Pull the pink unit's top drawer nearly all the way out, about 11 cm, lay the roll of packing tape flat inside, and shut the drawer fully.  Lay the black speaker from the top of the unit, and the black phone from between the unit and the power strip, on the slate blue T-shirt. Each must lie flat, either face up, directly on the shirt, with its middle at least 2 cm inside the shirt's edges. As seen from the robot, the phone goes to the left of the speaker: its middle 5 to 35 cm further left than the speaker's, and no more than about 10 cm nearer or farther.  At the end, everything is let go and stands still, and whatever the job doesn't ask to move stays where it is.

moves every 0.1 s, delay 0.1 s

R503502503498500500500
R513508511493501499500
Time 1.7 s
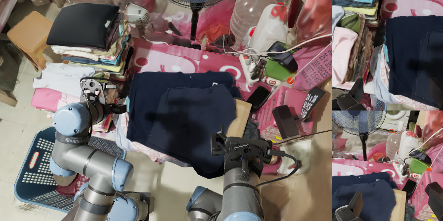C570 R543659295521555581598488483088 L437700329503589546600500493088

R528517522486501497500
R544527531478501496500
R557536536472500496500
R566544538467499497500
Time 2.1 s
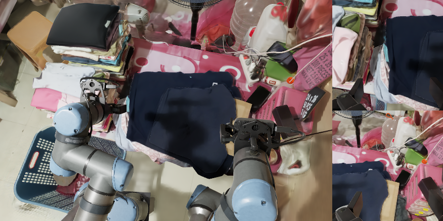C570 R554666303524569569597482485088 L437700329503589546600500493088

R573552535464497498500
R576557529462495501500
R577560521462493504500
R574560514463491507500
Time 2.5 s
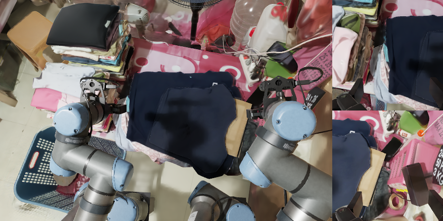C570 R579684315523591534597476499088 L437700329503589546600500493088

R568558507466490509500
R559553502471490511500
R549546498476492511500
R537535497482493509500
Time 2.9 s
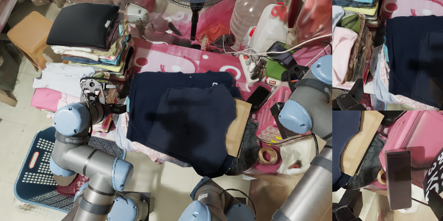C570 R604707318509599493598493520088 L437700329503589546600500493088

R524522497489496506500
R511509498495498503500
R504502499
hold
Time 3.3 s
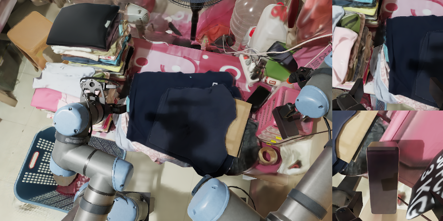C570 R610712317504599483597500523088 L437700329503589546600500493088

hold
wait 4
R496505499500500500492
R493510497500501499492
R491511496500501499492
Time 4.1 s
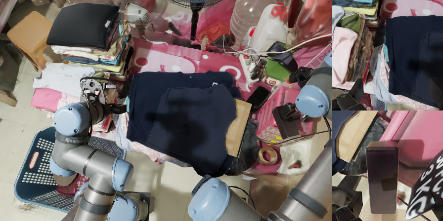C570 R609714317504598483597500523081 L437700329503589546600500493088

R493511497500502499492
R493512497500501500493
R494513498500501500493
R496513498500501500495
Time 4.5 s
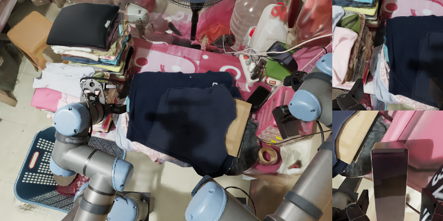C570 R607717316504598483598500522073 L437700329503589546600500493088

R498514500
R498514499
R499514499
R499515499
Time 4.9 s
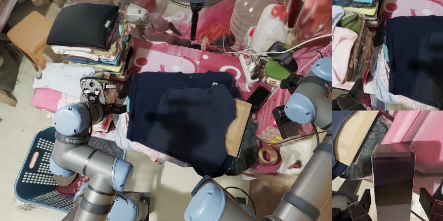C570 R607722316504598482598500521068 L437700329503589546600500493088

R499514500
R499507500501500500462
R499502500501500500462
R499500500500500500463
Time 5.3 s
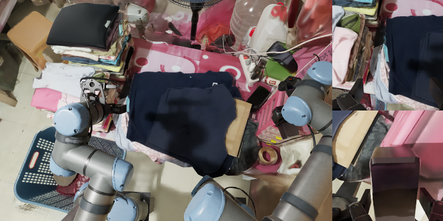C570 R606726316505598483598499521052 L437700329503589546600500493088

R499500500500500500478
R499500500500500500481
R500500500500500500481
R495484502500500500481
R490469504
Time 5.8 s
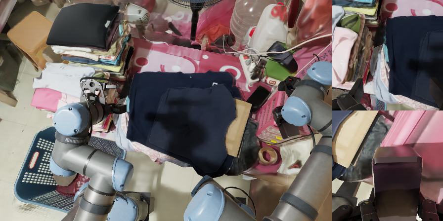C570 R606726316505598483598499521050 L437700329503589546600500493088

R480459508
R475462509
R470463511
R470463512
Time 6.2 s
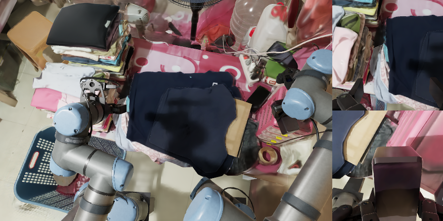C570 R598711318505598482598499521050 L437700329503589546600500493088

R480477509
R491491504
hold
hold
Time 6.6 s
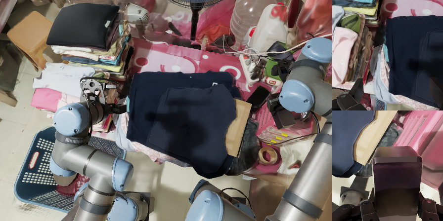C570 R593705320505598482598499521050 L437700329503589546600500493088

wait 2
R497505504
R489521512
R477544522
R463568529
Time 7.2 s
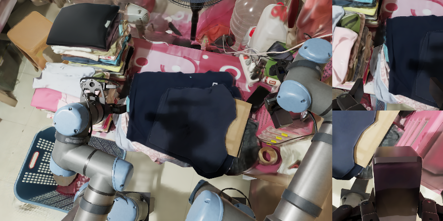C570 R591709323505598483598499521050 L437700329503589546600500493088

R450585530501500501490
R438595524
R429600514
R426597501
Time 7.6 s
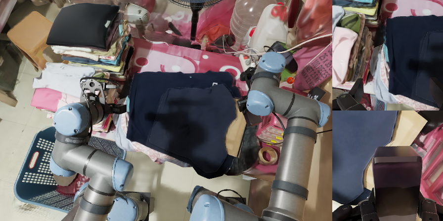C570 R573739332504599484598499521050 L437700329503589546600500493088

R428590490
R437576482
R451558480
R469536484499501500490
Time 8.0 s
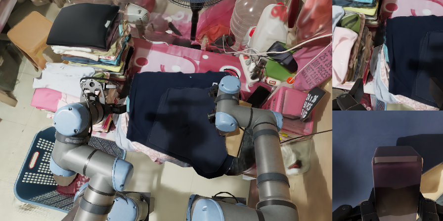C570 R547772327504599484598499521050 L437700329503589546600500493088

R486516492
R496505498
hold
hold
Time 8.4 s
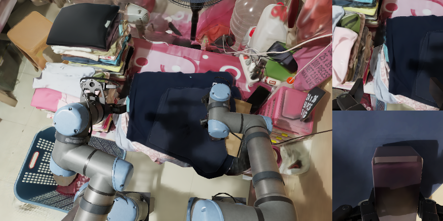C570 R544776325504598483598500520050 L437700329503589546600500493088

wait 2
R500501500
R500502500
R500503500
R500503500
R500503500
R500502500
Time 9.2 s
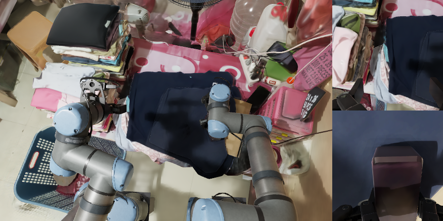C570 R544777325504598483598500520050 L437700329503589546600500493088

R500503500
R500503500
R500503500
R500503500
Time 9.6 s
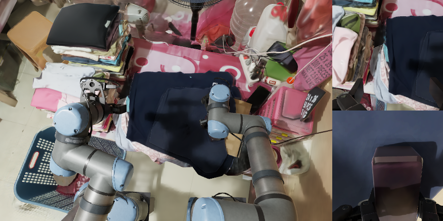C570 R544778325504598483598500520050 L437700329503589546600500493088

R500503500
R500503500500499501490
R500503500
R500500500500500500490
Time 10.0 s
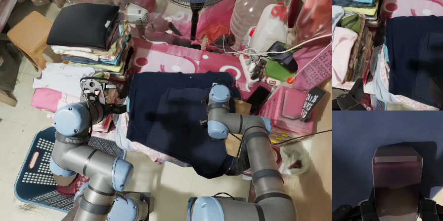C570 R543779325503599483598500521050 L437700329503589546600500493088

R500500500500500500490
R500498500
hold
R501498500500500500519
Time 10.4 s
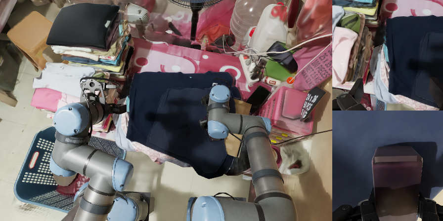C570 R543779325503599483598500521050 L437700329503589546600500493088

R501498500500500500519
R501498500500500500519
R501497501500500500512
R501476497501497500500
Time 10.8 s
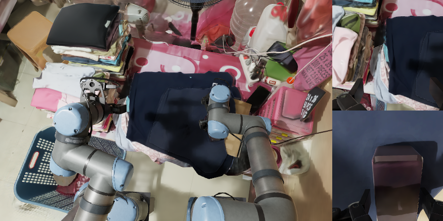C570 R543779325503598483598500521069 L437700329503589546600500493088

R500456494502494501500
R499451485504487502495
R499462480504482502495
R499471474504478502492
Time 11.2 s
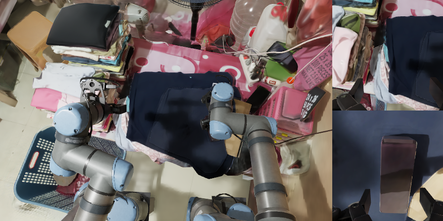C570 R543765321503599487594501534064 L437700329503589546600500493088

R499471474504478502500
R499471474504479503494
R499471474505479503500
R498471474504479503494
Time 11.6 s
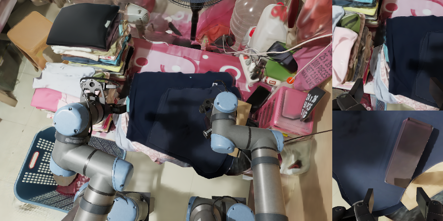C570 R543755313503600492583502556059 L437700329503589546600500493088

R498471474505478503500
R498471475504478503493
R498471475505479503500
R499482483502487502500
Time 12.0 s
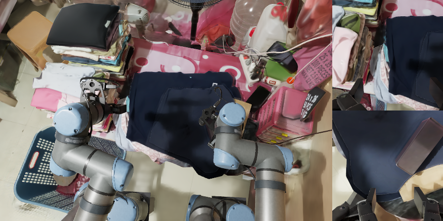C570 R542744302500600499562501578051 L437700329503589546600500493088

R500491493501494501500
hold
hold
hold
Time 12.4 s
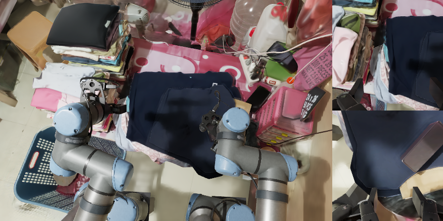C570 R542741300499600500558500581051 L437700329503589546600500493088

R502502501
R507505502500499500500
R516509505500497500500
R525515507500496500500
R533519508500494500500
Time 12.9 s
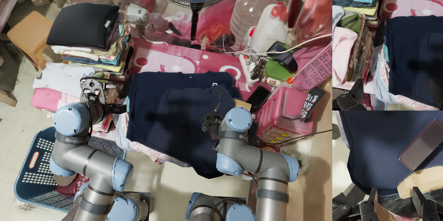C570 R546743302499600500557500582051 L437700329503589546600500493088

R540523507500493499500
R546526505500492499500
R552529501500492499500
R556531497500491500500
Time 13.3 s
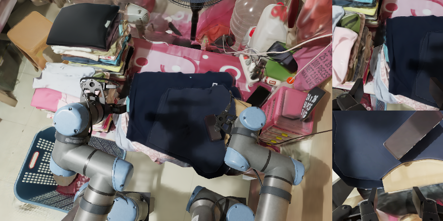C570 R562753305500600501548500588051 L437700329503589546600500493088

R558531492500490500500
R557532488500490500500
R555532483500490500500
R552532479499490500500
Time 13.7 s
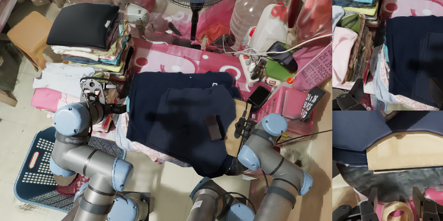C570 R583764301500600501537499593051 L437700329503589546600500493088

R548530476499490500500
R543528474499490499500
R539526472500491499500
R533524472500492500500
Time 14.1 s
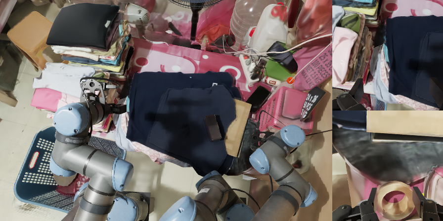C570 R599774293500600501525499597051 L437700329503589546600500493088

R527520475499494500500
R520516480499495500500
R514512484500496500500
R509508488500497500500
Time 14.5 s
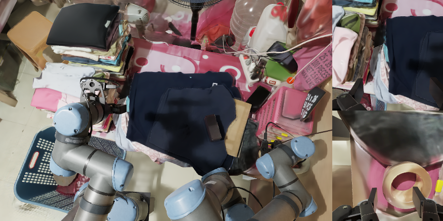C570 R607779287500600500519500598051 L437700329503589546600500493088

R503504494
hold
hold
hold
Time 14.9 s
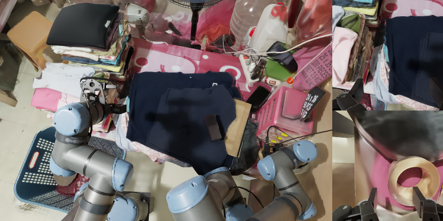C570 R609781284500600500517500599051 L437700329503589546600500493088

hold
R499506500499500500493
R498512500499500500493
R497516499499500500493
R498517498499500500494
R498517498499500500495
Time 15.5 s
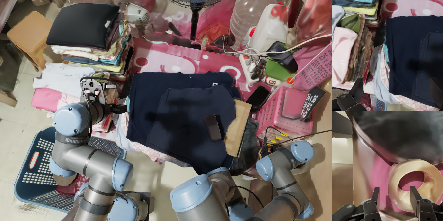C570 R608785284500600500517500599044 L437700329503589546600500493088

R499517498499500500495
R499516498500500500495
R500516499
R500516499
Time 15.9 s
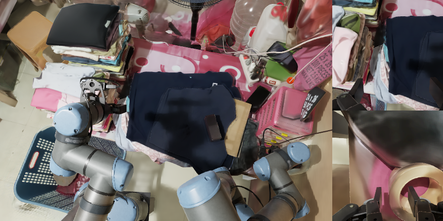C570 R608791284500600500517500599035 L437700329503589546600500493088

R500510500500500500466
R499504500500500500466
R500500500500500500467
R500500500500500500482
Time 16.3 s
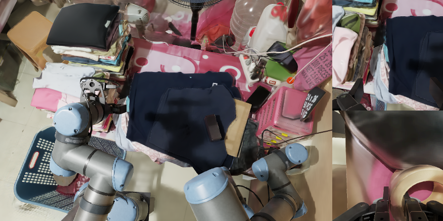C570 R608794284500600500517500599017 L437700329503589546600500493088

R500500500500500500484
R500500500500500500484
R498477500500502500484
R497454500500503500490
R492435499500511499490
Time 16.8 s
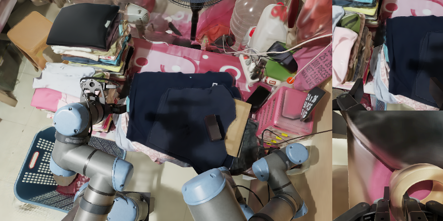C570 R607787284500600500519500598017 L437700329503589546600500493088

R486437498500517500490
R482439497500522500490
R482439497500522500490
R481439499500521499490
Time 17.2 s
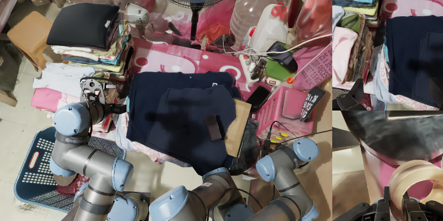C570 R601765283499600500541501591017 L437700329503589546600500493088

R480438499501522499490
R480438501502521500490
R479439502503520501490
R478439506505518502490
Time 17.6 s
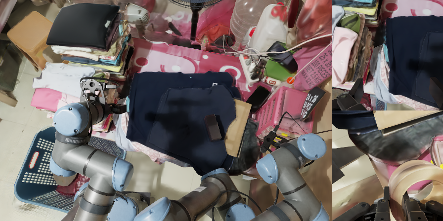C570 R594743283499600501564499577017 L437700329503589546600500493088

R477439508506517502490
R476439511508515503490
R476440513509514503490
R475441514511513503490
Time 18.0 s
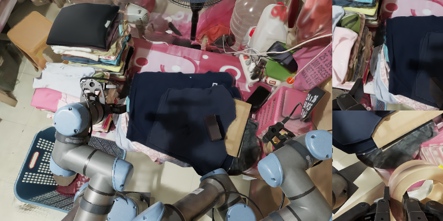C570 R586721286497599511578496563017 L437700329503589546600500493088

R475441514511514503490
R475441514511514503490
R475441514510513503490
R475441514510513503490
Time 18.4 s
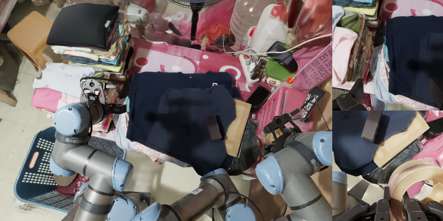C570 R578703290496597523586492550017 L437700329503589546600500493088

R475441514510513504490
R475441515511513504490
R475441515511513504490
R475441515511513503490
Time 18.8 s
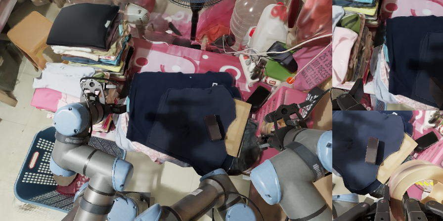C570 R568679296496593537594491532017 L437700329503589546600500493088

R475441514510513503490
R475441514510513503490
R475441515510513504490
R476441515511513504490
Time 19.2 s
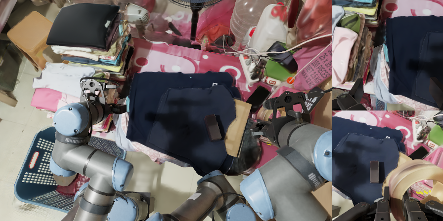C570 R559658300500587549599492514017 L437700329503589546600500493088

R476441515511513504490
R476440514511513503490
R476441513510513503490
R476441513510513503490
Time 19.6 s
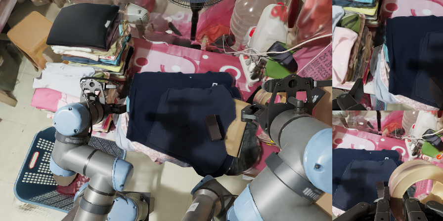C570 R550636306505580560600496498017 L437700329503589546600500493088

R477442514510513503490
R486463509506509502490
R494484504502504501490
hold
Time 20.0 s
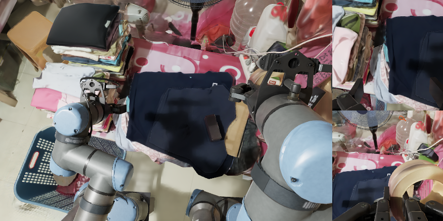C570 R544622309509575566599500486017 L437700329503589546600500493088

hold
hold
hold
L500500500501521511500
L500500500502542522500
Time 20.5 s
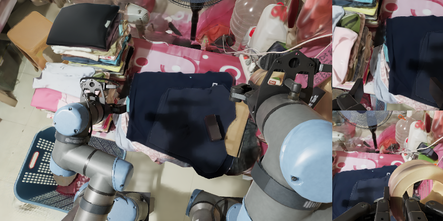C570 R544622309509575566599500486017 L437700329503589546599502490088

L500500500503559531500
L500500500503559531500
L500500500503559531500
L500500500503558531500
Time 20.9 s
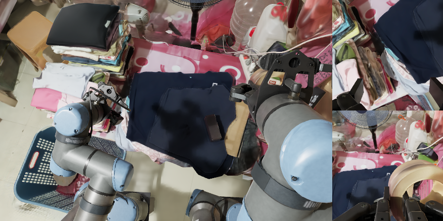C570 R544622309509575566599500486017 L437700329503588547567533433088

L500500500503558531500
L500500500503558531500
L500501500501538520500
L500501500500516508500
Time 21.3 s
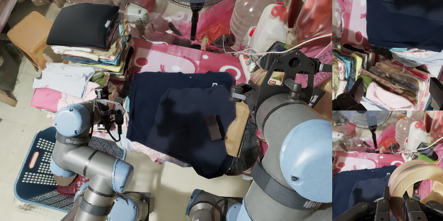C570 R544622309509575566599500486017 L437700329503588547485547413088

hold
hold
hold
L503499502500501500500
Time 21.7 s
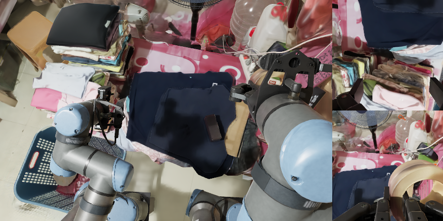C570 R544622309509575566599500486017 L437700329503589546485546413088

L509498508500505501500
L519497518500510503500
L530497528500515505500
L541498537500519506500
L552501543500523507500
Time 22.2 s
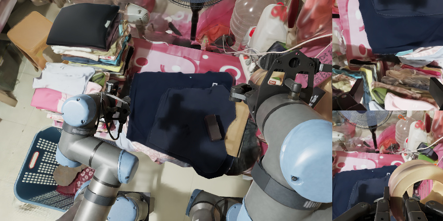C570 R544622309509575566599500486017 L444700336506589546472545415088

L563504549500527507500
L574508552500531508500
L584513555501534509500
L593519554502536510500
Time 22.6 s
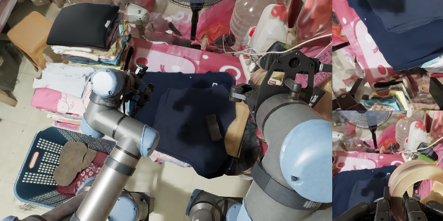C570 R544622309509575566599500486017 L467701354513590542441541431088

L601527552502537510500
L607534548502538510500
L613543543503539509500
L616550536504540509500
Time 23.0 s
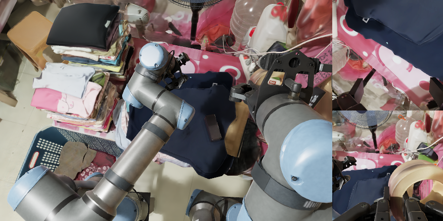C570 R544622309509575566599500486017 L503711373520591537412533467088

L617557527504540508500
L615562519504539508500
L610567511504538507500
L604569503505536507500
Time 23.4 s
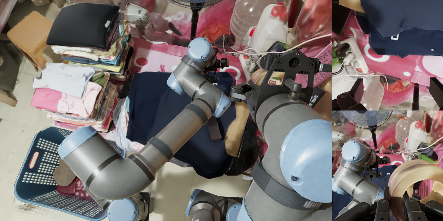C570 R544622309509575566599500486017 L550734384528592529405523521088

L596569496505534506500
L586567491505530505500
L575562489504527504500
L563556487504523503500
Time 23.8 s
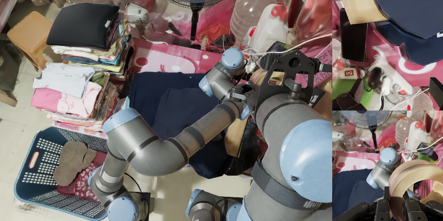C570 R544622309509575566599500486017 L582758382532592522419514557088

L550546487503519502500
L536536488502514501500
L522521492501509501500
L510510496500504501500
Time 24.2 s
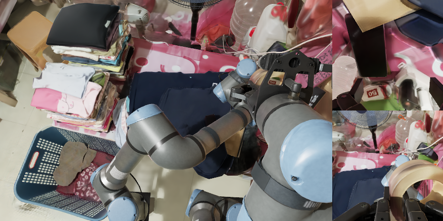C570 R544622309509575566599500486017 L595771379534592519431511571088

L502503499
hold
hold
hold
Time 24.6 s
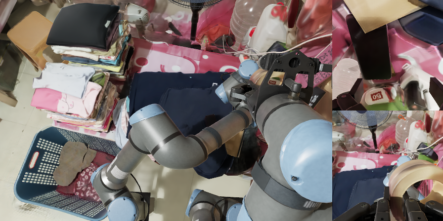C570 R544622309509575566599500486017 L597772378534592518432510573088

L504504497496500499486
L508508494492500498486
L511509492490500497486
L511509492490500497485
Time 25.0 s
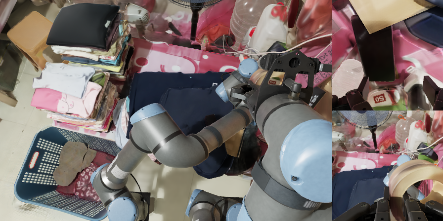C570 R544622309509575566599500486017 L599775376536593511433517572074

L511508492490500497485
L510508493490500497486
L510508492490501497485
L511509492489501497485
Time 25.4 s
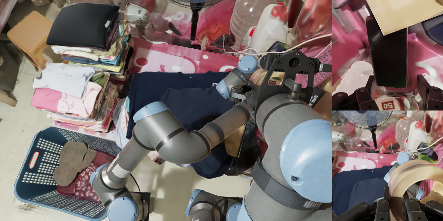C570 R544622309509575566599500486017 L603777374539592501434527570059

L511508492490500497486
L511509493490500497484
L511509492490500497486
L511509493489501498486
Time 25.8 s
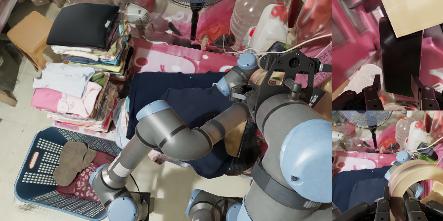C570 R544622309509575566599500486017 L607780371543590489435539566038

L510507492490500498484
L509507494491500498485
L508507494492500498486
L507506495493500498500
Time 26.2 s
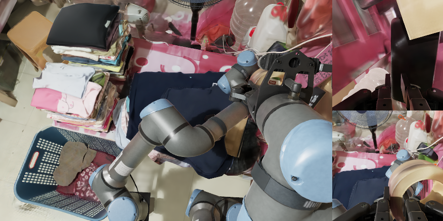C570 R544622309509575566599500486017 L611783368546586477437549560016

L506505495494500498489
L505505495496500498489
L505504496497500499490
L505504496497500499500
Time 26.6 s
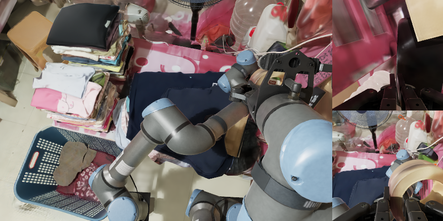C570 R544622309509575566599500486017 L613785367548583472438554557004

L505504496497500500500
L505504496497501499500
L503503497
L503503497498500500490
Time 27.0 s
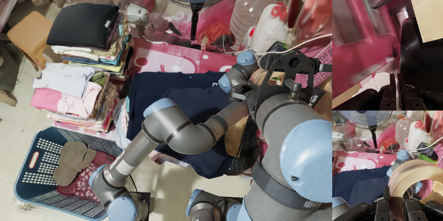C570 R544622309509575566599500486017 L614786365548582469439557556005

L502502497
L503502497
L503502497
L502502498
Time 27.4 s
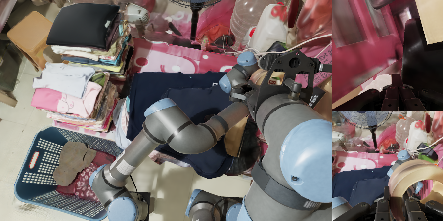C570 R544622309509575566599500486017 L615787365548582469439557555000

L502502497
L502502497
L502502497
L501501498
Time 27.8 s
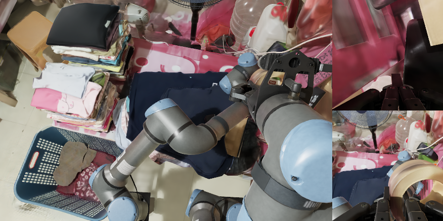C570 R544622309509575566599500486017 L616787364548582469439557555000

L501502498
L501502498
L502502498
L502502497
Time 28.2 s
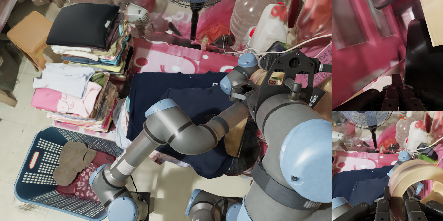C570 R544622309509575566599500486017 L616788363548582469439557555000

L502503497
L502502497
L501502498
L501501499
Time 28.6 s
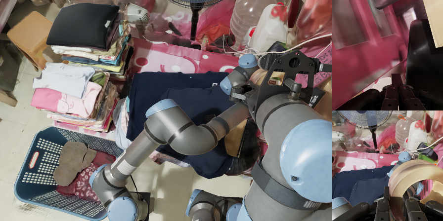C570 R544622309509575566599500486017 L617788363548582469439557555000

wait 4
L500501499
L500502499
L501503498
L501503498
L501503498
L500503499
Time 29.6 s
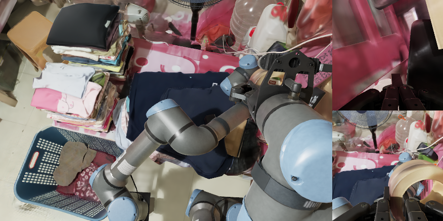C570 R544622309509575566599500486017 L617789362548582469439557555000

L500503499500501499500
L500504498
L500503498
L500504499
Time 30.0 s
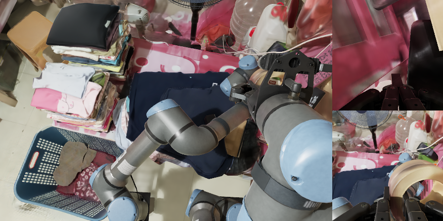C570 R544622309509575566599500486017 L617790362549582468440557555000

L501503499
L501503499
L500502499
L500502499
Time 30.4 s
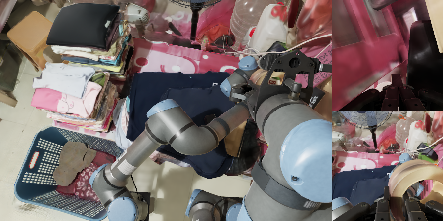C570 R544622309509575566599500486017 L617791361549581468440557555000

L500503499
L500503500
L500504500
L499503500
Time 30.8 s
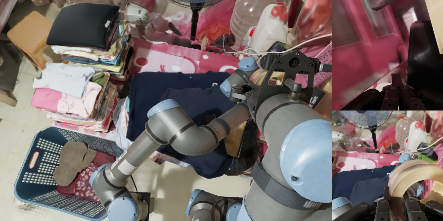C570 R544622309509575566599500486017 L617792361548582468440557555000

L500503500
L499503500
L500500500
hold
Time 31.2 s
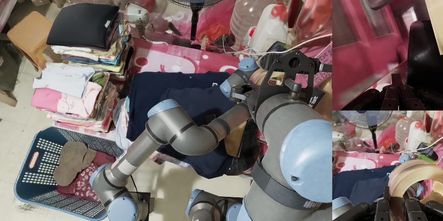C570 R544622309509575566599500486017 L618792361549581468440558555000

hold
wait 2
L500500501
L499500502
L498500503
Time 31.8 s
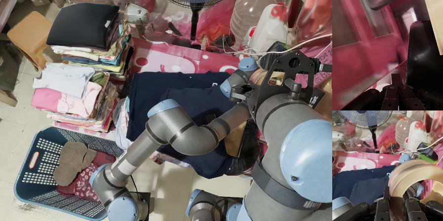C570 R544622309509575566599500486017 L618792361548581468440557555000

L498500503
L498500503
L498500503
L497500503
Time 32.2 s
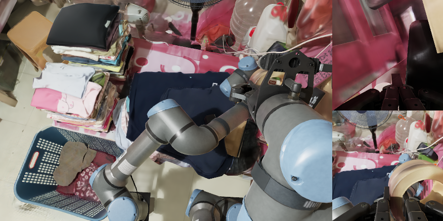C570 R544622309509575566599500486017 L617792362548581468440557555000

L498501503
L498501503
L498501503
L497501503
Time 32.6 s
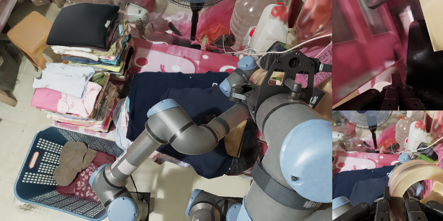C570 R544622309509575566599500486017 L617792363549581468440558555000

L497501503
L497501503
L497501504
L497501504
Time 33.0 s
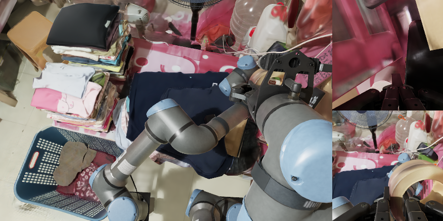C570 R544622309509575566599500486017 L616792363549581468440558555000

L497501504
L497502502
L497502503
L497502503
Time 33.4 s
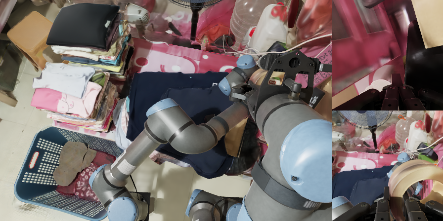C570 R544622309509575566599500486017 L616792364549581468440558555000

L497502504
L500500500
L500500500
hold
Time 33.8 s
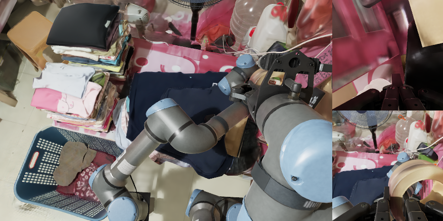C570 R544622309509575566599500486017 L615792365549581468440558555000

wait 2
L498490503501500500514
L496481505503500500500
L494481510507499501524
L493489513509499502512
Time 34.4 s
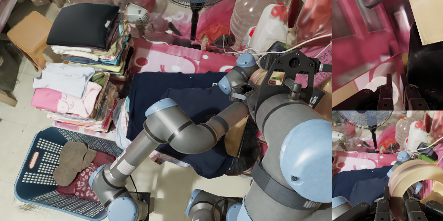C570 R544622309509575566599500486017 L614788366548583471439555557015

L493497514510499502511
L495497511508499501500
L496497509508499501521
L496497508507499501521
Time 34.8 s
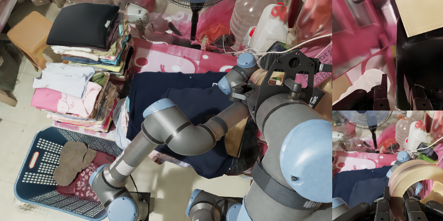C570 R544622309509575566599500486017 L612788370546587481437547561026

L496497508507499501520
L496497508506499501507
L497497507506499501500
L497497507505500501500
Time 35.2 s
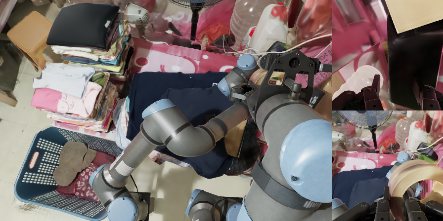C570 R544622309509575566599500486017 L610787373544589488435541564046

L498498506506500501521
L499499506506500501521
L499499505506499501520
L499499504505499501507
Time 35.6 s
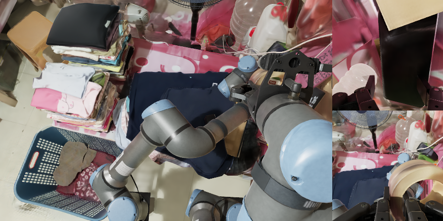C570 R544622309509575566599500486017 L609788375543590495434535567067

L499498503505499501500
L499498503505499500500
L499498503504500500500
L500498502
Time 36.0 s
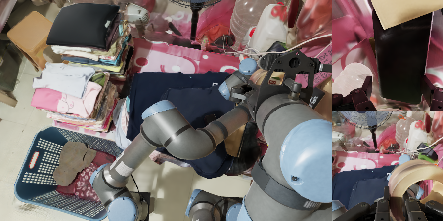C570 R544622309509575566599500486017 L609788376542591500433531568067

L501499501502500500521
L502499500502499500521
L502501500503499500520
L502500500503500500508
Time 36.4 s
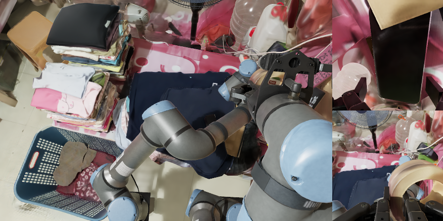C570 R544622309509575566599500486017 L609789377541591503433529568088

L501500500503500500500
L501500500503500501500
L502500500
L502500500503500500500
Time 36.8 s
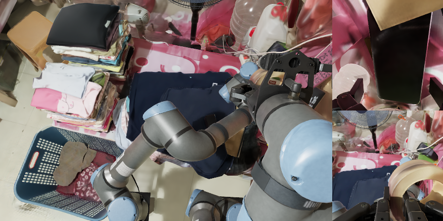C570 R544622309509575566599500486017 L609790377540591505432526569088

L502500499503500500500
L501502499503500500500
L502499500
L501498500
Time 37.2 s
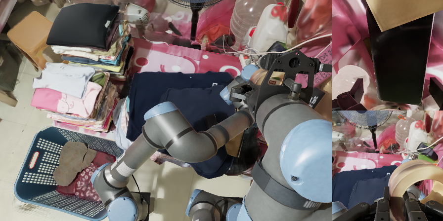C570 R544622309509575566599500486017 L610790376540591508432523570088

L501498500
L501498500
L500498500
L500498500
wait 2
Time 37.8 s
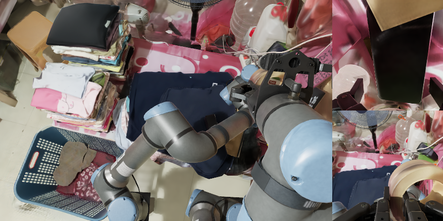C570 R544622309509575566599500486017 L610790376540591509432523570088

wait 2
L500501500501500501500
L500502500
L500503500
L500503500501500501500
L500504501
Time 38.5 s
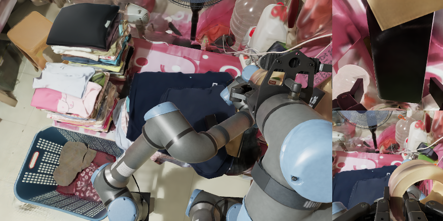C570 R544622309509575566599500486017 L610790377539591510432522570088

L500505501501500502500
L500505501501500502500
L500506500
L500506500501501502500
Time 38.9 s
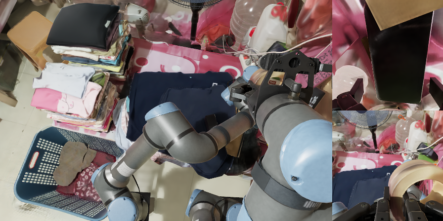C570 R544622309509575566599500486017 L610791377538592511431519570088

L500506500
L500506500501501502500
L501505500501500502500
L500505501
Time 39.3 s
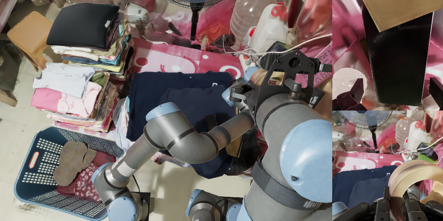C570 R544622309509575566599500486017 L610792377536592512432518571088

L500505501501500502500
L500506500
L500506500
L500506500
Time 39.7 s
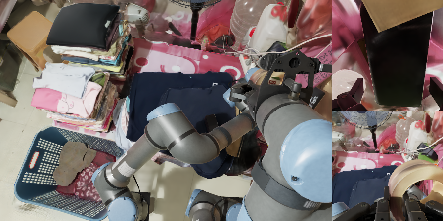C570 R544622309509575566599500486017 L610793377535593513431516571088

L499505500
L499506500
L499506500
L500506500
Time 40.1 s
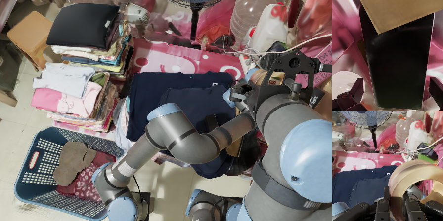C570 R544622309509575566599500486017 L610794377535593513431516571088

L500506500
L499506500
L499506500
L499506500
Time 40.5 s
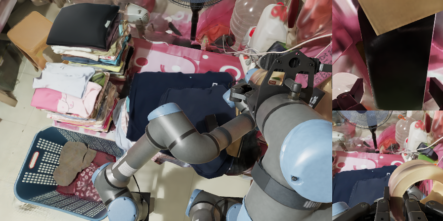C570 R544622309509575566599500486017 L610795377535593513431516571088

L500506500
L500506500
L499506500
L500505500
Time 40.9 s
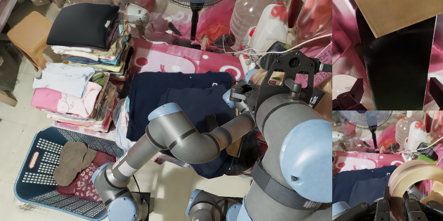C570 R544622309509575566599500486017 L610796377535593513431516571088

L500506500
L500506500
L500504500
L500503500
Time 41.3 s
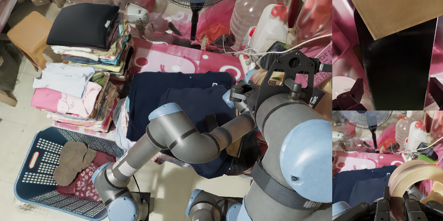C570 R544622309509575566599500486017 L610797377535593513431516571088

L499503500
L500502500
hold
hold
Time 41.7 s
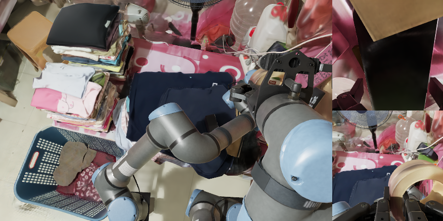C570 R544622309509575566599500486017 L610797377534593513431515571088

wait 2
L500501500500500500463
L500501500500500500463
L500501500500500500464
L500500500500500500475
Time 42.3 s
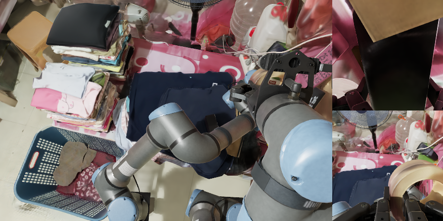C570 R544622309509575566599500486017 L610798377534593513431516571076

L500498500500500500475
L500496500500500500475
L501490503503499493490
L503483506507497486490
L505479508509496482490
L505480508508496484490
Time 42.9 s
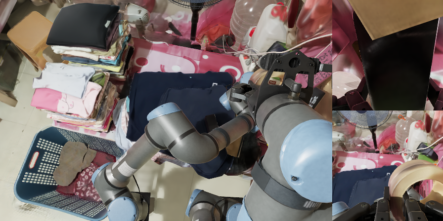C570 R544622309509575566599500486017 L611794378546587520432520570076

L506484508507498487490
L506485508506498489490
L507490507503499494490
L507497507
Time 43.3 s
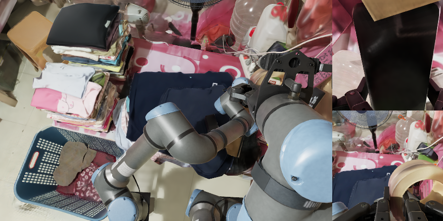C570 R544622309509575566599500486017 L613789381556579527433523571076

L505499505
L503497503
L500495501
L501491501
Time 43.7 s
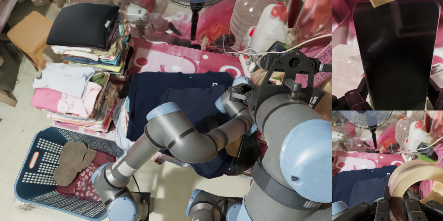C570 R544622309509575566599500486017 L614789382556578527433524570076

L500481501
L499471502
L497465503
L496464504
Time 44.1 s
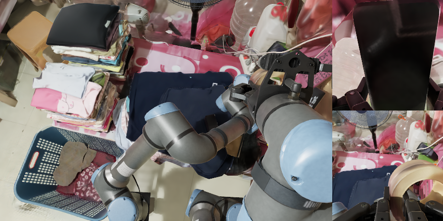C570 R544622309509575566599500486017 L614782383556578527433524570076

L486460509
L476455514
L467452520
L465453520
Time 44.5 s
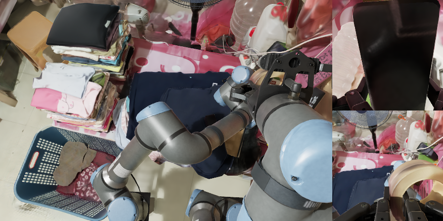C570 R544622309509575566599500486017 L607768387556578527433524570076

L476469513
L489484505
L500498499
L500498500
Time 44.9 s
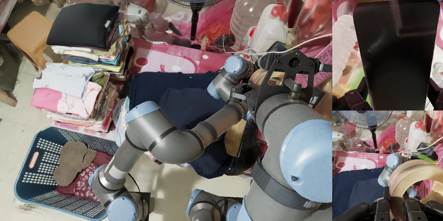C570 R544622309509575566599500486017 L601760390556578527433524570076

L500498500
L500498500
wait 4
L495500499
L482502497500499501490
L462504494499499503490
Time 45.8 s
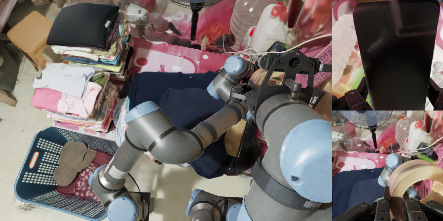C570 R544622309509575566599500486017 L599760389556578527433524570076

L441507491498498505490
L424510485497498506490
L411514477496498507490
L401516469496498508490
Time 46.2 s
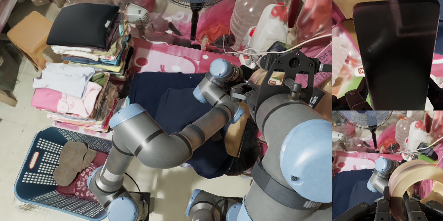C570 R544622309509575566599500486017 L574764384550583526429521568076

L396518462495498508490
L394521455495498508490
L397522450495498507490
L404523447495498506490
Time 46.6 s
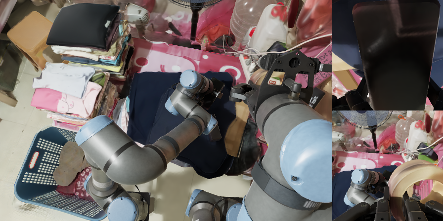C570 R544622309509575566599500486017 L537771368541589521426518564076

L415522449495498505490
L429521454496498505490
L446516463497499504490
L466511476498499503490
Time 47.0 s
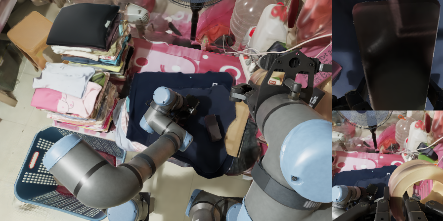C570 R544622309509575566599500486017 L510779350535592517423517562076

L485505490
L497502498
hold
hold
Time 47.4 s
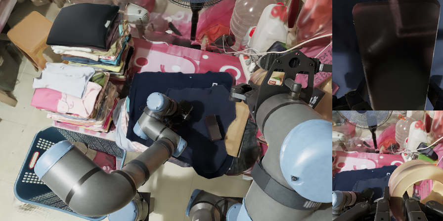C570 R544622309509575566599500486017 L507780348534593517423517561076

hold
L500502500
L500503500
L500503500
L499504500
L499504500
L499504500
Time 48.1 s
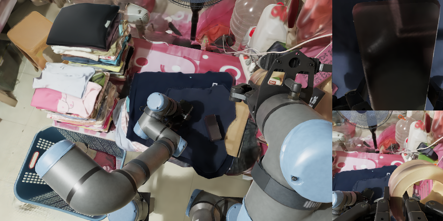C570 R544622309509575566599500486017 L506781348534593517423517561076

L500503499
L500503499
L500504499
L500504500
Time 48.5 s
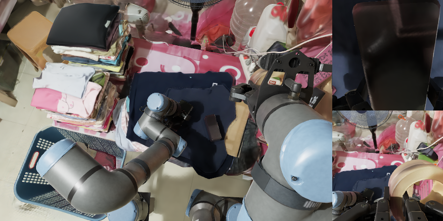C570 R544622309509575566599500486017 L506781348534593517423517561076

L500504500
L500504499
L500504499
L500504499
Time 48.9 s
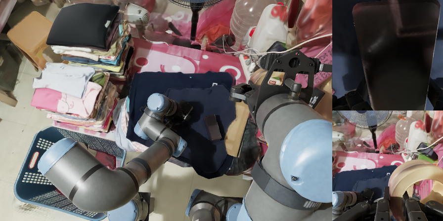C570 R544622309509575566599500486017 L507782348534593517423517561076

L500504499500501499490
L500500500500500500490
L500500500
hold
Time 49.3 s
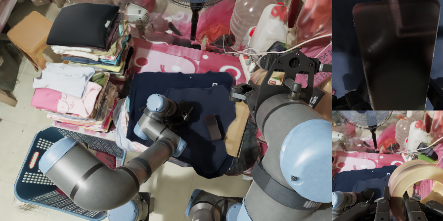C570 R544622309509575566599500486017 L507783348534592517423517561076

hold
L500499500500500500514
L500499500500500500513
L500498500500500500513
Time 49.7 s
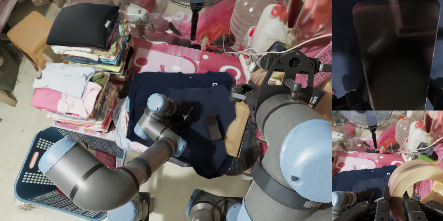C570 R544622309509575566599500486017 L507783348534593517423517561081

L500498500500500500507
L501481495500500500495
L501465489500500500495
L501455477500500500485
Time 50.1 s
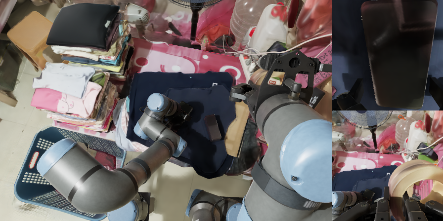C570 R544622309509575566599500486017 L507779347533593517423517561086

L501460469500500500490
L501464463500500500479
L501464463500500500489
L501464463500500500478
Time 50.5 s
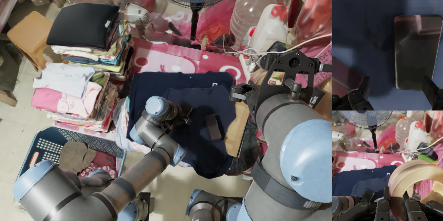C570 R544622309509575566599500486017 L507765336534593517423517561067

L501464463500500500488
L500478476500500500489
L499491489
hold
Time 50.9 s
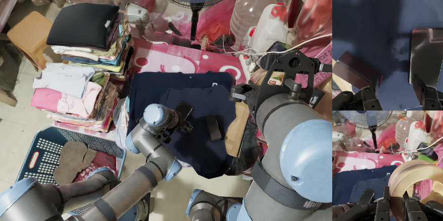C570 R544622309509575566599500486017 L508754326534593517423517561050

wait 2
L504499501
L518496503499498501500
L539492506499496503500
L560488507498494505500
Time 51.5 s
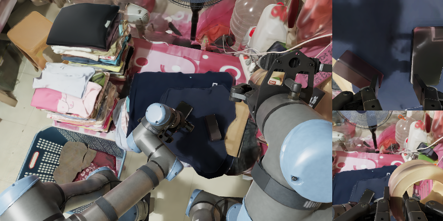C570 R544622309509575566599500486017 L513753327532593517421517559050

L579486505498493506500
L594486499499491507500
L607487489501490507500
L614489478502490507500
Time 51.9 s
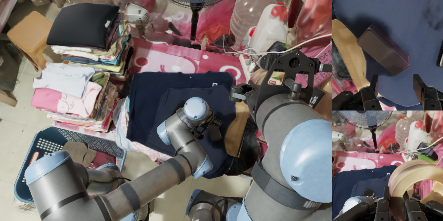C570 R544622309509575566599500486017 L545748327522596518414510550050

L617491467503491506500
L614495457504491505500
L606498449506491503500
L593500445506492501500
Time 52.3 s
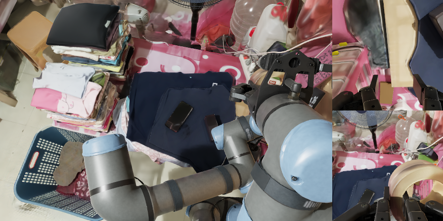C570 R544622309509575566599500486017 L586745314514596525409503540050

L577501447506494500500
L557502456504496500500
L535502471503497500500
L515501487
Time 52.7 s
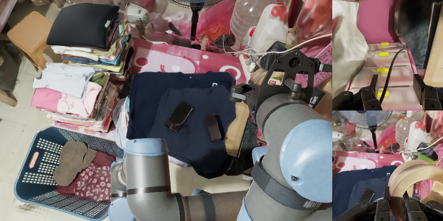C570 R544622309509575566599500486017 L609745298512594532406500535050

L504500496
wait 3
L503504504
L506507509
L507508511
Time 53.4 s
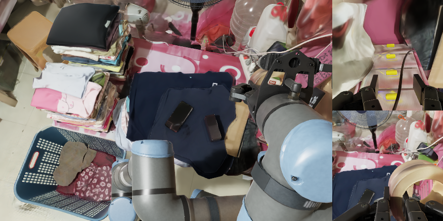C570 R544622309509575566599500486017 L611747298512594532406500534050

L506508511500499500496
L506508511
L506507511500498501500
L506505512500499500494
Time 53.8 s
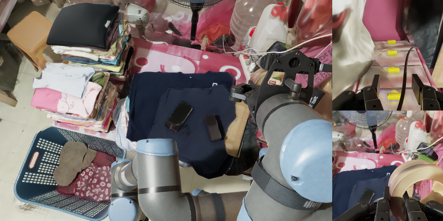C570 R544622309509575566599500486017 L613749302511594532406500533046

L505503513500499500494
L504503514500500500494
L503501509500500500494
L502501505500500500494
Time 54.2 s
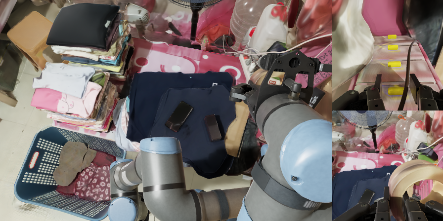C570 R544622309509575566599500486017 L615750307511594532405500532040

L501500503500500500480
L500500503500500500486
L500500502500500500466
L500500501500500500476
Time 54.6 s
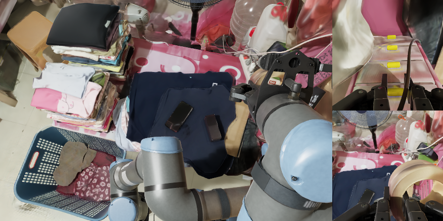C570 R544622309509575566599500486017 L615750307511594532405500532025

L500500501500500500476
L500499501500500500476
L498500495
L496500489
L494500484
L494500484
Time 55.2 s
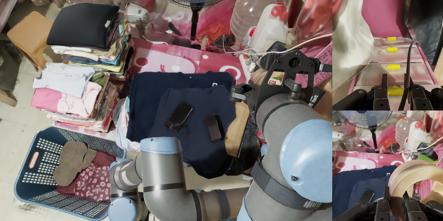C570 R544622309509575566599500486017 L614750304511594533405500532025

L494500484
L493500483
L493500483
L493500483
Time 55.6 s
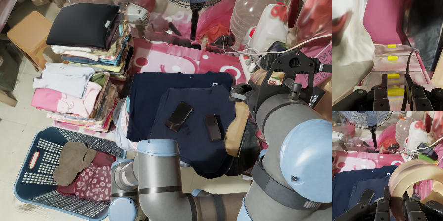C570 R544622309509575566599500486017 L612750299511594533405500532025

L494500484
L493500484
L495500488
L495500487
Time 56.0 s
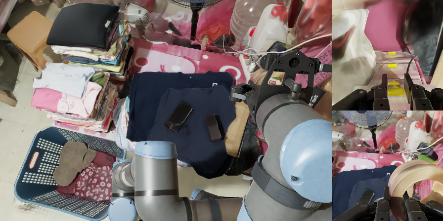C570 R544622309509575566599500486017 L610750293511594532405500532025

L495500487
L493500483
L493500483
L493500483
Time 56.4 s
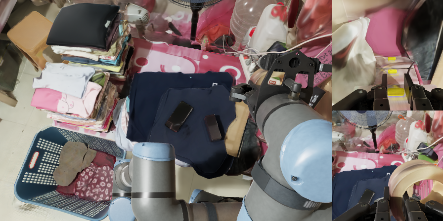C570 R544622309509575566599500486017 L609750289511594533405500532025

L493500484
L493500484
L495500487
L496500491
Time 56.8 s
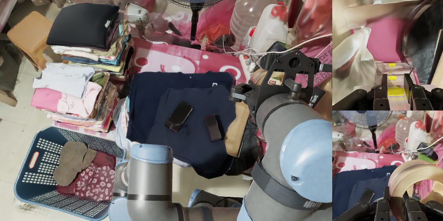C570 R544622309509575566599500486017 L607750283511594533405500532025

L497500493
L497500495
L498500496
L499500498500500500522
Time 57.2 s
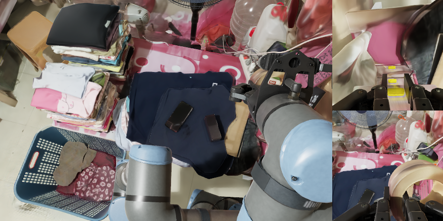C570 R544622309509575566599500486017 L606750281511594533405500532025

L499499499500500500522
L499499499500500500522
L499499499500500500514
L490480495
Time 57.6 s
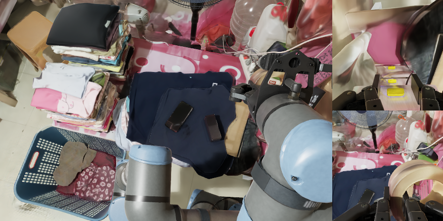C570 R544622309509575566599500486017 L606750281511594533405500532046

L481461490
L468447494
L463449502
L473468505
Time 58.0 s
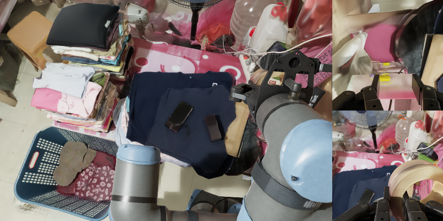C570 R544622309509575566599500486017 L597735279511594533405500532047

L488486503
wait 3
L497500505
L488497521500499501500
L472492543499496501500
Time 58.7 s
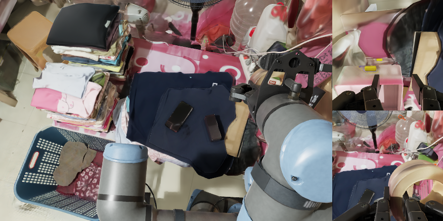C570 R544622309509575566599500486017 L593732282511594533405499532047

L453486565498494501500
L434483580498492501500
L416481589498492501500
L399480592497490501500
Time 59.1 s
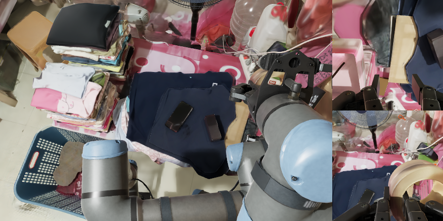C570 R544622309509575566599500486017 L571726308506595531403499524047

L383479588497490501500
L371480579497489501500
L363481564498489501500
L359484549498489500500
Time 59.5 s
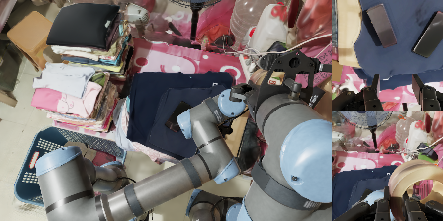C570 R544622309509575566599500486017 L533720334502596529401498513047

L360486533498489499500
L366488518498489499500
L376490504499490499500
L390493493499491499500
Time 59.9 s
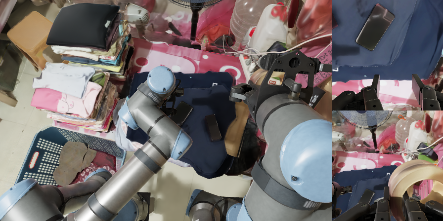C570 R544622309509575566599500486017 L478715344498597526400499497047

L406495486500492499500
L426496484500493499500
L446498485500495500500
L468499490
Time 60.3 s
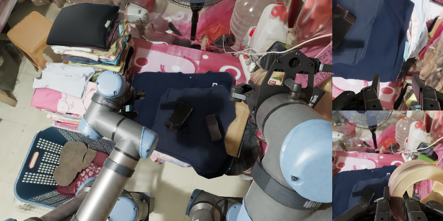C570 R544622309509575566599500486017 L448713339497597526401500488047

L486500495
L496500498
hold
hold
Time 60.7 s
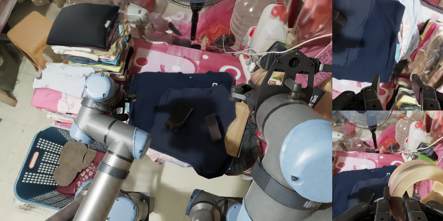C570 R544622309509575566599500486017 L445713337496597525401500488047

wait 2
R506507504499501499490
R523527513494503499490
R548557524487506498490
R571587528480508499490
R587612522475509500490
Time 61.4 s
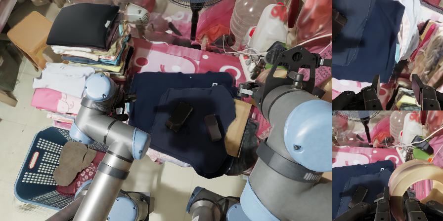C570 R557639316514583555598496481017 L445713337496597525401500488047

R595628507472509503490
R563586499482506502490
R559588487482505505490
R557596475481505507490
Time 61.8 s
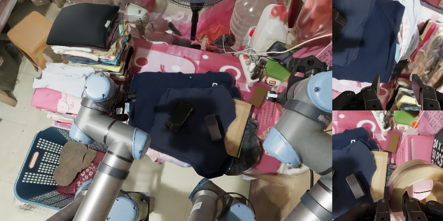C570 R582673318515594531596493474017 L445713337496597525401500488047

R550586476483505507490
R538577470486504507490
R530572467487503508490
R532585458485504511490
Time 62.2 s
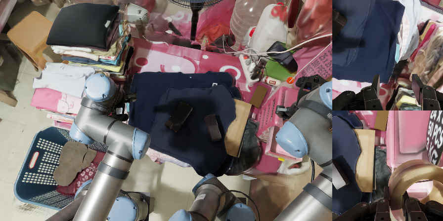C570 R598702309508599511595496470017 L445713337496597525401500488047

R517552472491502507490
R507523486496501503490
R502506496
hold
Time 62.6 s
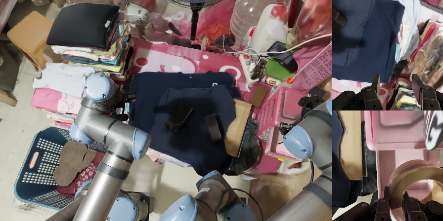C570 R604720300500600500595500468017 L445713337496597525401500488047

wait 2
R502506501
R504511502500499500490
R504514502
R502514501
R501515501
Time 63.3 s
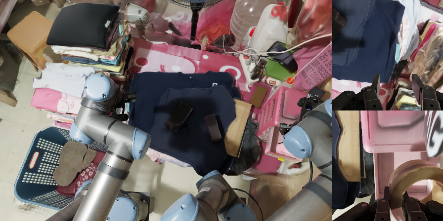C570 R605723301500600500595500469017 L445713337496597525401500488047

R500515500
R500515500
R500516500
R500514500
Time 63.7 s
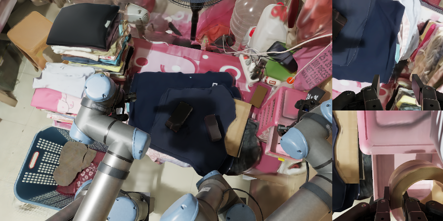C570 R606729301500600500595500469017 L445713337496597525401500488047

R500515500
R500515500
R500515500
R500515500
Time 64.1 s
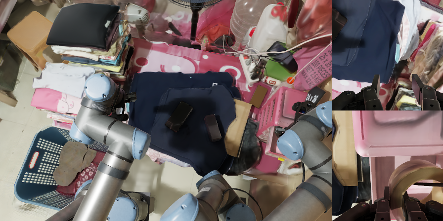C570 R606734301500600500595500469017 L445713337496597525401500488047

R500516500
R500515500
R500515500
R500515500
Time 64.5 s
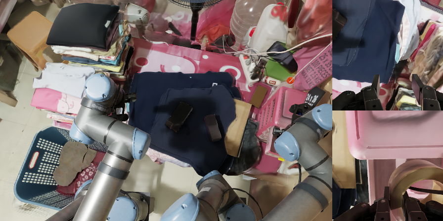C570 R606739301500600500595500469017 L445713337496597525401500488047

R500515500
R500512500
R500510500
R500507500
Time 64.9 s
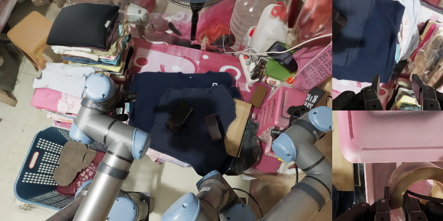C570 R606744301500600500595500469017 L445713337496597525401500488047

R500505500
R500502500500500501514
R499501500500500501514
R499500500500500501514
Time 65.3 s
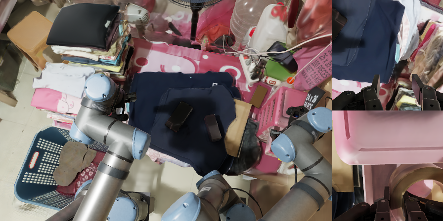C570 R606745300500600500595500469023 L445713337496597525401500488047

R499500501500500500508
R500480500
R500461499501500500500
R499451487507500498500
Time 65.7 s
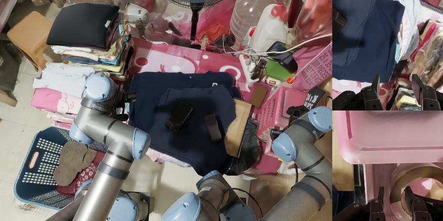C570 R606739300500600500595500469030 L445713337496597525401500488047

R496457477513500496500
R495462468517500494493
R495463468517500494493
R496464467517500494490
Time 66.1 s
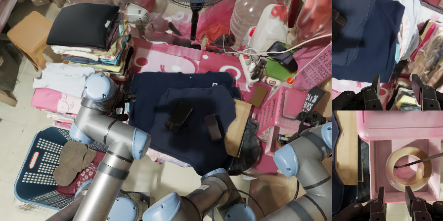C570 R605724291506598517595500469024 L445713337496597525401500488047

R495464467518500494500
R497477479511500496500
R499489492505500498500
hold
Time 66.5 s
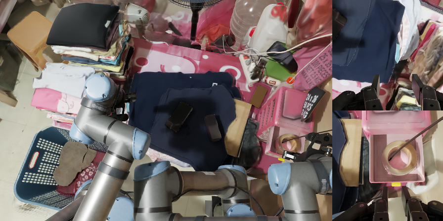C570 R603715283511594533595500469021 L445713337496597525401500488047

hold
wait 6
R500509498
R500531494
R499558490
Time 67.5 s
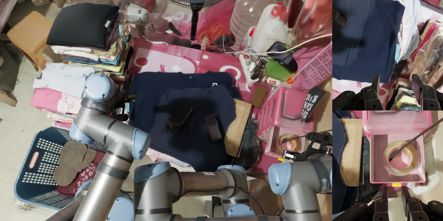C570 R604717283510594532595500469021 L445713337496597525401500488047

R498575489
R497574491
R497554495
R498526498
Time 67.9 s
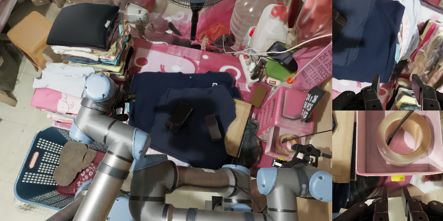C570 R603741278510594532595500469021 L445713337496597525401500488047

R500506501
hold
R500500502
R500500502
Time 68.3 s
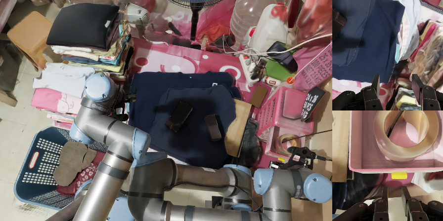C570 R603745278510594532595500469021 L445713337496597525401500488047

R500500502
hold
R502500507
R504500512
R505500516
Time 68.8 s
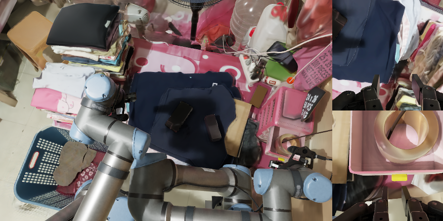C570 R603745280511594533595500469021 L445713337496597525401500488047

R505501515
R505501514
R505501514
R505501514
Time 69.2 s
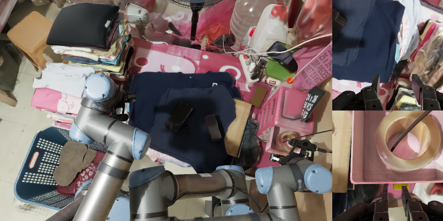C570 R605745286510594533595501469021 L445713337496597525401500488047

R504500510
R505500510
R505499511
R506500514
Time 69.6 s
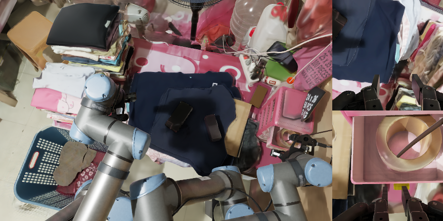C570 R606745291510594533595501469021 L445713337496597525401500488047

R506499514500500499500
R507500514
R506499514
R506500513
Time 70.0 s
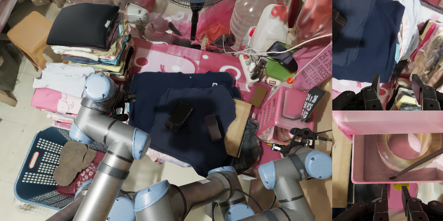C570 R608745296511594533595500469021 L445713337496597525401500488047

R505500510
R505500509
R504499509
R504499509
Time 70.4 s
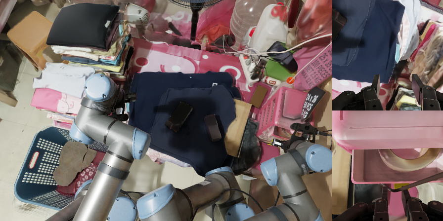C570 R609745300511594533595500469021 L445713337496597525401500488047

R504500508
R504500507
R504500507
R504499506
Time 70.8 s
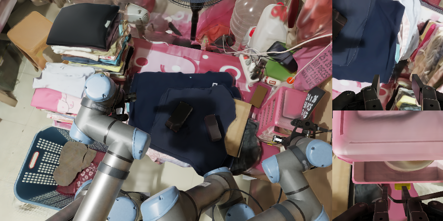C570 R610745304511594533595500469021 L445713337496597525401500488047

R504500505
R503499504
R503500503
R503499503
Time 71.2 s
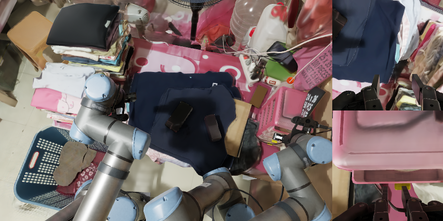C570 R611745306511594533595500469021 L445713337496597525401500488047

R503500503
R502499503
R502500502
R502500502
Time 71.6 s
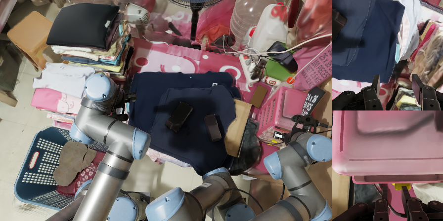C570 R611745307511594533595500469021 L445713337496597525401500488047

R503500502
R502499502
R503499501
R502500501
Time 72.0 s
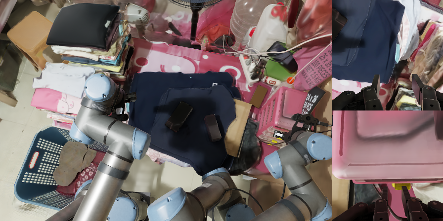C570 R612745308510594533595500469021 L445713337496597525401500488047

R503500502
R502499502
R502499502
R502499502
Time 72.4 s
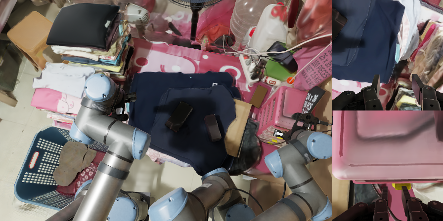C570 R612745309510594533595500469021 L445713337496597525401500488047

R502500502
R502499501
hold
hold
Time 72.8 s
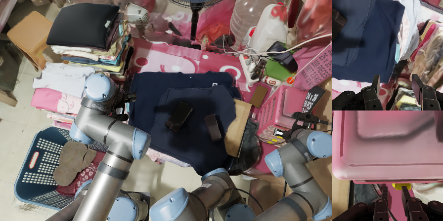C570 R612745309511594533595500469021 L445713337496597525401500488047

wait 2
R496482490500500499513
R491464482500500500513
R487448475500500499526
R486448477500500500515
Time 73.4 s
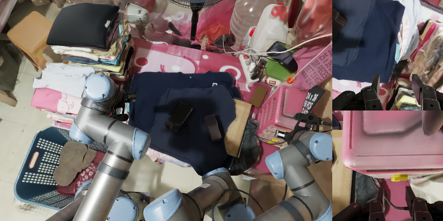C570 R611737305511594533595500469033 L445713337496597525401500488047

R485448477501500500527
R485449477501500500515
R491467486501500500513
R496485495
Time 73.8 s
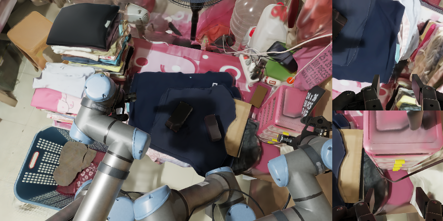C570 R605718296512594533595499469061 L445713337496597525401500488047

hold
hold
hold
hold
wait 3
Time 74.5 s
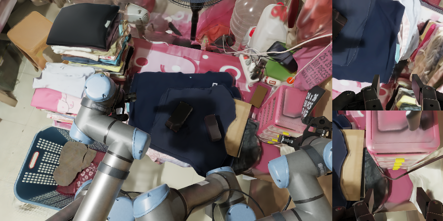C570 R605718296511594533595500469061 L445713337496597525401500488047

hold
hold
hold
hold
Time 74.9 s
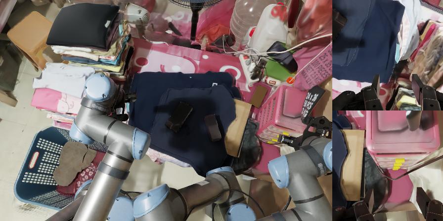C570 R605718296511594533595500469061 L445713337496597525401500488047

hold
hold
hold
hold
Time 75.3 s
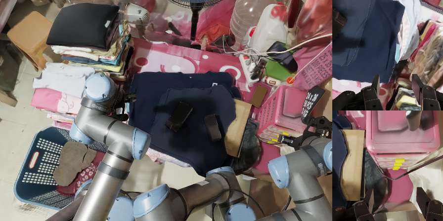C570 R605718296511594533595500469061 L445713337496597525401500488047

done
